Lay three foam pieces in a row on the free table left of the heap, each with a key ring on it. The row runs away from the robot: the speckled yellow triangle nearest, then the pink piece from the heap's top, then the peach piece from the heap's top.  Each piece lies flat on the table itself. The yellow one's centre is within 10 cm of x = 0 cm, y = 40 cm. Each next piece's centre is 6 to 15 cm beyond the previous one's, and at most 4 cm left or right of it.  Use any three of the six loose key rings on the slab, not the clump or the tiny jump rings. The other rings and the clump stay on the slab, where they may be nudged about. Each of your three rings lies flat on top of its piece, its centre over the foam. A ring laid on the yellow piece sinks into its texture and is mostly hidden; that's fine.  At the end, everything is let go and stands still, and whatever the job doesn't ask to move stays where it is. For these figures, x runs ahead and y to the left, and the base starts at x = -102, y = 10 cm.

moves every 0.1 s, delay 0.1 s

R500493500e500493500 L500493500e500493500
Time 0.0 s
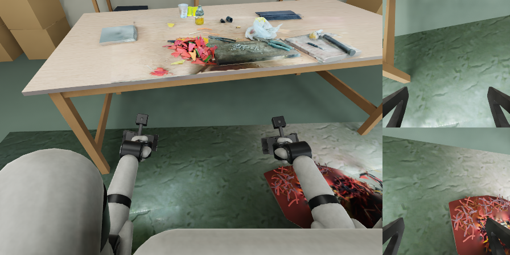C546 R586659381514567573598479501089e573604265 L443655384489563576598520498089e453604265

R499487499e499486500 L499485501e500486500
R499482499e499481500 L499479501e500480500
R499480499e500479500 L499477501e500479500
R500479499e500478500 L499477501e500478500
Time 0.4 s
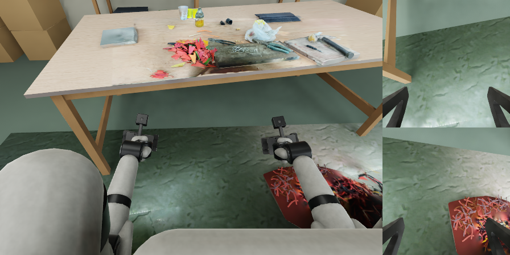C546 R591654378515567573598479500089e577600262 L448650383489563577598520497089e457600264

R500479500e500478500 L500478500e500478500
R499478500e499478500 L500477501e500478500
R499479499e499479500 L499477500e500478500
R500479499e500478500 L499477500e500478500
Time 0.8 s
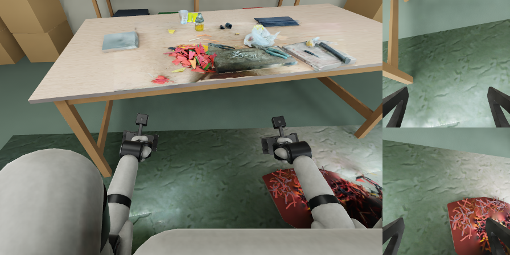C545 R589655386513567573598479502089e577600269 L446651388488563576598520499089e456600269

R500479499e500478500 L499478500e500478500
R500478500e500478500 L499478500e500478500
R500478500e500478500 L500478500e500478500
R500479499e500479500 L500478500e500478500
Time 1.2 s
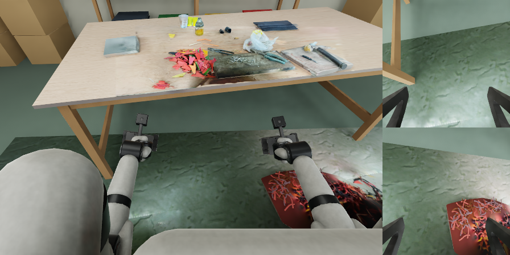C545 R588656384514567573598479501089e576601268 L445652387488563576598520498089e455602268

R500479499e500479500 L499478500e500478500
R500479500e500478500 L499478500e500478500
R499479500e499478500 L500478500e500478500
R499479499e499479500 L499478500e500478500
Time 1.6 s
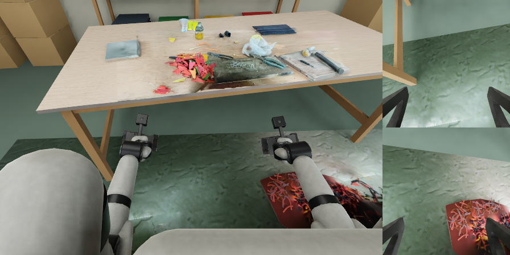C545 R587654383514567573598479501089e574600267 L444650386488563576598520498089e454600267

R500479499e500479499 L499478500e500478500
R500479499e500478500 L500478500e500478500
R500479499e500478500 L500478500e500478500
R500478500e500478500 L500478500e500478500
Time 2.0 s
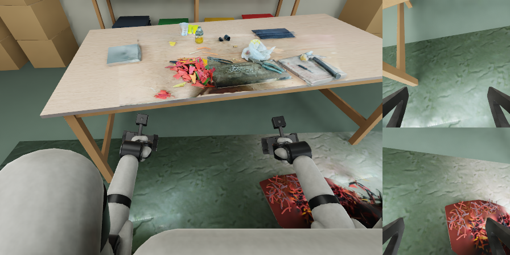C546 R583655380515567573598479500089e570600264 L440651385489563577598520497089e449601265

R500478500e500478500 L500478500e500478500
R500479499e500479500 L499478500e500478500
R499479499e500479500 L499478500e500478500
R499479500e500478500 L500478501e500478500
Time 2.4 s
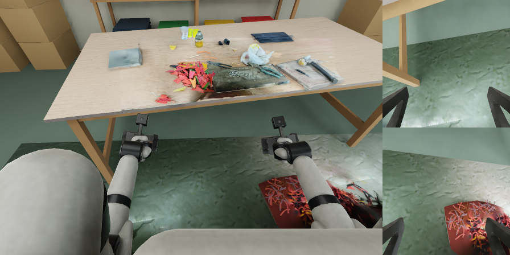C546 R587658382514567573598479501089e575603265 L444654385489563576598520498089e454604266

R500478500e499478500 L500478500e500478500
R500479499e499478500 L500477501e500478500
R499479499e500478500 L500477501e500478500
R500479500e500478500 L499477501e500478500
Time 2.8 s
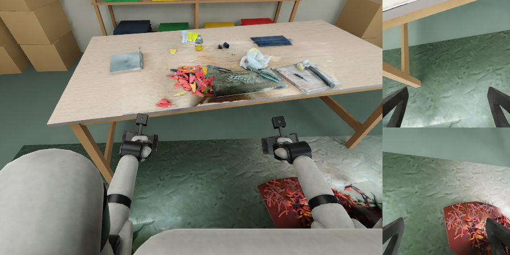C545 R587656382514567573598479500089e574602265 L444652386489563577598520498089e454602266

R500479500e500478500 L499477501e500478500
R500483499e500482500 L500481501e500482500
R500490499e500489499 L500488501e500489500
R500496499e499495500 L500495500e500494500
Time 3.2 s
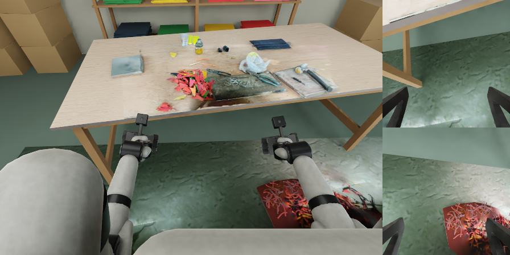C546 R592660381514567573598479500089e579606265 L449656385489563577598520497089e458606266

R500498499e498496500 L499497500e500496500
R499498500e499496500 L498497500e501496500
R499498500e499496501 L499498500e501496500
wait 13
R508490495 L504495490496505502500
R516482490 L507492481493511503500
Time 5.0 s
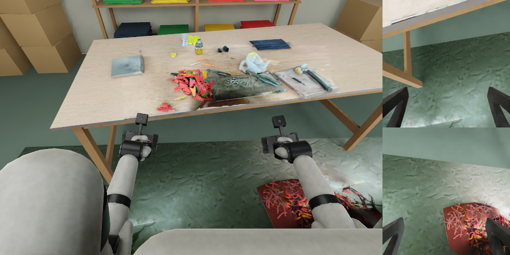C546 R592658381514567573598479501089e580606263 L448655384489565575598522496089e456606264

R527472484 L510491474491515504500
R533469477 L509495468489516505500
R535465475 L510494468489516505500
R534465474 L509493469489516505500
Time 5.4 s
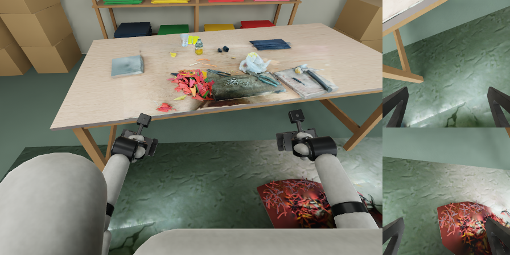C546 R606644373516566574598478499089e588605256 L453651373500574567592526472089e445602259

R533466475 L510493469489516504500
R533466475 L510492468489516505500
R531467476 L510493468488516505500
R529469478 L510492469488516505500
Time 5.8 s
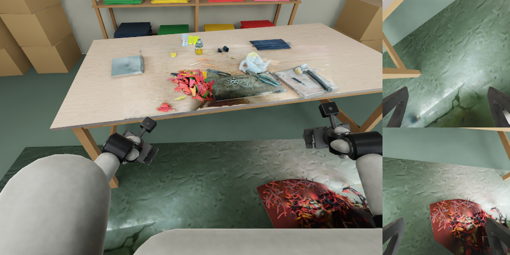C546 R621628363516566574598478499089e596603248 L457648360509584554582524448089e432594256

R519480484 L507488472490516505500
R511487489 L508486473491516505500
R501496495 L508488471489516505500
R500500497 L508489471489516505500
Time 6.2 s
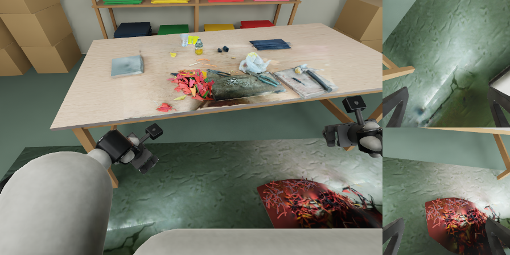C546 R627621359516566573597478499089e600600244 L462644348514592538566520427089e422582257

L506486473490516506500
R499501499 L507486473490516506500
R498501500 L506486474491515506500
L505485475491515506500e491457512
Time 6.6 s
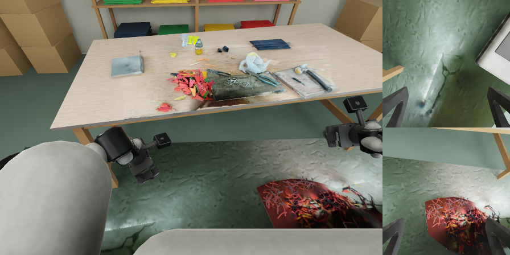C546 R627622358515566573598478500089e600600244 L466640335515597519546510412089e416567260

L506485474491516505500e494457512
L504482479492516505500
L504482480492516506500
L509484476491516505500
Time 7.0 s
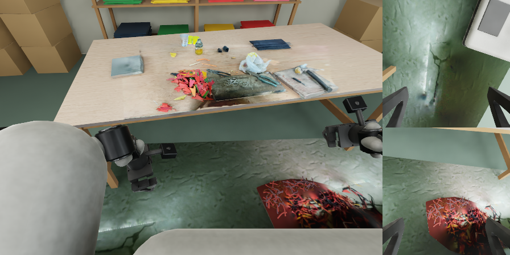C546 R626622358515566573598478500089e600600244 L469636322509600501525498403089e415554263

L509484476492516505500
L508484477492516505500e505470509
L507487481493513504500e506472509
L504486493496510503500
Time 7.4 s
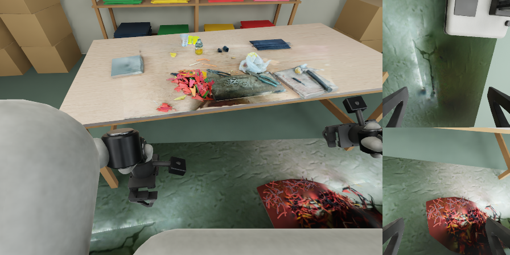C546 R626622358515566573598478500089e600600244 L473632309502599485505485401089e416546265

L503491499498506501500
L502497499
L501499500
hold
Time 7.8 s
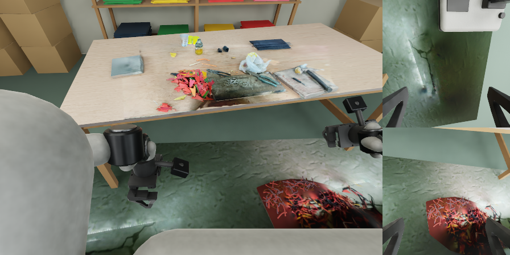C546 R626622358515566573598478500089e600600244 L473630309501599484501484401089e416542267

hold
hold
hold
hold
hold
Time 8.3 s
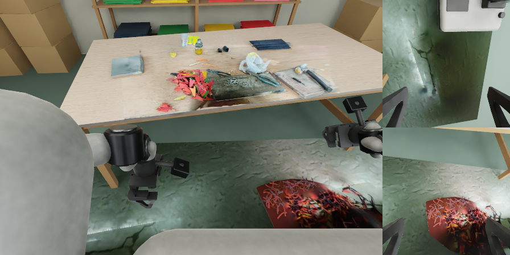C546 R626622358515566573598478500089e600600244 L474630309501599484500484401089e416543267

hold
B505499500
B510499500
B515498500
R500498500 B518497500
B519497500
B519497500
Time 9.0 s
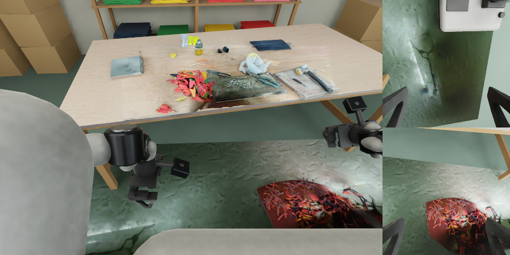C546 R624620362514567573598478501089e598598247 L471628312501599484501484401089e415541269

B519497500
B519497500
B519497500
B519497500
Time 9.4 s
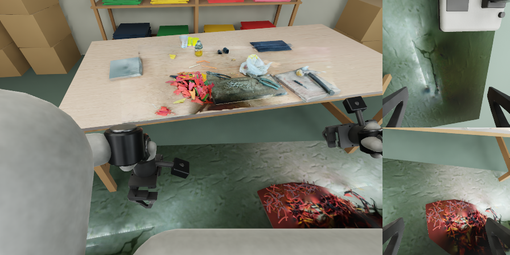C546 R624620361514567573598478501089e598598246 L471628310501599484501484401089e415541267

B519497500
B519496500
B519496500
B519496500
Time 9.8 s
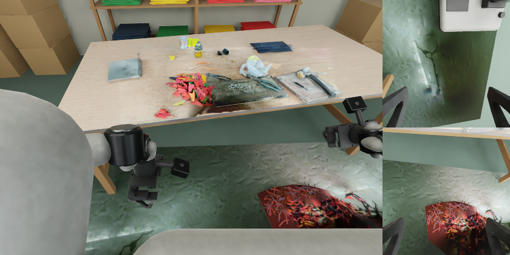C545 R624615364514567573598478500089e598593249 L471623315500599484500484401089e414535272

B519497500
B519497500
B519497500
B519497500
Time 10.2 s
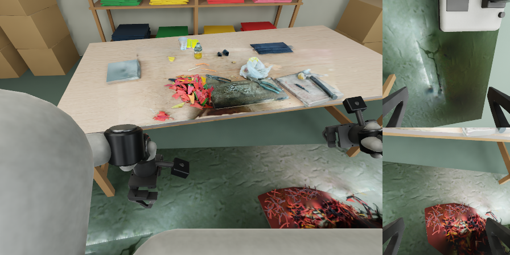C546 R624618360514567573598478501089e598596246 L471625310501599484501484401089e415538267

B519497500
B519497500
B519496500
B519496500
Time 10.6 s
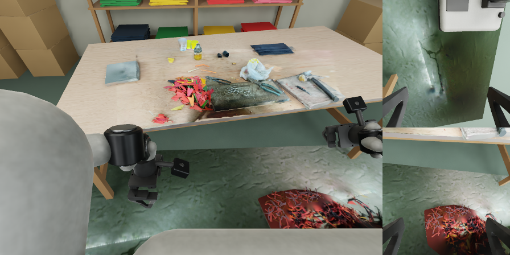C546 R625620360514567573598478501089e599599245 L472628310501599484500484401089e415541267

B519496500
B519497500
B519497500
B519497500
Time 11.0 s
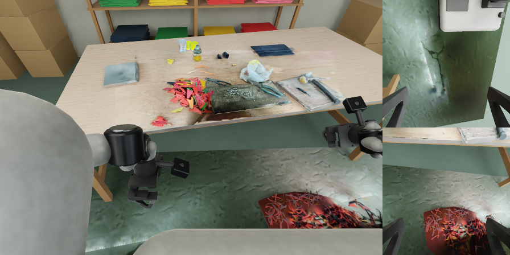C545 R626618360514567573598478501089e601597245 L474626310501599484500484401089e417539267

B519497500
B519497500
B519497500
B519497500
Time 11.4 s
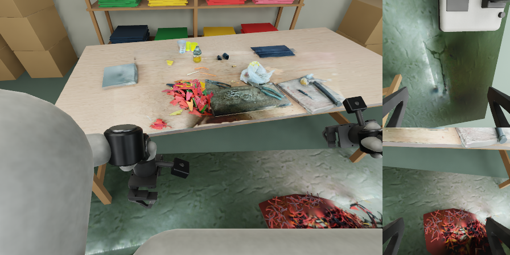C546 R627617360515567573598478500089e600596246 L474625312500599484499484401089e417538270

B519496500
B519496500
B519496500
B519497500
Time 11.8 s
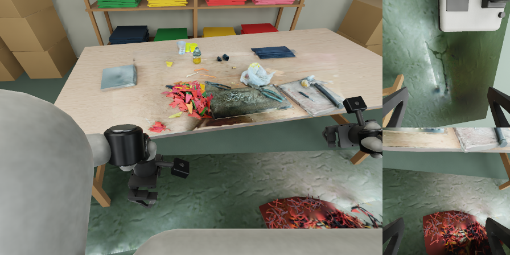C545 R624619361514567573598478501089e598597246 L471627312501599484500484401089e414540269

B519497500
B519497500
B519497500
B519497500
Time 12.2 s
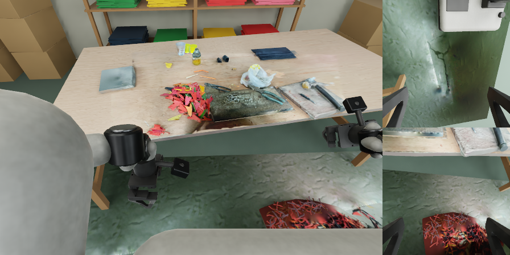C546 R626622364515567573598478500089e600601250 L473630316500599484500484401089e416543273

B519497500
B519497500
B519496500
B519496500
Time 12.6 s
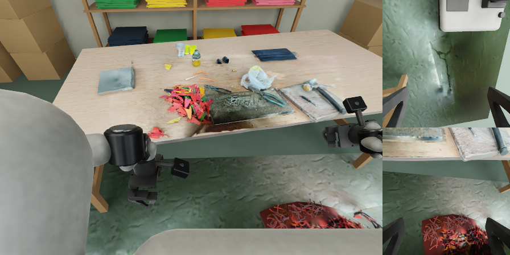C545 R625620361515567573598478500089e598598246 L472628313500599484499484401089e414541271

B519496500
B519497500
B519497500
B519497500
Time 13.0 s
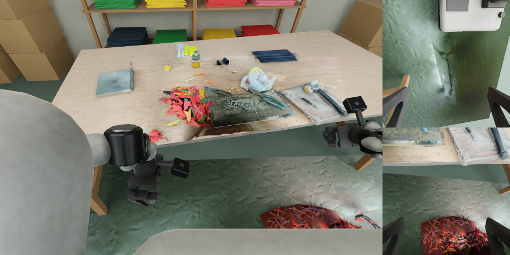C547 R625619360514567573598478501089e599597245 L472626309501599484501484401089e416539266

B519497500
B519497500
B519497500
B519497500
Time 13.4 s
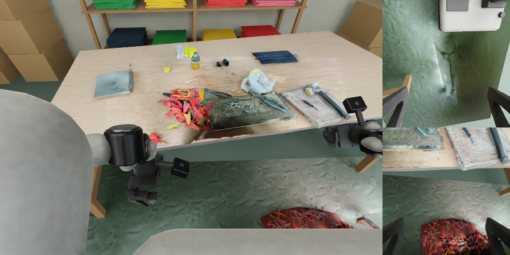C545 R622619363514567573598478501089e597598248 L470627312501599484501484401089e413540269

B519496500
B519496500
B519496500
B519497500
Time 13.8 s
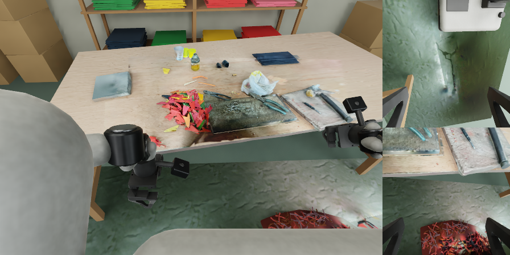C546 R621619362514567573598478502089e596597247 L469626311501599484501484401089e412539268

B519497500
B519497500
B519497500
B519497500
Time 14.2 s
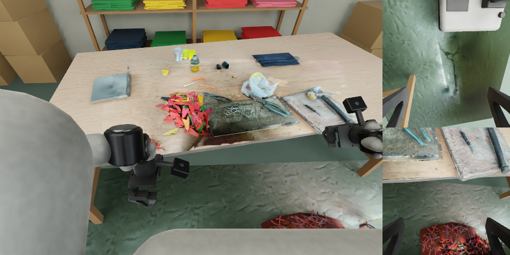C545 R618619359514567573598478500089e591598244 L465627310500599484500484401089e408540267

B519497500
B519497500
B519496500
B519496500
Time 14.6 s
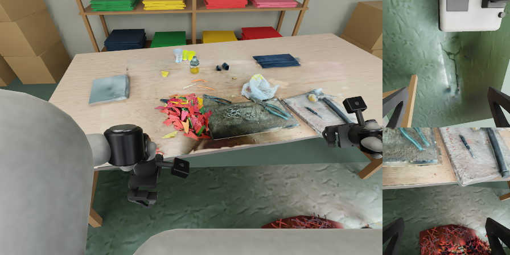C546 R621619362514567573598478501089e596597247 L469627312501599484501484401089e412539269

B519496500
B519497500
B519497500
B519497500
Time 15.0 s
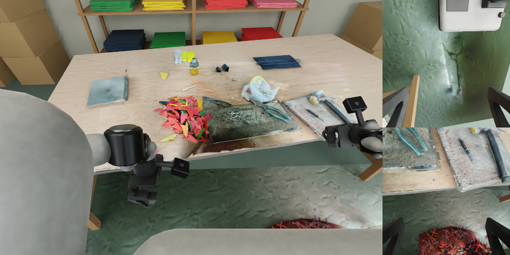C546 R620620360515567573598478500089e592598246 L466628313500599484499484401089e409540270

B519497500
B519497500
B519497500
B519497500
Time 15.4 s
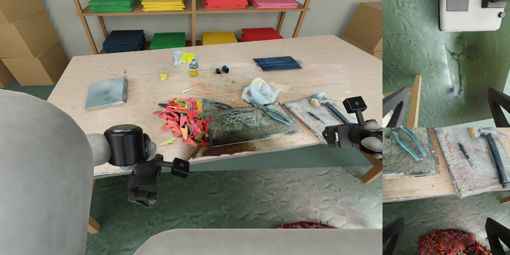C546 R627618363514567573598478501089e602596248 L475625313501599484501484401089e418538270

B519496500
B519496500
B519496500
B519497500
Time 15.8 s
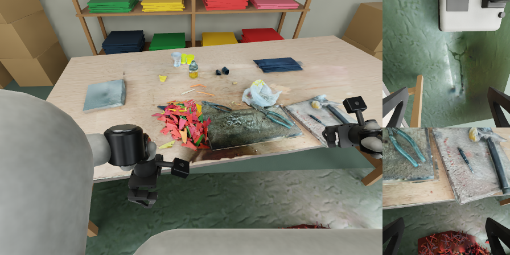C545 R621621361514567573598478501089e595599246 L468629312501599484500484401089e411541269

B519497500
B519497500
B519497500
B519497500
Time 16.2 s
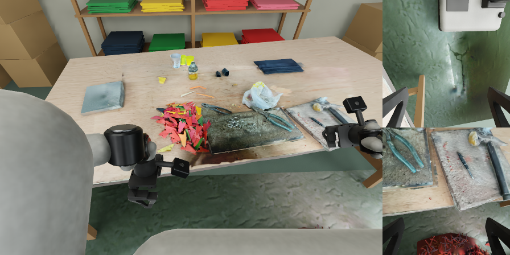C545 R622618361514567573598478501089e596596246 L470626312501599484500484401089e413538269

B519497500
B519497500
B519496500
B519496500
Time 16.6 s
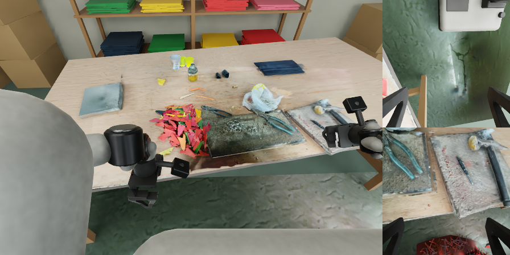C545 R623623366513567573598478502089e599601251 L472630314501599484502484401089e415543270

B519496500
B519497500
B519497500
B519497500
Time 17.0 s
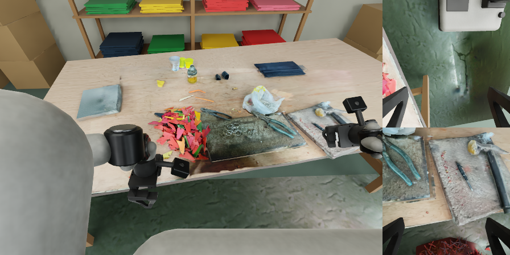C546 R623618361514567573598478501089e597596246 L470626311501599484500484401089e414538268

B519497500
B519497500
B519497500
B519497500
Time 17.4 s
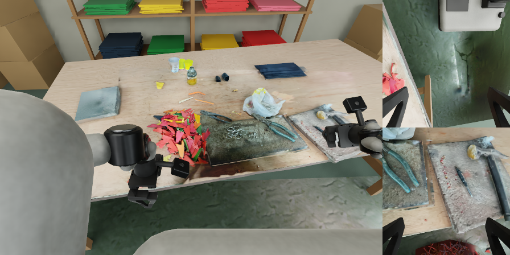C546 R624623357514567573598478500089e598601243 L472631308500599484500484401089e415543266

B519496500
B519496500
B519496500
B519497500
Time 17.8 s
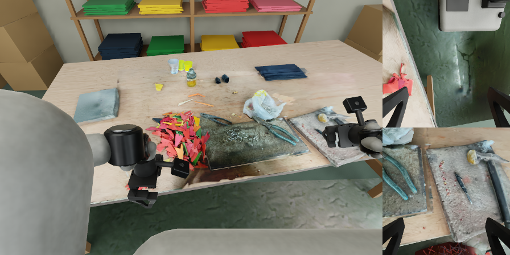C546 R624621362514567573598478501089e598599247 L471628312501599484500484401089e414541269

B519497500
B519497500
B519497500
B519497500
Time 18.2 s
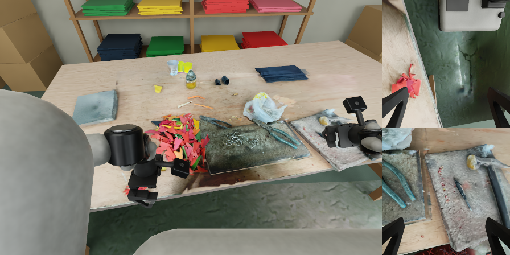C545 R624619363514567573598478501089e598597248 L471627312501599484501484401089e415539269

B519497500
B519497500
B519496500
B519496500
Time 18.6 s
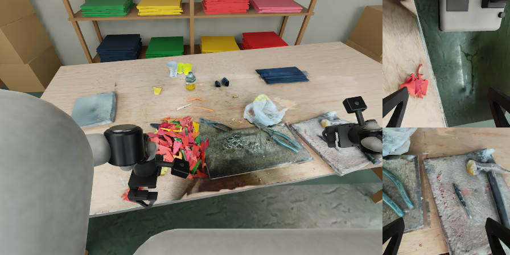C546 R627619361514567573598478501089e601598247 L474627312501599484500484401089e418540269

B519496500
B520497500
B520497500
B519497500
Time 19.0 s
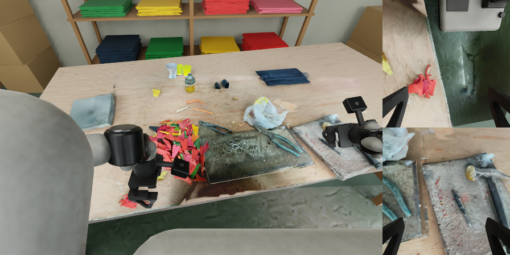C546 R623620359514567573598478501089e597598245 L470628310501599484500484401089e413540267

B519497500
B519497500
B519497500
B519497500
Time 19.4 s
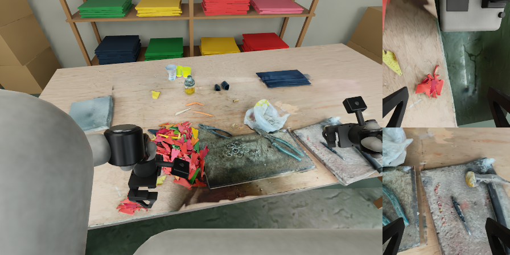C545 R623615366514567573598478501089e598593251 L471623316501599484501484401089e414536273

B519496500
B519496500
B519496500
B519497500
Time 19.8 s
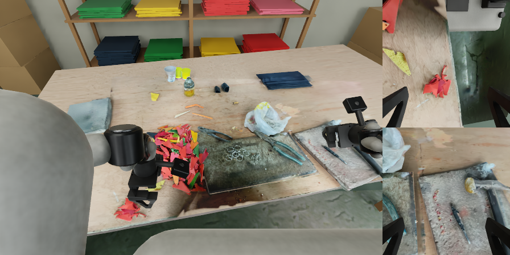C546 R620620362514567573598478501089e595599247 L468628311501599484501484401089e411541268

B519497500
B519497500
B519497500
B519497500
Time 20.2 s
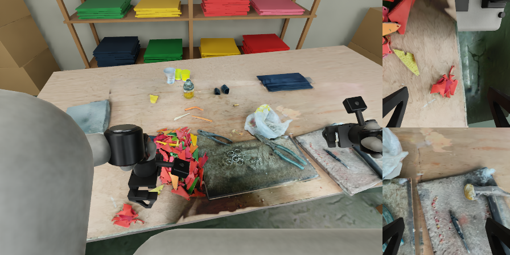C546 R622620361514567573598478500089e596598246 L469627311501599484500484401089e412540269

B519497500
B519497500
B519496500
B519496500
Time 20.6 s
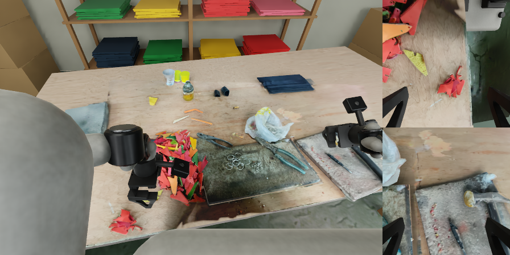C545 R623620362514567573598478501089e597598247 L470628313501599484500484401089e413541270

B519496500
B519497500
B519497500
B519497500
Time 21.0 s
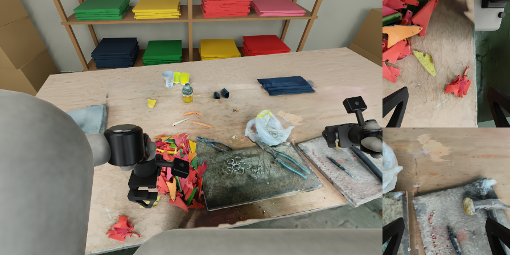C545 R626615362514567573598478501089e601594247 L474623311501599484501484401089e418536268

B519497500
B519497500
B519497500
B519497500
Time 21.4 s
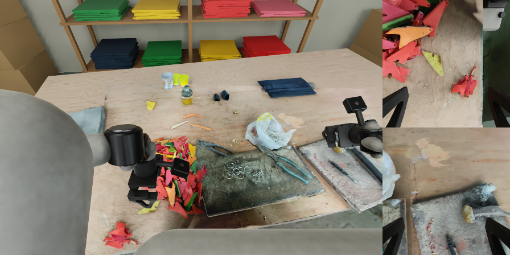C545 R625615358515567573598478499089e597594243 L472623311500599484499484401089e414536269

B519496500
B519496500
B519496500
B519497500
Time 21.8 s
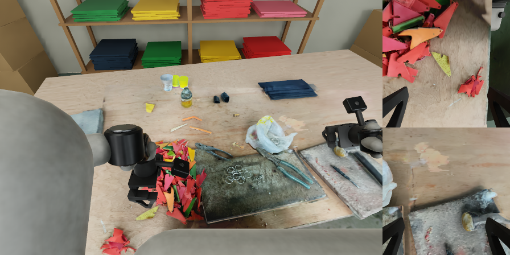C544 R623617365513567573598478502089e598596249 L471625313501599484502484401089e414538269

B519497500
B519497500
B519497500
B519497500
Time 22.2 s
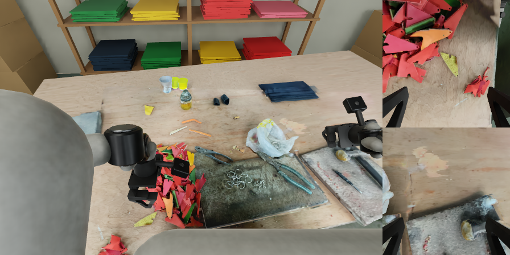C546 R623620363514567573598478501089e598598248 L471628312501599484501484401089e414541269

B519497500
B519497500
B519496500
B519496500
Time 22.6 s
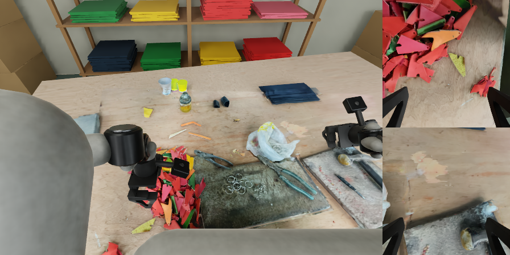C545 R624619359515567573598478499089e596597245 L471627313500599484498484401089e413539271

B514497500
B509498500
B505499500
hold
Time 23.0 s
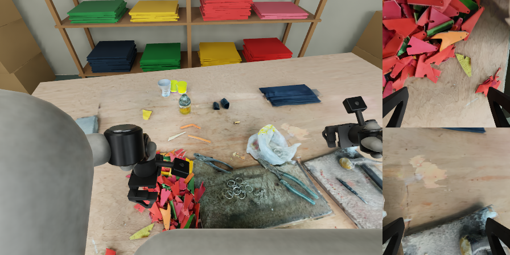C545 R626620364514567573598478501089e601598249 L474628314501599484501484401089e417541271

hold
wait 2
L497506496502497501494
L494513491503495501494
L491524482502492501482
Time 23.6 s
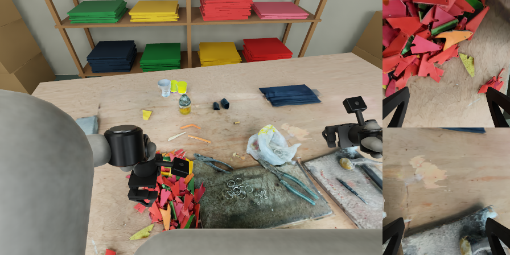C545 R626620364514567573598478501089e601598249 L473630314500599488504488401083e417542270

L489529477502490501486
L491523480501492500494e499501495
L491523481501491500486e499499496
L488523487505490501485
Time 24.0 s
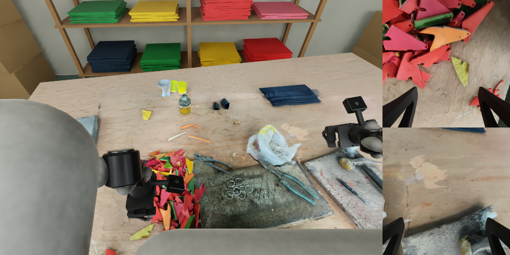C545 R626620364514567573598478501089e601598249 L470640306501600491516491402062e416545266

L489523484503491501492
L490523479501492501487
L491519485502493501487
L492516485501494501494e500501499
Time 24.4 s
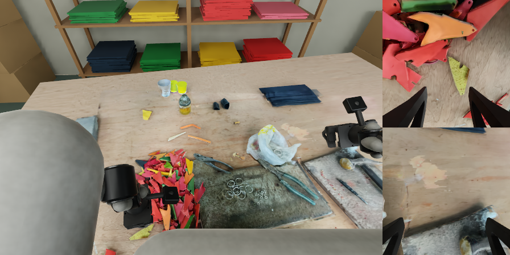C545 R626620364514567573598478501089e601598249 L466649301501600497526497404039e415548264

L493514488500495501500e501498501
L496508495501496500500
L500505499503497499493
L499506495501497500493
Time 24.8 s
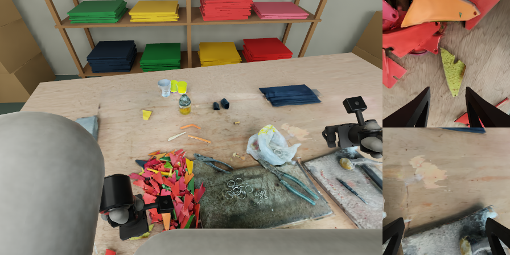C545 R626620364514567573598478501089e601598249 L463653299499600499532499405037e415549263

L498507492
L497506495501498500500e501497502
L496506495501497500500e501496503
L498503496
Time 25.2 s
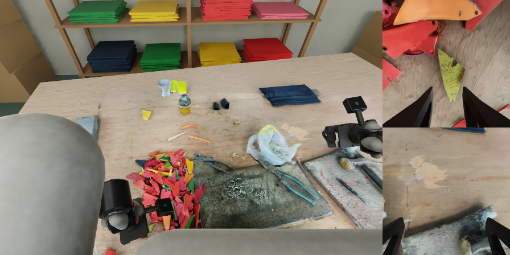C545 R626620364514567573598478501089e601598249 L462656295499600498536499407033e415549263

hold
hold
hold
hold
hold
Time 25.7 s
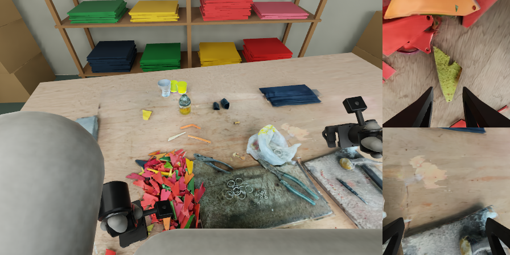C545 R626620364514567573598478501089e601598249 L462656296500600499536500407033e416549263

hold
L501503500501499500500
L501506501
L502507497
L502506498
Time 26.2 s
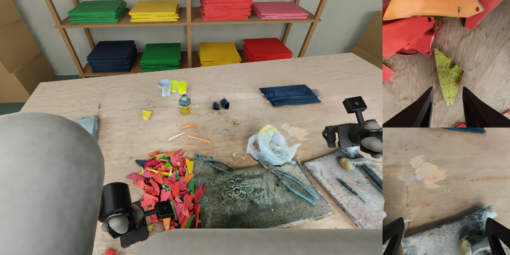C545 R626620364514567573598478501089e601598249 L463658296499600500537500407033e416551264

L501506499
L501506500
L501504499
L500503500
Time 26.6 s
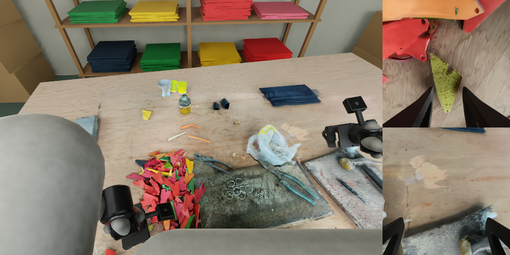C545 R626620364514567573598478501089e601598249 L463660295500600500537500407033e416552264

L500503500e502498505
L500502500e502498505
hold
hold
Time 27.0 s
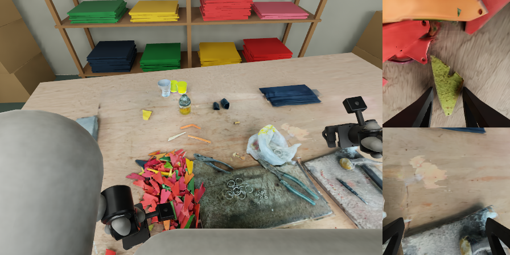C545 R626620364514567573598478501089e601598249 L463661296500600500537500407033e417552265

L500501500500500500495
L500501500500500500495
L500501499500500500492
L500501499500500500492
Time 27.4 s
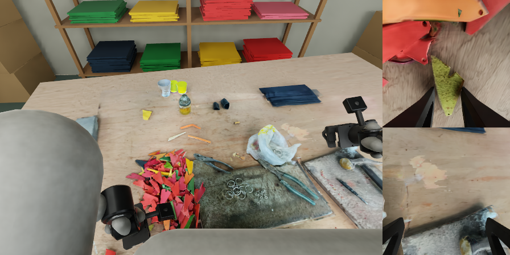C545 R626620364514567573598478501089e601598249 L463661296500600500537500407027e417552265

L500500499499500500492
L500500498499500500492
L499500498500500500495
L499500499500500500495
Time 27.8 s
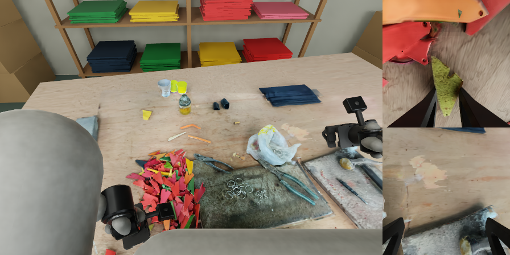C545 R626620364514567573598478501089e601598249 L463661296500600500537500407024e417552265

L500500499499500500506
hold
hold
hold
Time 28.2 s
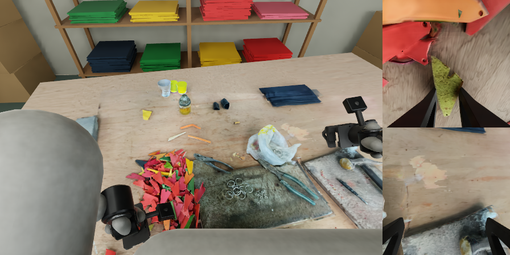C545 R626620364514567573598478501089e601598249 L463661296500600500537500407024e417551265

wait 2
L495499493
L491498488
L485494482
L480492477
L470490491
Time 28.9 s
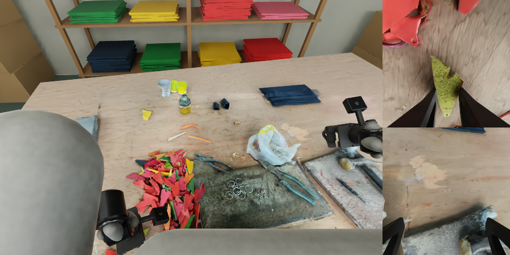C545 R626620364514567573598478501089e601598249 L458660290500600499537499407024e415546262

L458489506
L450490521501501502500
L445494529
L447495533501501501500
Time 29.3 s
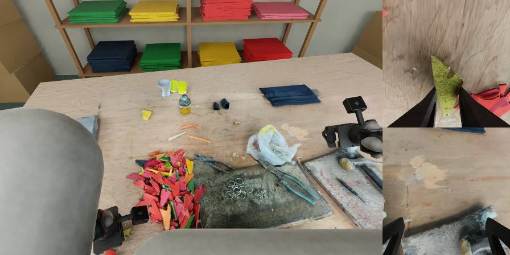C545 R626620364514567573598478501089e601598249 L442658296501600500537499407024e414538259

L449496530500502501500
L457497524
L466498519
L482505510
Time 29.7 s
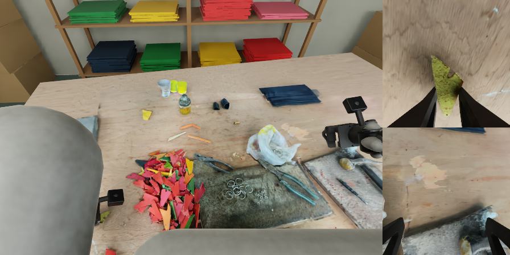C545 R626620364514567573598478501089e601598249 L424658306500600500536500407024e414536260

L492510504
L502509498
L503503497
L500499500499501500514
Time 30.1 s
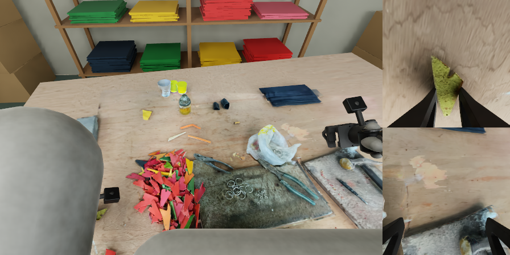C545 R626620364514567573598478501089e601598249 L422661308500600500536500407024e414538261

L499498500499501500511
L499498500499500500506
hold
hold
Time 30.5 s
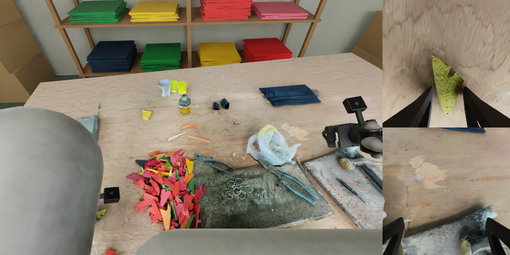C545 R626620364514567573598478501089e601598249 L422661308500600500535500406035e414538261

hold
L500494499
L500489500
L499483500
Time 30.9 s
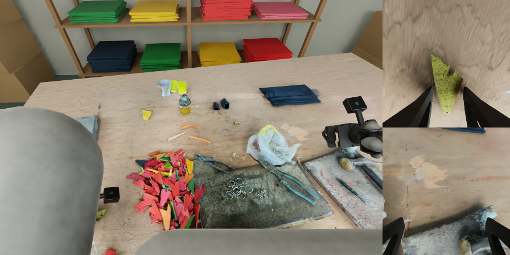C545 R626620364514567573598478501089e601598249 L423660308501600499535499406035e414537260

L498479501
L497486499
L498495497
L500499495
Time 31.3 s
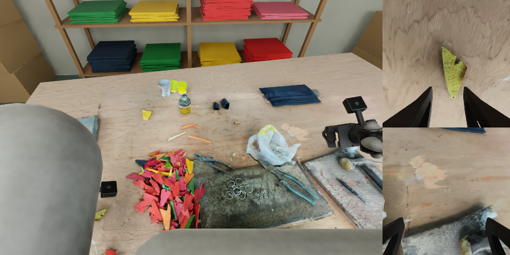C545 R626620364514567573598478501089e601598249 L422654310500600501534501406035e414533259

L500499496
L500499497
hold
hold
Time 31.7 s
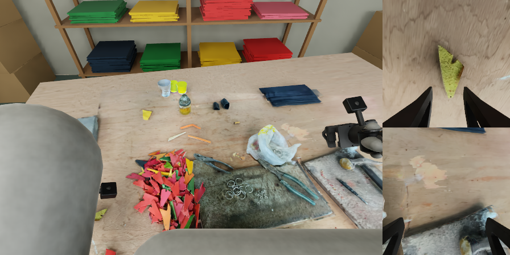C545 R626620364514567573598478501089e601598249 L422654309500600500535500406035e414533259

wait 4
L508498501501509500500
L517497503501518501500
L523495505502524501500
L523495507503524500500
L524495507502524500500
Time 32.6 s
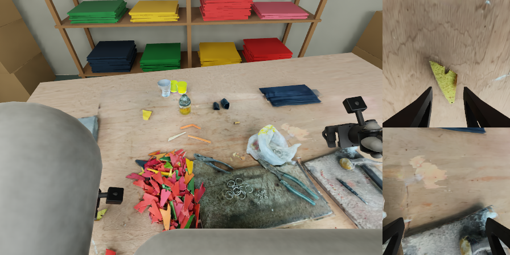C545 R626620364514567573598478501089e601598249 L429653309498600502507502400035e414532259

L523495506502524501500
L526495507502525500500
L525496507502525500500
L524496507502524501500
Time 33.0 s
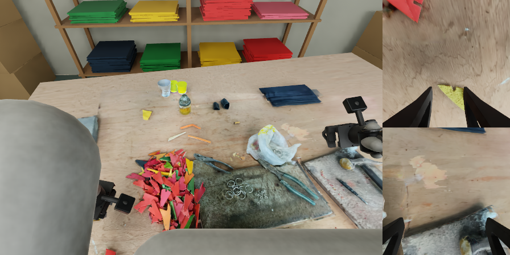C545 R626620364514567573598478501089e601598249 L437652311498600504473504404035e414532259

L525495506502524501500
L526495506502525500500
L525495507502525500500
L525496506502524501500
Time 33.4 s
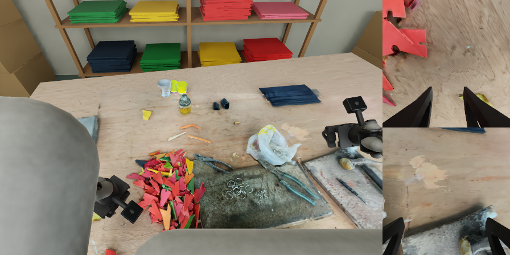C545 R626620364514567573598478501089e601598249 L447650313499600507442505419035e415533260

L526496506502524501500
L526495505502525500500
L525495506502525500500
L524495506502524501500
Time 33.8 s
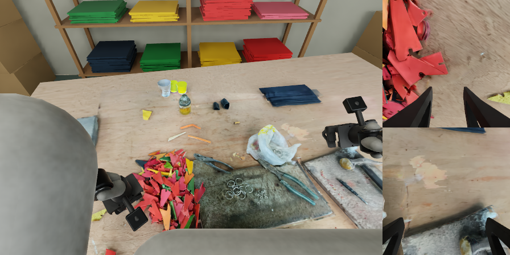C545 R626620364514567573598478501089e601598249 L456648315500600509418506443035e415535263

L525496506502524501500
L525495506502525501500
L524496506502525501500
L522496507502524501500
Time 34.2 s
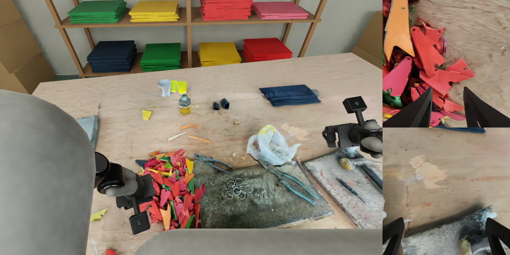C545 R626620364514567573598478501089e601598249 L466647316503599511403505475035e416538266

L521496507502524500500
L518498507502524500500
L518499507502524500500e504514510
L520504509503523500500e505519512
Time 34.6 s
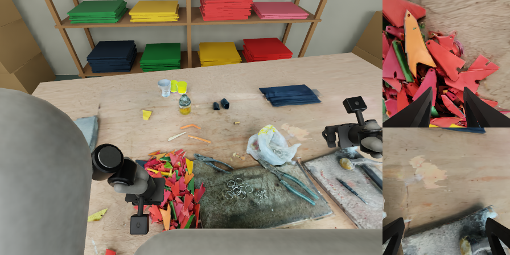C545 R626620364514567573598478501089e601598249 L473646318504599511400503509035e418541271

L523511504502522500500
L519509496499513499500
L507504498499504499500
L500501498
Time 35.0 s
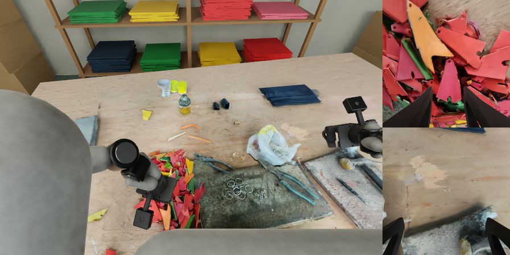C545 R626620364514567573598478501089e601598249 L479648320507599513404503527035e420546275

hold
hold
hold
L499505500501503497500
L498509500503505493500
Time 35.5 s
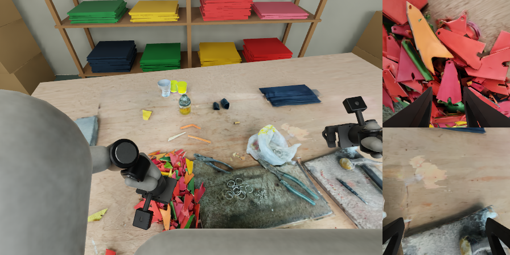C545 R626620364514567573598478501089e601598249 L480649320510599513405506530035e420547274

L497512499502502496500
L498512500
L502507502
L503503502
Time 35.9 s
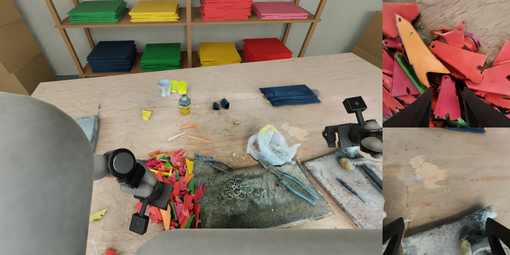C545 R626620364514567573598478501089e601598249 L479654318513598513406508532035e419548273

L501501503
L501502503
L501502503
L501501503
L501501503501500500495
L501501503501500500495
L500501503501500500492
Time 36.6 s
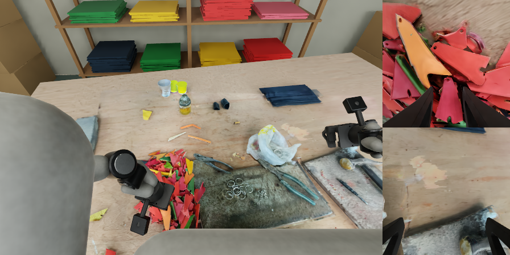C545 R626620364514567573598478501089e601598249 L479654318514598512406509532030e420549274

L500501504501500500492
L499501504501499501492
L498501504501499501492
L497501504501499501492
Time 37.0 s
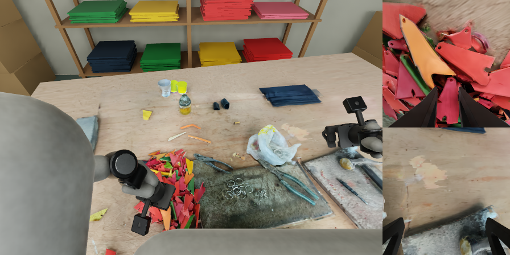C545 R626620364514567573598478501089e601598249 L480654318515598512406510533022e420549274

L496501505501499501492
L496501505501499501495
L496501505501499501495
L496501504501499502506
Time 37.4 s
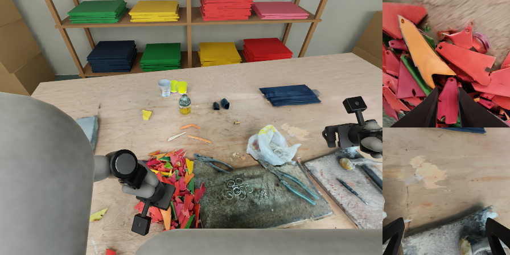C545 R626620364514567573598478501089e601598249 L480654318515598512406510533022e420549274

L496500504
L496500504
L496500504
L496497504
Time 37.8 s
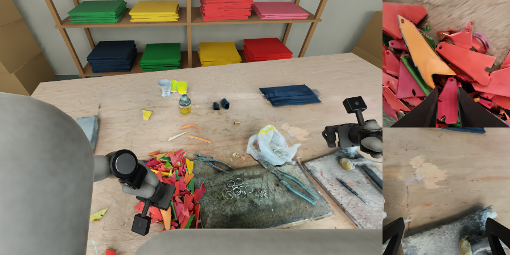C545 R626620364514567573598478501089e601598249 L480654318515598512406510533022e420549274

L495494503
L496488503
L495484502
L498487502
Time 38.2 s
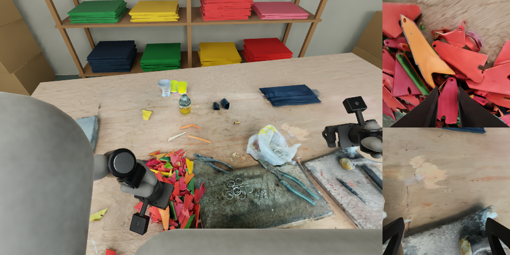C545 R626620364514567573598478501089e601598249 L479651319513598514406508532022e419548273

L498494503
L499498502
L499498501
L500498501
L499498502
L499498502
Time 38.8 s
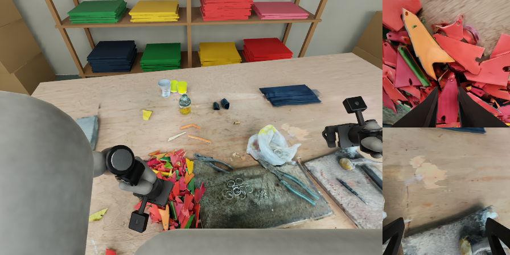C545 R626620364514567573598478501089e601598249 L478650319513598514406508532022e419546273

L500498501
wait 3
L492493501499494499500
L484486502497488499500
L474489505496483499500
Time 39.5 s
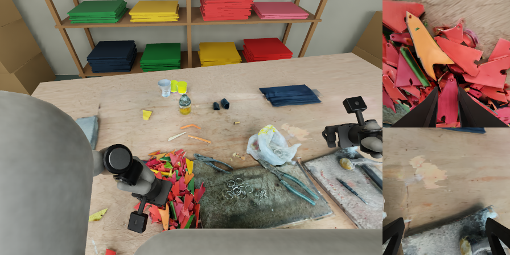C545 R626620364514567573598478501089e601598249 L475648317513599511403510524022e418544272

L472493509496481499500
L467501507494479499500
L462506507494478499500
L460509507494478499500
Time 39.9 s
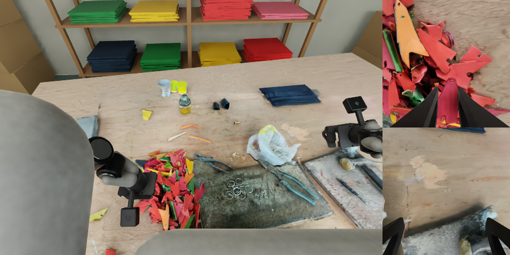C545 R626620364514567573598478501089e601598249 L463647321512599507401512495022e417540269

L462511503493478498500
L464511503493478498500
L464510505494478498500
L463511505494478498500
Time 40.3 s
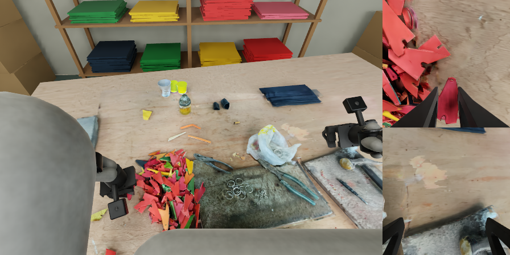C545 R626620364514567573598478501089e601598249 L448651323513599501408512463022e416540269

L463512504493478498500
L463512503493479498500
L467512503493479497500
L472513501493481498500
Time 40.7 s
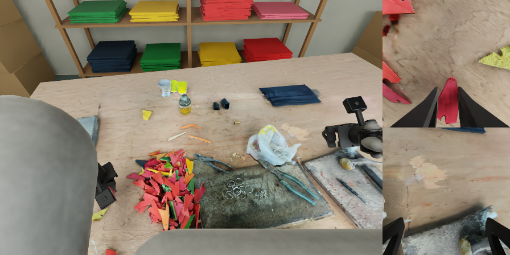C545 R626620364514567573598478501089e601598249 L431655326515599497426510434022e416543270

L477514501494484498500
L490515500497492498500
L498516498
L504511497
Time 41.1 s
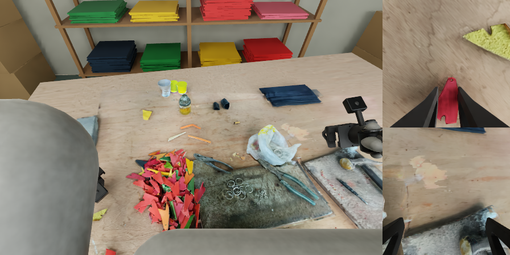C545 R626620364514567573598478501089e601598249 L423659327517598494437506423022e417548271

L505505499
L501501500500500500514
L500501500500500500511
L500501500500500500506
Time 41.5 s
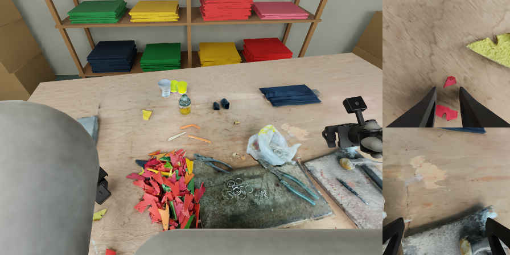C545 R626620364514567573598478501089e601598249 L425661327518598494436507423032e417549272

hold
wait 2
L500495499
L500490499
L499483500
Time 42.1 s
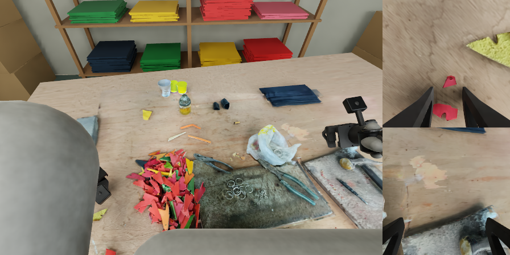C545 R626620364514567573598478501089e601598249 L424660327518598494436507423032e417548271

L498478501
L498484501
L497492500
L499498499
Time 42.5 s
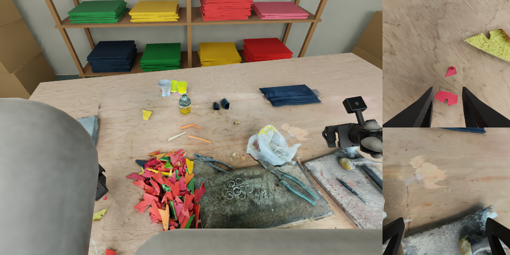C545 R626620364514567573598478501089e601598249 L424655327517598494436507424032e416545270

L500498499
L500498499
L500498499
L500498500
L500498500
hold
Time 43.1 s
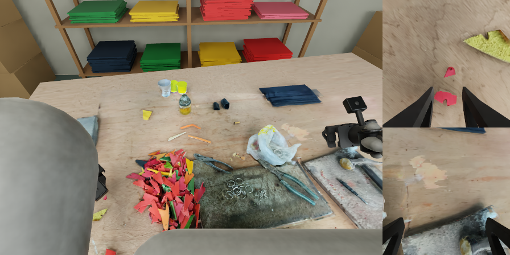C545 R626620364514567573598478501089e601598249 L424655327517598494436507423032e416544270

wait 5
L509498496502504500500
L518498493503507501500
L531498489504512501500
L538496486505515502500
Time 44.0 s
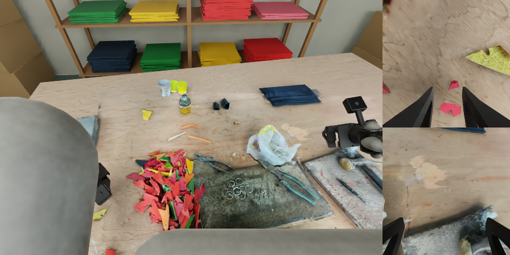C545 R626620364514567573598478501089e601598249 L432654323516598494429508430032e416542268

L543495484506517502500
L544495485507517502500
L544495485507517502500
L545495485506517502500
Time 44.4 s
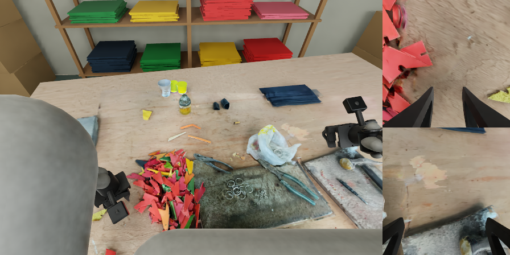C545 R626620364514567573598478501089e601598249 L451653315513599499414511450032e415539266

L544495485506517502500
L544496485507518503500
L544497485506517502500
L545497486505515501500
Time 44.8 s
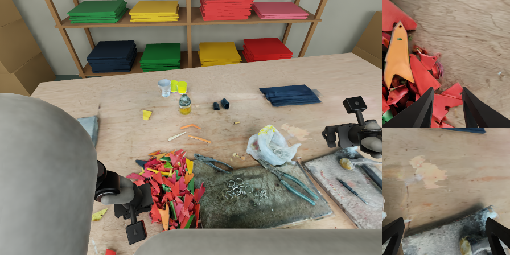C545 R626620364514567573598478501089e601598249 L469652307510599503404510474032e416540266

L534502491505512501500
L526506492504510501500
L514505496502506501500
L506503498
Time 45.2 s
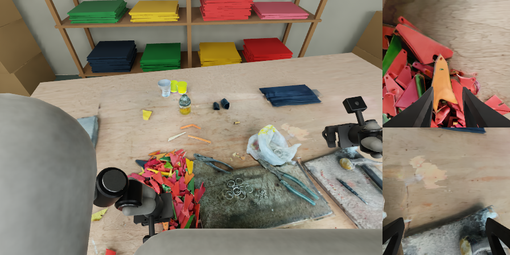C545 R626620364514567573598478501089e601598249 L480653304509599507401510488032e417544267

hold
hold
hold
L502504504502501497505
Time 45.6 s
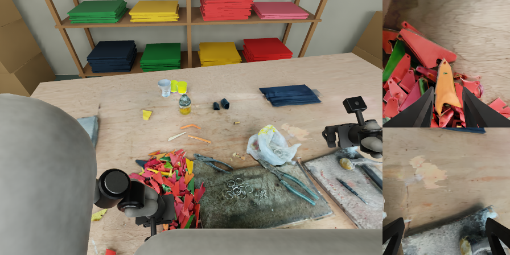C545 R626620364514567573598478501089e601598249 L480653304509599507401510488032e417545268

L503507505504502494505
L502510503502502496500
L502510504
L503506504
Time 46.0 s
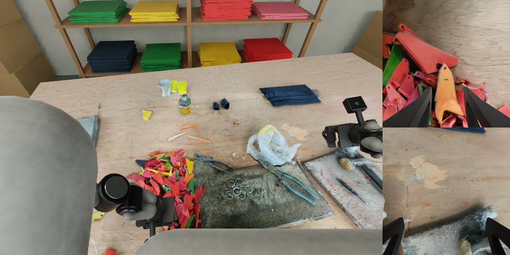C545 R626620364514567573598478501089e601598249 L481657305513599509401514490036e417547268

L503503502
L501502502
L501502502
L501501502
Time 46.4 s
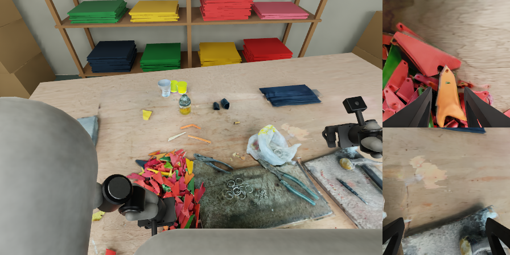C545 R626620364514567573598478501089e601598249 L482658305514599508401514491036e418548269

L501500502
L501500502501500499495
L501500502501500499495
L501500502501500499492
L502500502501500499492
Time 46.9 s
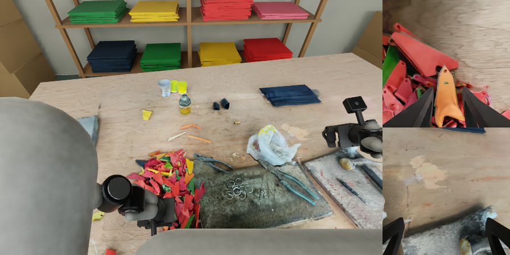C545 R626620364514567573598478501089e601598249 L481658305513599509401514491031e418548268

L503500502501500498492
L504499502501500498492
L504499502501500499495
L504499502501500499495
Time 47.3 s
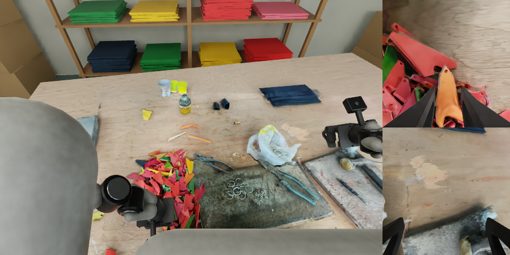C545 R626620364514567573598478501089e601598249 L481658305513599509401514491029e418548268

L503495501501500499506
L503492501
L500487500
L499483500
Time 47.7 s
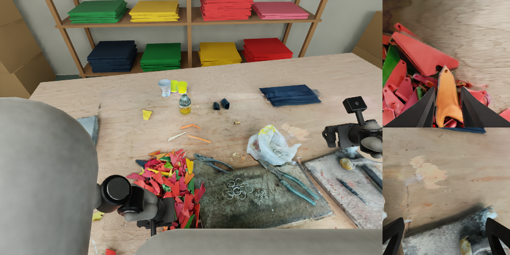C545 R626620364514567573598478501089e601598249 L482656305514599510402515491029e417547268

L497488502
L497496500
L499499498
L499499498
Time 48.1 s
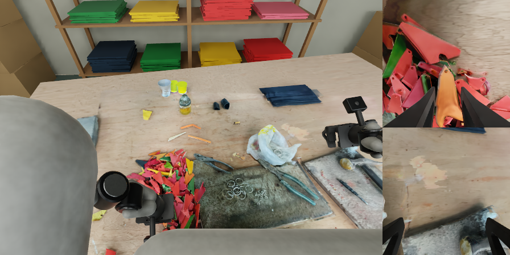C545 R626620364514567573598478501089e601598249 L481653306514598511401515492029e417545267

L499499498
L499499498
L499498499
L499498500
hold
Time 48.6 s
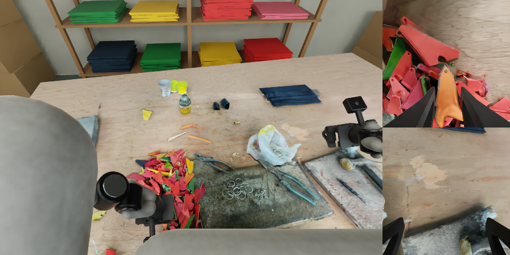C545 R626620364514567573598478501089e601598249 L481653306514598511401515491029e417544267

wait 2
L493490505498495500500
L486481510496490500500
L470481524495484500500
L459485535494480500500
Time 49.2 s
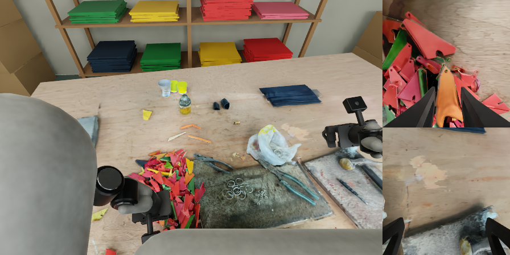C545 R626620364514567573598478501089e601598249 L477648308515599506404516477029e416541267

L452496538494479501500
L453503536493480501500
L455508535492479501500
L459510536493479500500
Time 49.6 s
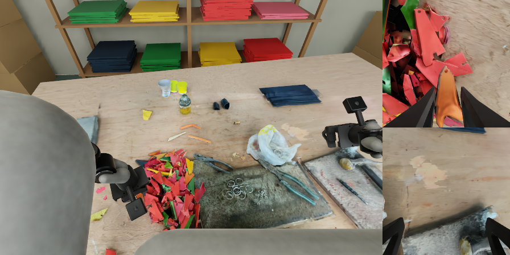C545 R626620364514567573598478501089e601598249 L456648324511599499416509446029e416540269

L460513534493480499500
L460516531492480499500
L461516532492480499500
L463515533492480498500
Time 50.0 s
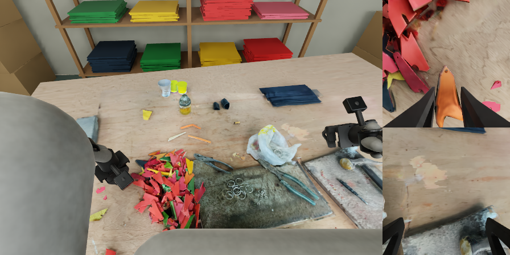C545 R626620364514567573598478501089e601598249 L436653339512599493436502423028e420548276

L472515526493483498500
L480515520494486498500
L495517509496493498500
L503518504
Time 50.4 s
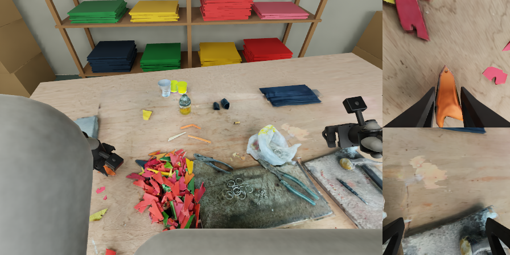C545 R626620364514567573598478501089e601598249 L424657349515598489455497411028e425557283

L503512498
L502506498
L499501499500500500514
L500500500501500500511
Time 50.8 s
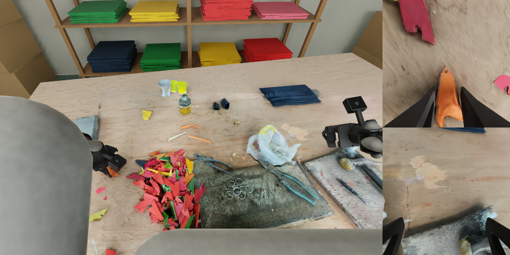C545 R626620364514567573598478501089e601598249 L426660348516598487454496411032e427560285

L500500501501500500506
L498501500
hold
hold
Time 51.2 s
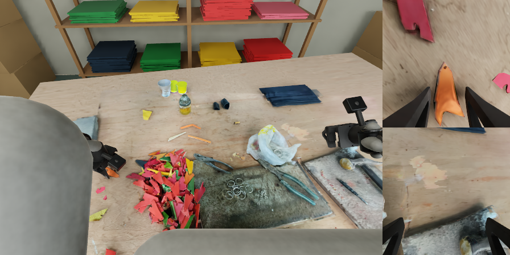C545 R626620364514567573598478501089e601598249 L426660348516598487454496411039e427560285

L501495500
L500490500
L499483500
L498478501
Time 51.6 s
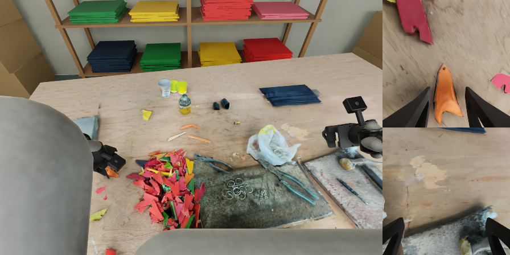C545 R626620364514567573598478501089e601598249 L426659347516598487453496412039e426558284

L497483502
L496491502
L499498499
hold
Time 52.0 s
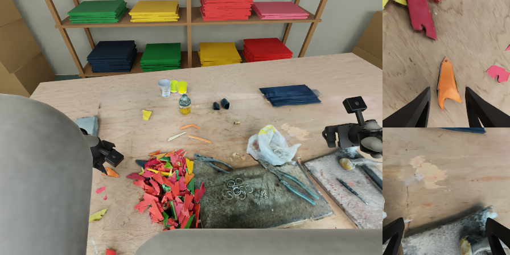C545 R626620364514567573598478501089e601598249 L426654348516598489453497412039e424555283

hold
hold
hold
hold
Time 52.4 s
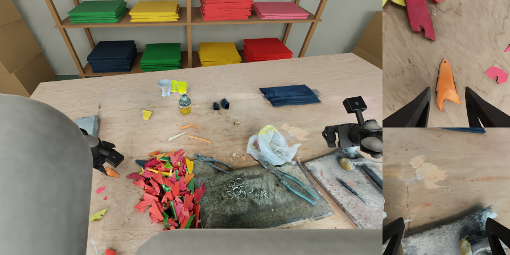C545 R626620364514567573598478501089e601598249 L426654348516598488453497412039e424555283

hold
L499498500
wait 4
L510494500501501500500
L519488498501503500500
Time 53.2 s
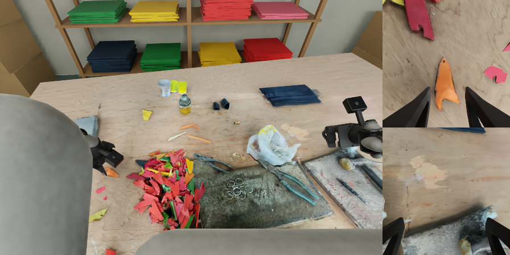C545 R626620364514567573598478501089e601598249 L426654347515598487453496412039e423554282

L532479499504505500500
L538473499506505500500
L543473498506506500500
L543475498506505500500
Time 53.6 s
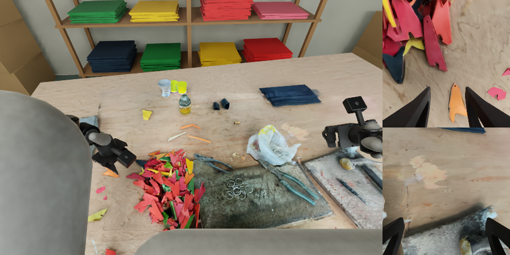C545 R626620364514567573598478501089e601598249 L442646345514599491446499416039e421547278

L548481497506505500500
L551486497506506500500
L553493496506507500500
L552497497506507500500
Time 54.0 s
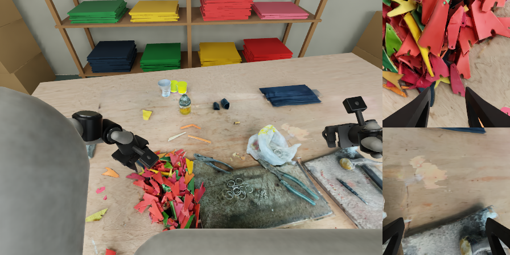C545 R626620364514567573598478501089e601598249 L462641342513599496441504419039e420543277

L556498497506507499500
L557497497506507499500
L557497497506507500500
L557497497506507500500
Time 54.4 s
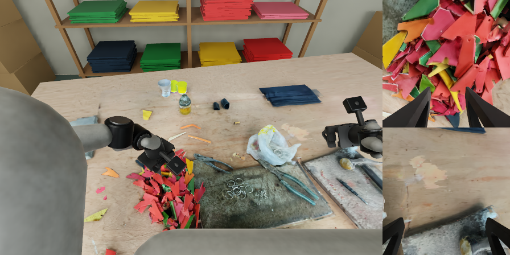C545 R626620364514567573598478501089e601598249 L484641340512599502435510425039e424547281

L557497496505507500500
L557497495505507499500
L558498495506507499500
L559498494505507500500
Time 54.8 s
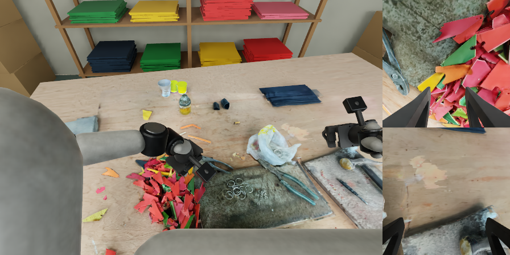C545 R626620364514567573598478501089e601598249 L505640339512599508428514432039e431554288

L559501492505508499495
L559504492505508499495e530528515
L550518493505507500500
L546528493504507499500
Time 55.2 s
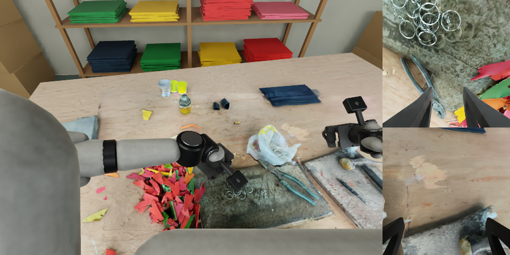C545 R626620364514567573598478501089e601598249 L527643336512598514422519441034e441563294

L534528493503505499500
L525521497503504498500
L514510500503502498500
L507503500
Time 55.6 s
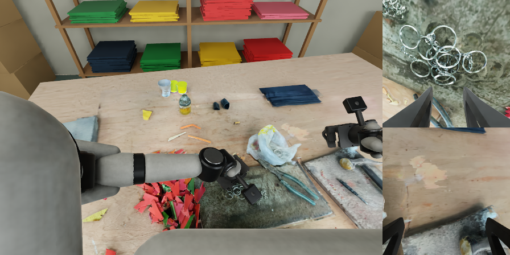C545 R626620364514567573598478501089e601598249 L535653335513598516419520445034e450571296

L504500500
L503499500
L503499500
L503499500
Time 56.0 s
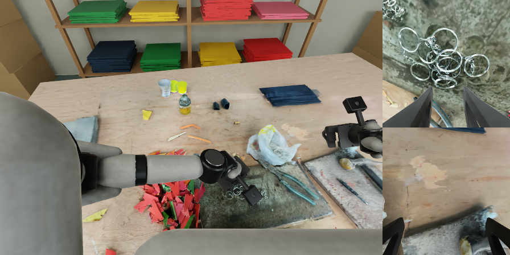C545 R626620364514567573598478501089e601598249 L536653335513598517419520445034e450572296

L502499500
hold
hold
L502502501
L502505502
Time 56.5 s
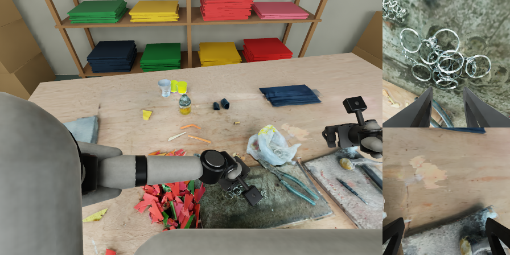C545 R626620364514567573598478501089e601598249 L536653335514598517419521445034e450572295

L503506502
L502504502
L502502501
L502501501
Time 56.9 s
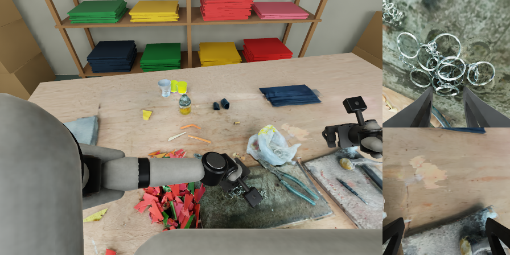C545 R626620364514567573598478501089e601598249 L537655335514598517419521445034e451573295

L501501501
L501501501
hold
hold
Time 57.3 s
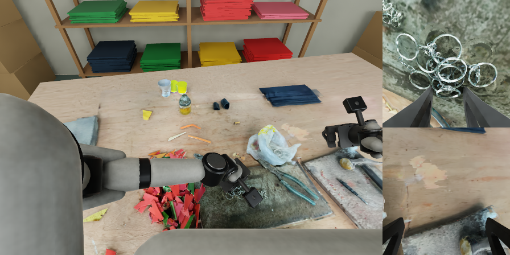C545 R626620364514567573598478501089e601598249 L537656335514598517419521445034e452574295

L501500500499501500495
L501500500499501500495
L501500500500500500492
L501497502500500500492
L501497501500500500492
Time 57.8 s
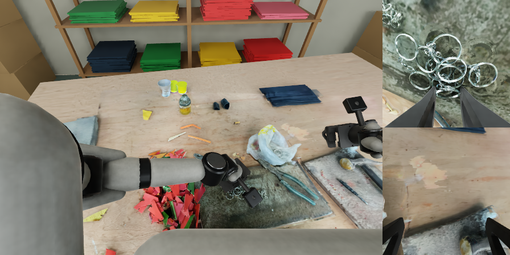C545 R626620364514567573598478501089e601598249 L537656335514598517419521446025e452574295

L500498501500500500492
L500498501500500500495
L500498502500500500495
L500498502500500500506
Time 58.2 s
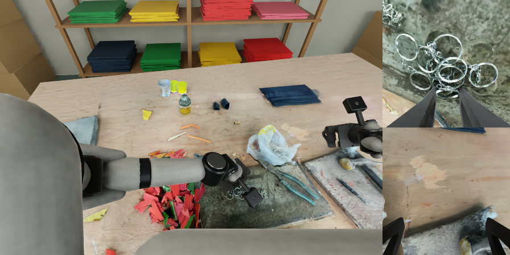C545 R626620364514567573598478501089e601598249 L537656335514598517419521446025e452574295

L500498500
hold
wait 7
L499489501
L498479501
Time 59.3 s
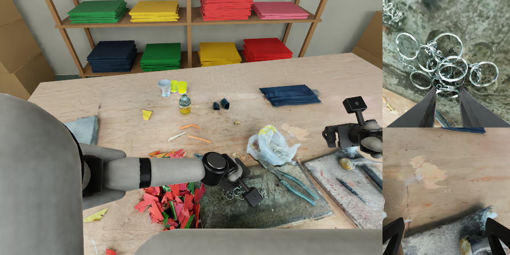C545 R626620364514567573598478501089e601598249 L537655335514597518418521446025e451572296

L490469502500498502500
L480465502499496503500
L463471505500495504500
L451478508500494505500
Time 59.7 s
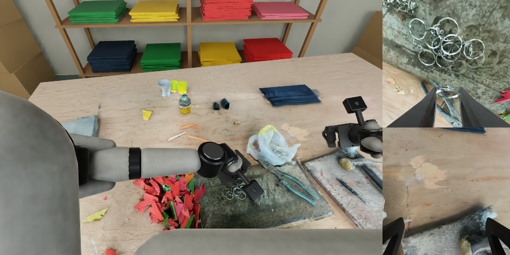C545 R626620364514567573598478501089e601598249 L531642335512598518419520445025e445565295

L442490509500493506500
L441496509500493505500
L441500507500494504500
L444499508500495504500
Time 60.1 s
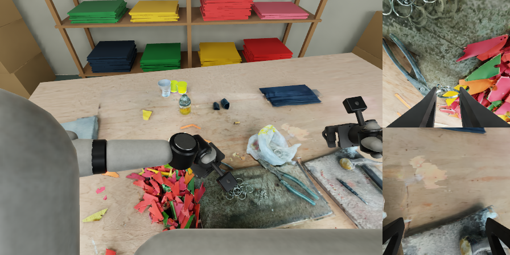C545 R626620364514567573598478501089e601598249 L508640339502598519423514437025e434555290

L444499508500495504500
L445498508501495503500
L444498508500494504500
L444498508500494504500
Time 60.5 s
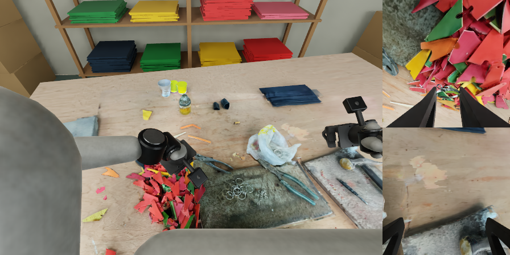C545 R626620364514567573598478501089e601598249 L486640341496598518427510432025e426547283

L446498508501495503500
L442500507500494504500
L443500507500494504500
L444498509501495504500
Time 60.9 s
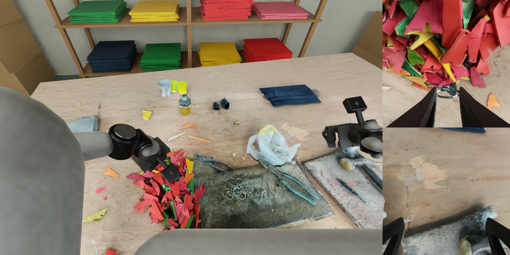C545 R626620364514567573598478501089e601598249 L464640345489598519432506427025e421541277

L445503508500495504500
L445507507500494504500
L449516505500494503500
L452526502500495503500
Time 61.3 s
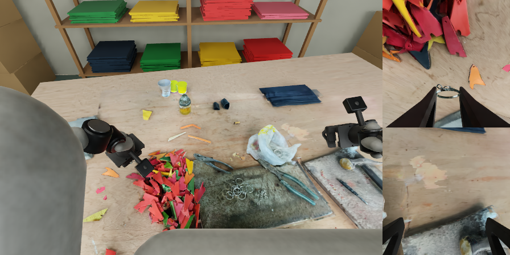C545 R626620364514567573598478501089e601598249 L442642349482596519437504422025e420540275

L456532500499495503500
L462532501499496503500
L476526503500498502500
L485523501500499501500
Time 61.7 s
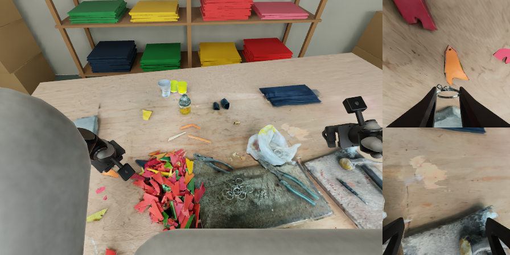C545 R626620364514567573598478501089e601598249 L423653350475595517443500418025e420545276

L495519499
L501517499
L502511499
L502505499
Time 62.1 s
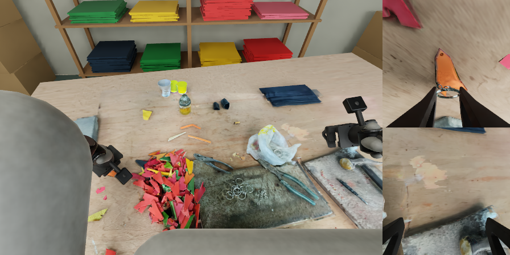C545 R626620364514567573598478501089e601598249 L422659350475595517443500418025e421549277

L502501500
hold
hold
hold
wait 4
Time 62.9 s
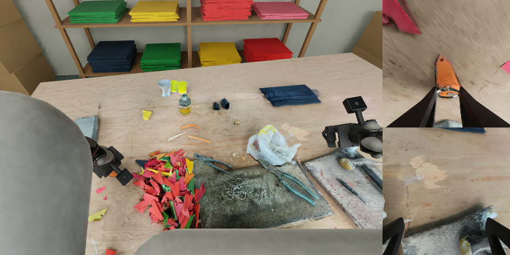C545 R626620364514567573598478501089e601598249 L423659350476595517443500418025e421550278

hold
L499500500
L498500502
L499499501
hold
L500499500500500500514
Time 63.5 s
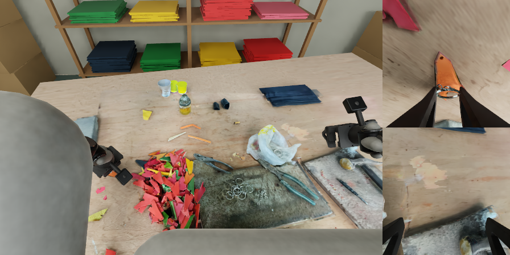C545 R626620364514567573598478501089e601598249 L422659351476595517443500418025e421550278

L499499500500499500509
hold
hold
hold
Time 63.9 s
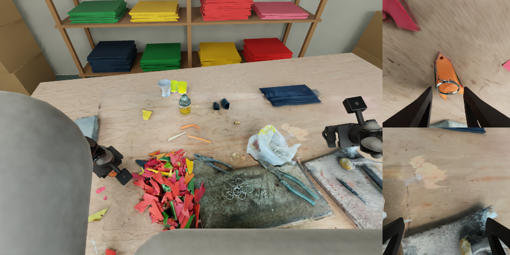C545 R626620364514567573598478501089e601598249 L422659351476595517443500418035e421549277

hold
L504489499
L508480498
L522470498499499499500
L532467495498497499500
L542468494498497498500
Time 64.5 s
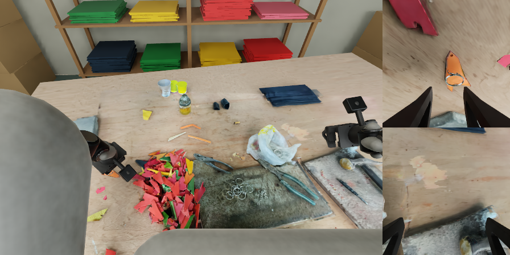C545 R626620364514567573598478501089e601598249 L431650350477596516444500417035e420545276

L543469493499497497500
L544476491498497497500
L546483490498497498500
L551492490498498498500
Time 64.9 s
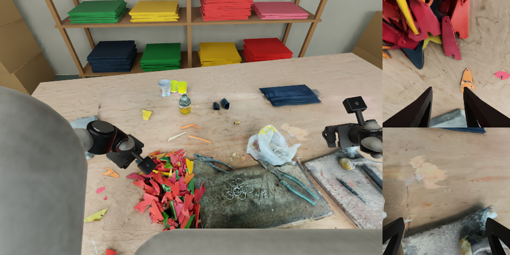C545 R626620364514567573598478501089e601598249 L449641347480597513448501415035e421542277

L558497490498499496500
L556498490498498497500
L556499489497498497500
L557499489497499497500
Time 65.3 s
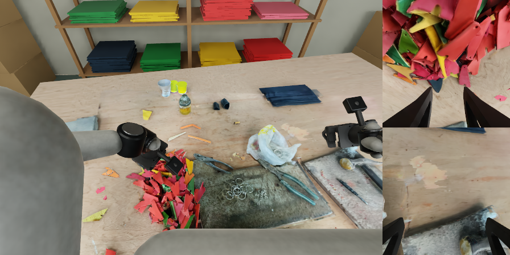C545 R626620364514567573598478501089e601598249 L472640343484598510451501413035e425547283

L557499490498499497500
L557500488498499497500
L558500488498498496500
L558500488498499497500
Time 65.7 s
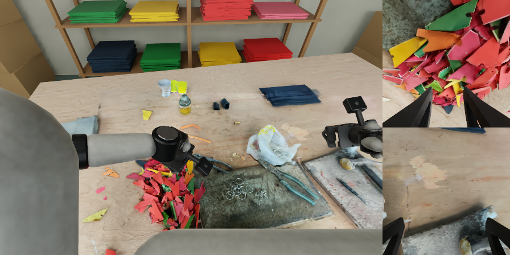C545 R626620364514567573598478501089e601598249 L495640340488599507454501411035e434554290

L557500488498499497500
L556501488497498497500
L555501489497498497500
L557500488498499497500
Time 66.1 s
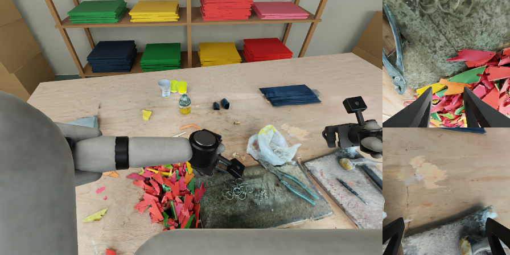C545 R626620364514567573598478501089e601598249 L517640336493600504457501410035e447562298

L557499487498499497500
L557503487498499497500
L556507488498499497500
L549519488497498497500e544515503
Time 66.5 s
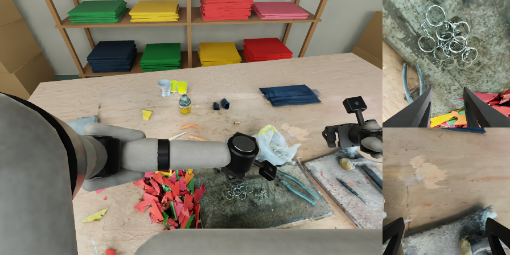C545 R626620364514567573598478501089e601598249 L540641333497600502460501409035e464570302

L543529489498498497500e541518497
L530529491498499498500
L521526490498500498500
L511513495
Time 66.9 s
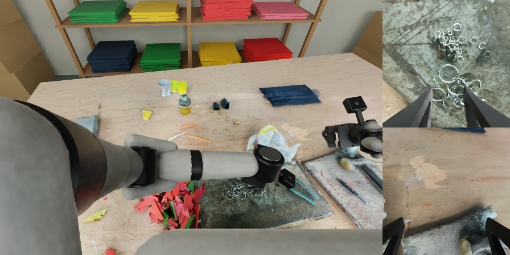C545 R626620364514567573598478501089e601598249 L552652330500600500462500407035e476576301

L504504496
hold
hold
L501502501
L502505502500499500500
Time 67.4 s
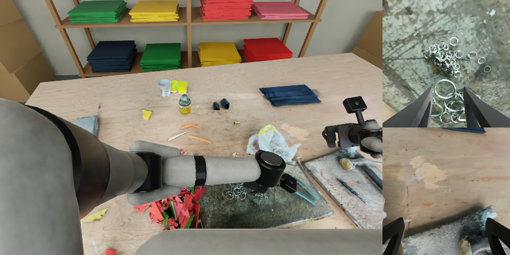C545 R626620364514567573598478501089e601598249 L553654329500600500462500407035e478578300

L502506502
L501505501
L501503501
L501502501
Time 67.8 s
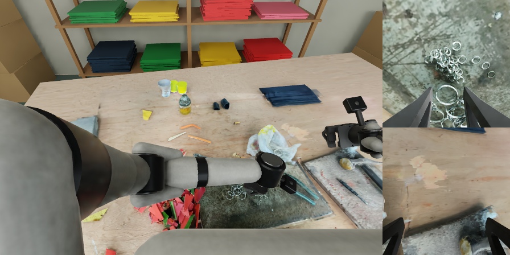C545 R626620364514567573598478501089e601598249 L554656330500600499463499407035e479579300

L500502500
L500502501
hold
hold
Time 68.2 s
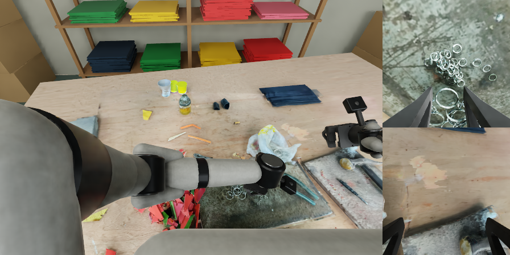C545 R626620364514567573598478501089e601598249 L554657329500600499463499407035e479579299

L500499501500500500495
L500499501500500500495
L500499501500500500492
L500499500500500500492
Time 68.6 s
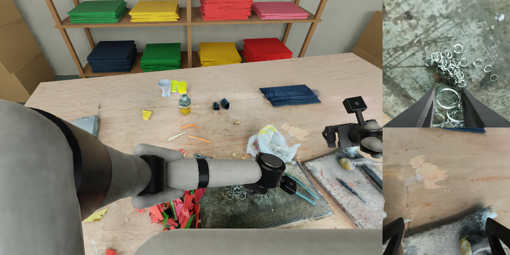C545 R626620364514567573598478501089e601598249 L554657330500600499462499407027e479579299

L500499500500500500492
L500500500500500500492
L500500500500500500495
L500499500500500500495
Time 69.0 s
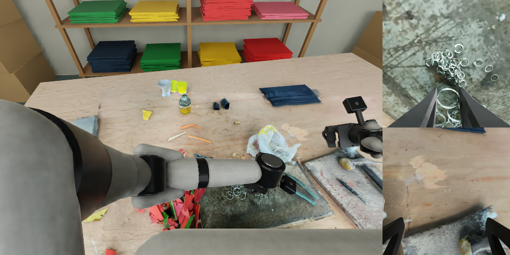C545 R626620364514567573598478501089e601598249 L554657330500600499463500407024e479579299

L499499500500500500506
hold
hold
hold
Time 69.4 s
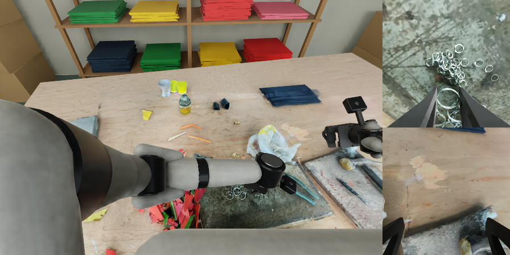C545 R626620364514567573598478501089e601598249 L554657330500600499463500407024e479578300

L499489500
L498479500
L489467501
L479462502500500500500
L461469502499499500500
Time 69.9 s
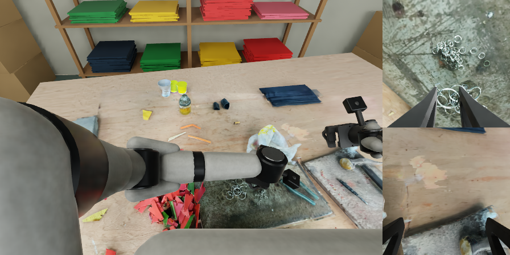C545 R626620364514567573598478501089e601598249 L552645330502600501461502408024e472574301

L448477501498499500500
L438489502498498501500
L436497503498498500500
L437501500
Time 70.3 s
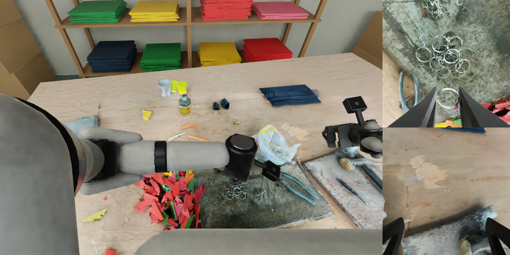C545 R626620364514567573598478501089e601598249 L531639330504600499462500408024e453567299

L438502500499499500500e450479477
L440502497498499499500
L439500500
L439500502499498499500
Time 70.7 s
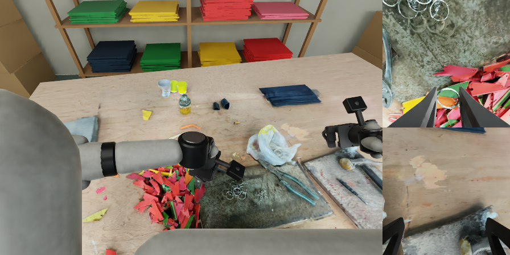C545 R626620364514567573598478501089e601598249 L508639332506600499462501407024e435560289

L440502496
L439502496498499499500
L440501497
L440501498498498499500
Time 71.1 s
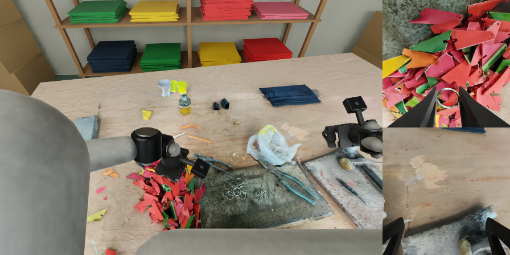C545 R626620364514567573598478501089e601598249 L484639331508600497462500408024e422550278

L441500497
L440502498499498499500
L440505497499499499500
L442511497498499499500
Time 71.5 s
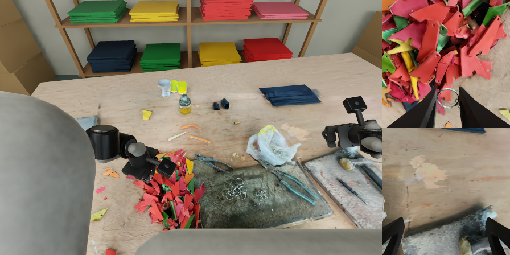C545 R626620364514567573598478501089e601598249 L462640331511599496461501408024e416541270

L444515498498498498500
L447520498498498498500
L449522497
L452523497499499498500
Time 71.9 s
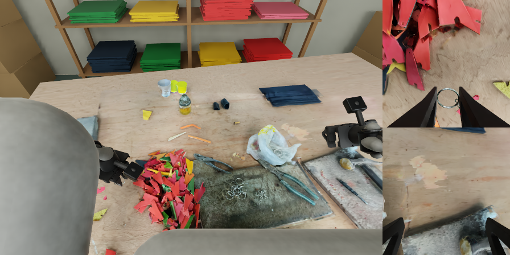C545 R626620364514567573598478501089e601598249 L439647331513599494462499407024e415541267

L454523498
L466520498499499498500
L480518498
L492516500
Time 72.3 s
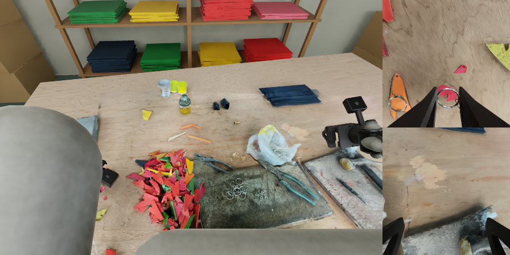C545 R626620364514567573598478501089e601598249 L423656330515599493464499407024e415546268

L500515501
L503508500
L501502500
L500499502
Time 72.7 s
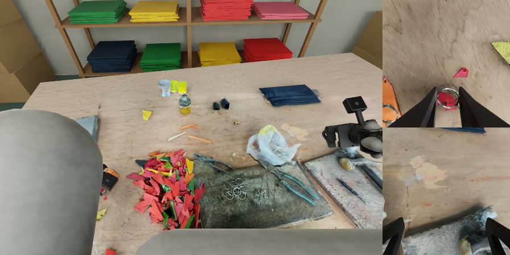C545 R626620364514567573598478501089e601598249 L423660330516599493463499407024e416550269

L500498502
L500498501
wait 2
L498499500
L497499500
L498499500
L499499500
L500498500500500500514
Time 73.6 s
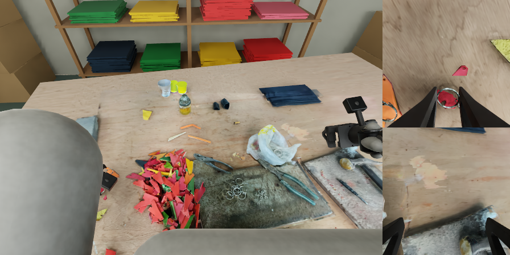C545 R626620364514567573598478501089e601598249 L423660330516599493463499407024e416550269

L500499500500500500509
L500499500
hold
hold
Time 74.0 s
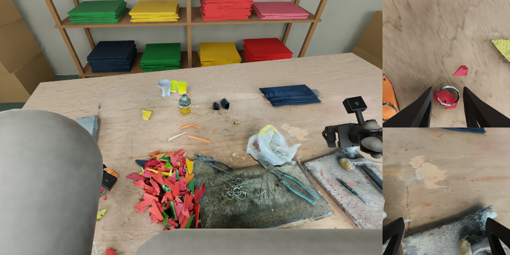C545 R626620364514567573598478501089e601598249 L423660330516599493463499407034e416549269

hold
L504490500500503500500
L508481500501505500500
L524474500503513501500
L536475498503519501500
L544477497503522501500
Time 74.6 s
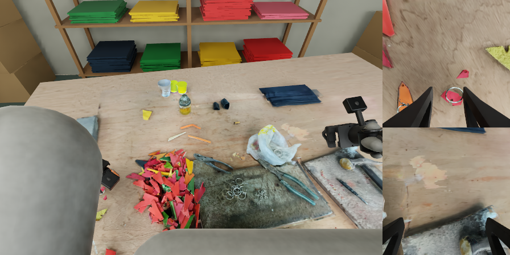C545 R626620364514567573598478501089e601598249 L432652330514599494448502415034e415544268

L543477498504522501500
L543477496503523501500
L542478497503523502500
L545483497504523502500
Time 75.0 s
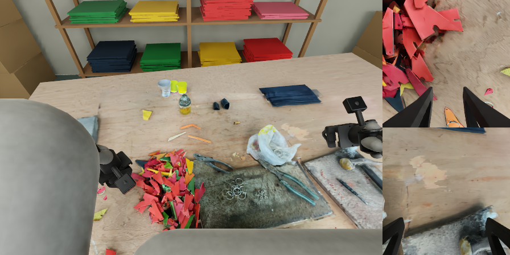C545 R626620364514567573598478501089e601598249 L450643329511599495423505436034e415541268

L548487497504523501500
L551493495503523500500
L551496497503523501500
L553498496503523501500
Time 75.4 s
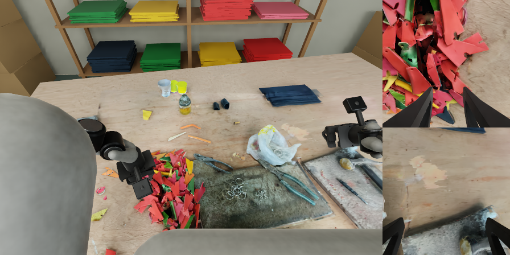C545 R626620364514567573598478501089e601598249 L469640328508600497407507464034e417544272

L554498496503523500500e511527517
L554498496503523500500e514529518
L554501495503523500500
L554500496504523500500
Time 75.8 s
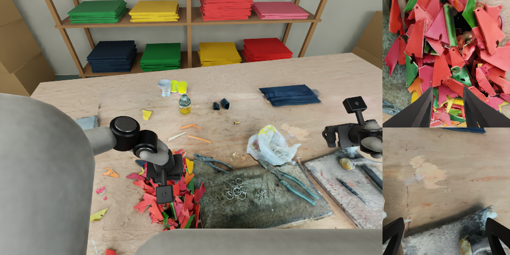C545 R626620364514567573598478501089e601598249 L491639327507600500400507497034e423554280

L555500495503523500500
L553500496503523501500
L553498498504524501500
L552501498505524501500
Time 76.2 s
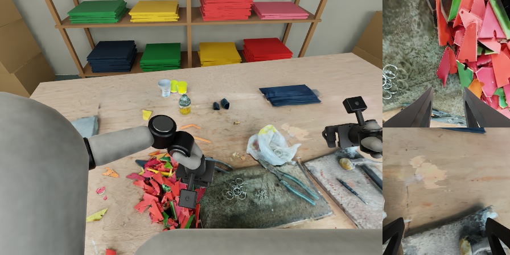C545 R626620364514567573598478501089e601598249 L512640325507600502405506530034e435564289

L549506498505523501500
L542517497504523501500
L538525497504523500500
L529526494502518500500
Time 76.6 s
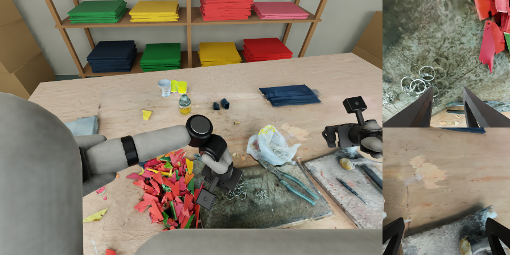C545 R626620364514567573598478501089e601598249 L528646327506599508420500560034e449571296

L523524491500514500500
L512512495500507499500
L506503496
L502499497
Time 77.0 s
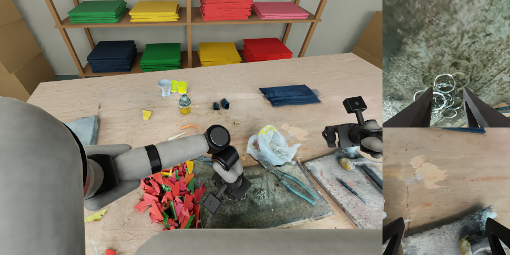C545 R626620364514567573598478501089e601598249 L534653325508599508427500569034e456577297

L500500498
L500500498
L500500498
hold
L499503497
L498505495
L498504495
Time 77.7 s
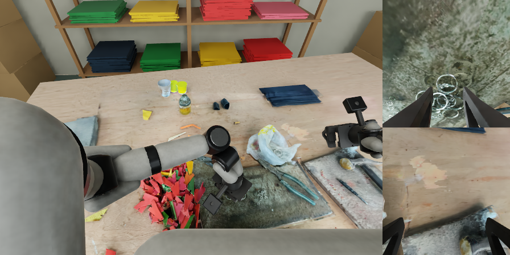C545 R626620364514567573598478501089e601598249 L533653324508599508427500569034e456577296

L499505496
L500506499
L500505498
L501503498
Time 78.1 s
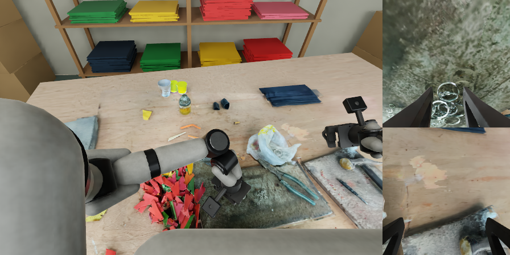C545 R626620364514567573598478501089e601598249 L533655323508599508428501569034e456578295

L500503499
L501503499
L501502499
L502500500
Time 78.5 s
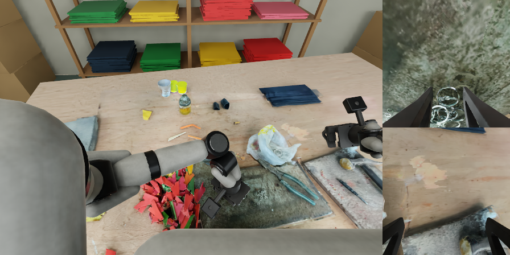C545 R626620364514567573598478501089e601598249 L533656323508599507428501569034e456579295

hold
L501499500500500500495
L501499500500500500495
L501499499500500501492
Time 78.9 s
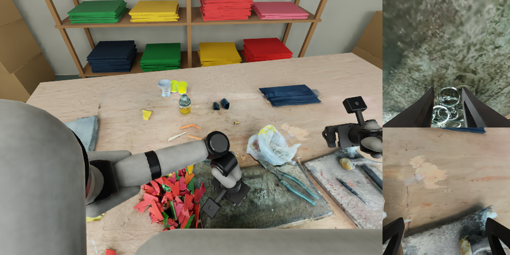C545 R626620364514567573598478501089e601598249 L533656323508599507428501569029e456579295

L501499500500500501492
L500499501500500500492
L499499500500500500492
L499499500500500500495
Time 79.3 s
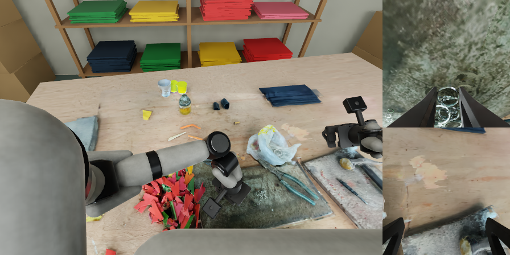C545 R626620364514567573598478501089e601598249 L533657323508599508428500569025e457579295

L500499500500500500495
L500499500500500500506
hold
hold
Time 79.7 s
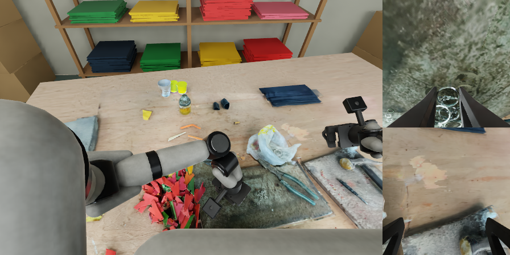C545 R626620364514567573598478501089e601598249 L533657323508599508428500569025e456579295

hold
L499489500
L498479500
L488468501499492500500
L479462500498484501500
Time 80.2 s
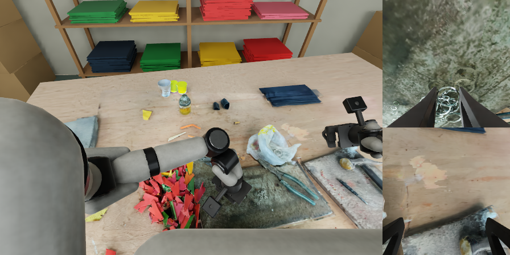C545 R626620364514567573598478501089e601598249 L533649322509599506425503566025e452575295

L463471500498481502500
L456481498498480501500
L446492495497477501500
L441498494496476501500
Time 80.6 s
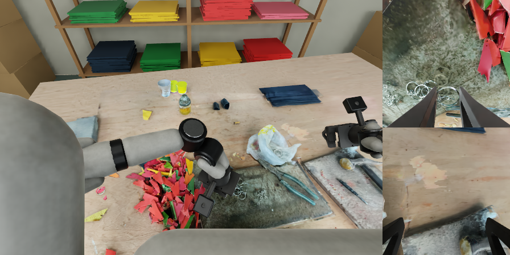C545 R626620364514567573598478501089e601598249 L518640320507600505409504542025e437566290

L439501493496476501500
L441501491495476500500
L442501491495476500500
L441501492496476501500
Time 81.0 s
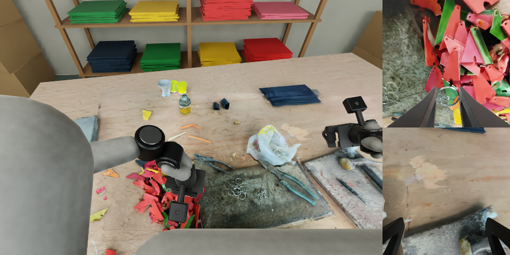C545 R626620364514567573598478501089e601598249 L494641318505600501401505509025e423555277

L442502491496476500500
L443503491496476500500
L442508492496476500500
L444511491496477500500
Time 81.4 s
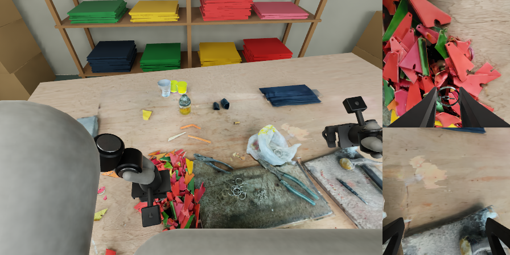C545 R626620364514567573598478501089e601598249 L472642314507600497403506476025e415543267

L444514492496476500500
L443515492496476500500
L445515493497476500500
L445514493497476501500
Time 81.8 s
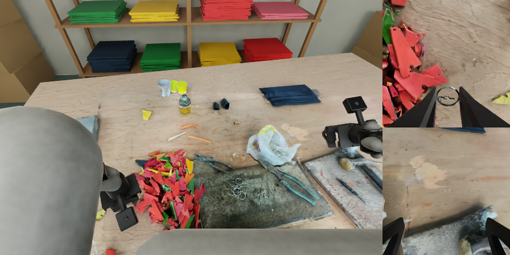C545 R626620364514567573598478501089e601598249 L450648311509599494417504444025e413536261

L447514492496477500500
L448514493497478500500
L460513495498482500500
L473513495498487500500
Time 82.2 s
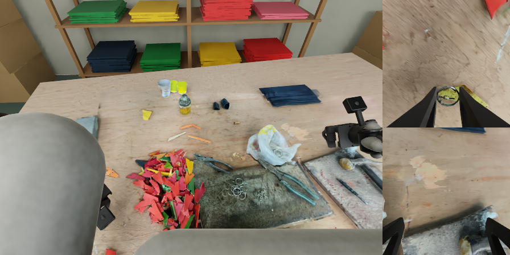C545 R626620364514567573598478501089e601598249 L429655307509599492438499422025e413536260

L487513499499493499500
L498513501
L503508502
L502503501
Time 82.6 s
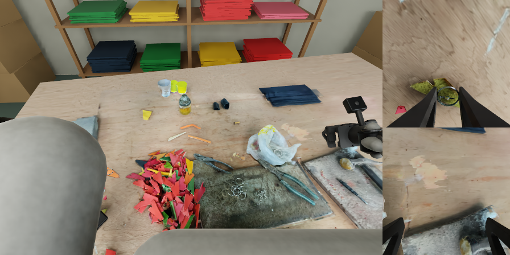C545 R626620364514567573598478501089e601598249 L425659306510599491443499418025e413538260

L501500502
L501499502
L501499502
L501499502
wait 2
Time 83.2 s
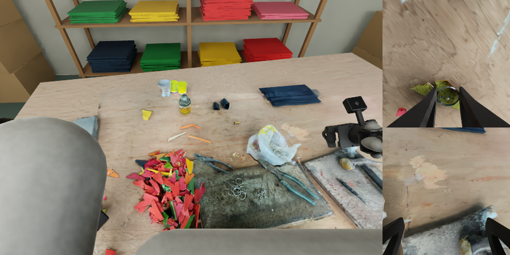C545 R626620364514567573598478501089e601598249 L425659307511599492443499418025e413539260

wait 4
L500499500500500500514
L500499500500500500509
hold
hold
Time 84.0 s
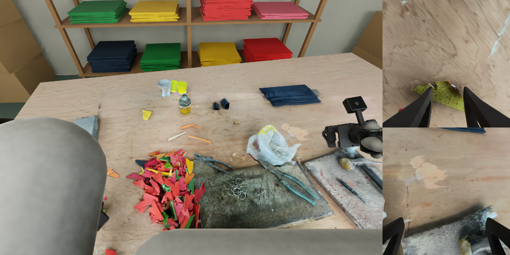C545 R626620364514567573598478501089e601598249 L425659307511599492443499418035e413538260

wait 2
L500488501
L499477502
L496462510
L493454517
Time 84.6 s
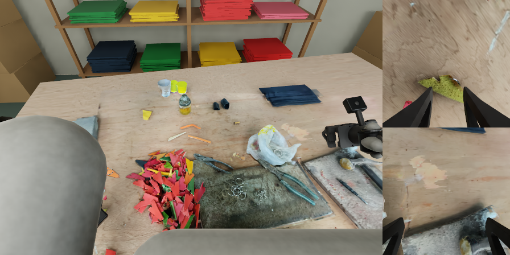C545 R626620364514567573598478501089e601598249 L425652309511599492443500418034e413534259

L493449522
L492447524
L492454523
L494463518
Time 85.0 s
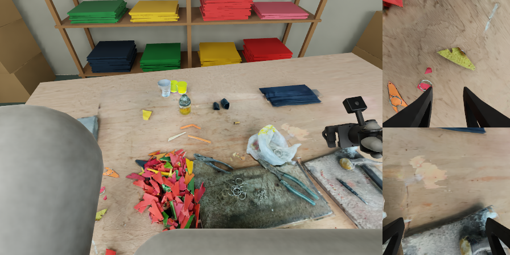C545 R626620364514567573598478501089e601598249 L423633318511599492443500418034e414526258

L497481508
L498492502
L499497499
L499498498
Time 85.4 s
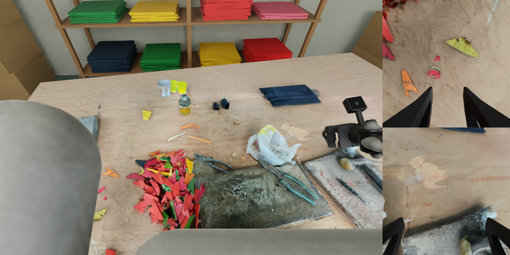C545 R626620364514567573598478501089e601598249 L423629320511599492443500418034e414523257

L499498498
L499498499
L498498500
hold
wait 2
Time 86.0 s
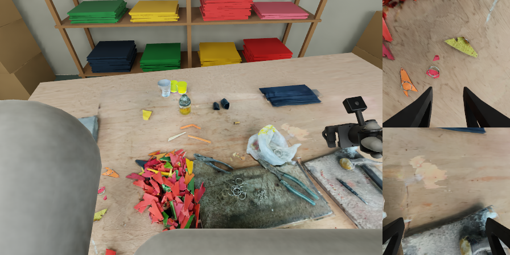C545 R626620364514567573598478501089e601598249 L423629320511599492443500418034e414523257

hold
hold
hold
hold
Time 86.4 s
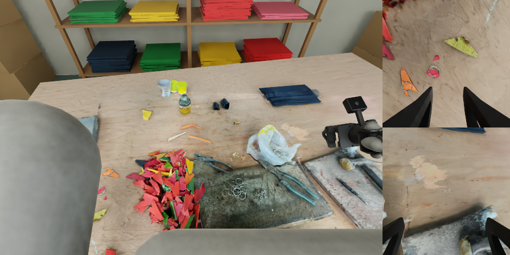C545 R626620364514567573598478501089e601598249 L423629320511599492443500418034e414523257

hold
hold
hold
hold
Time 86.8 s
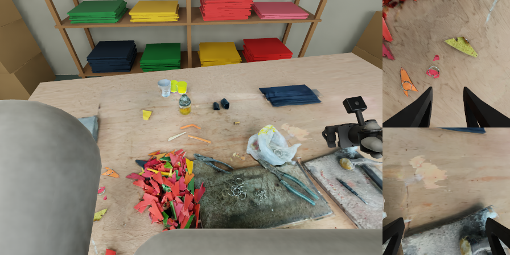C545 R626620364514567573598478501089e601598249 L423629320511599492443500418034e414523257

hold
hold
hold
hold
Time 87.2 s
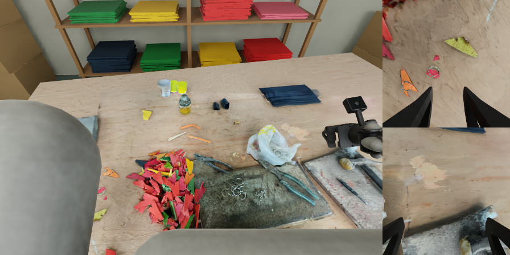C545 R626620364514567573598478501089e601598249 L423629320511599492443500418034e414523257

done
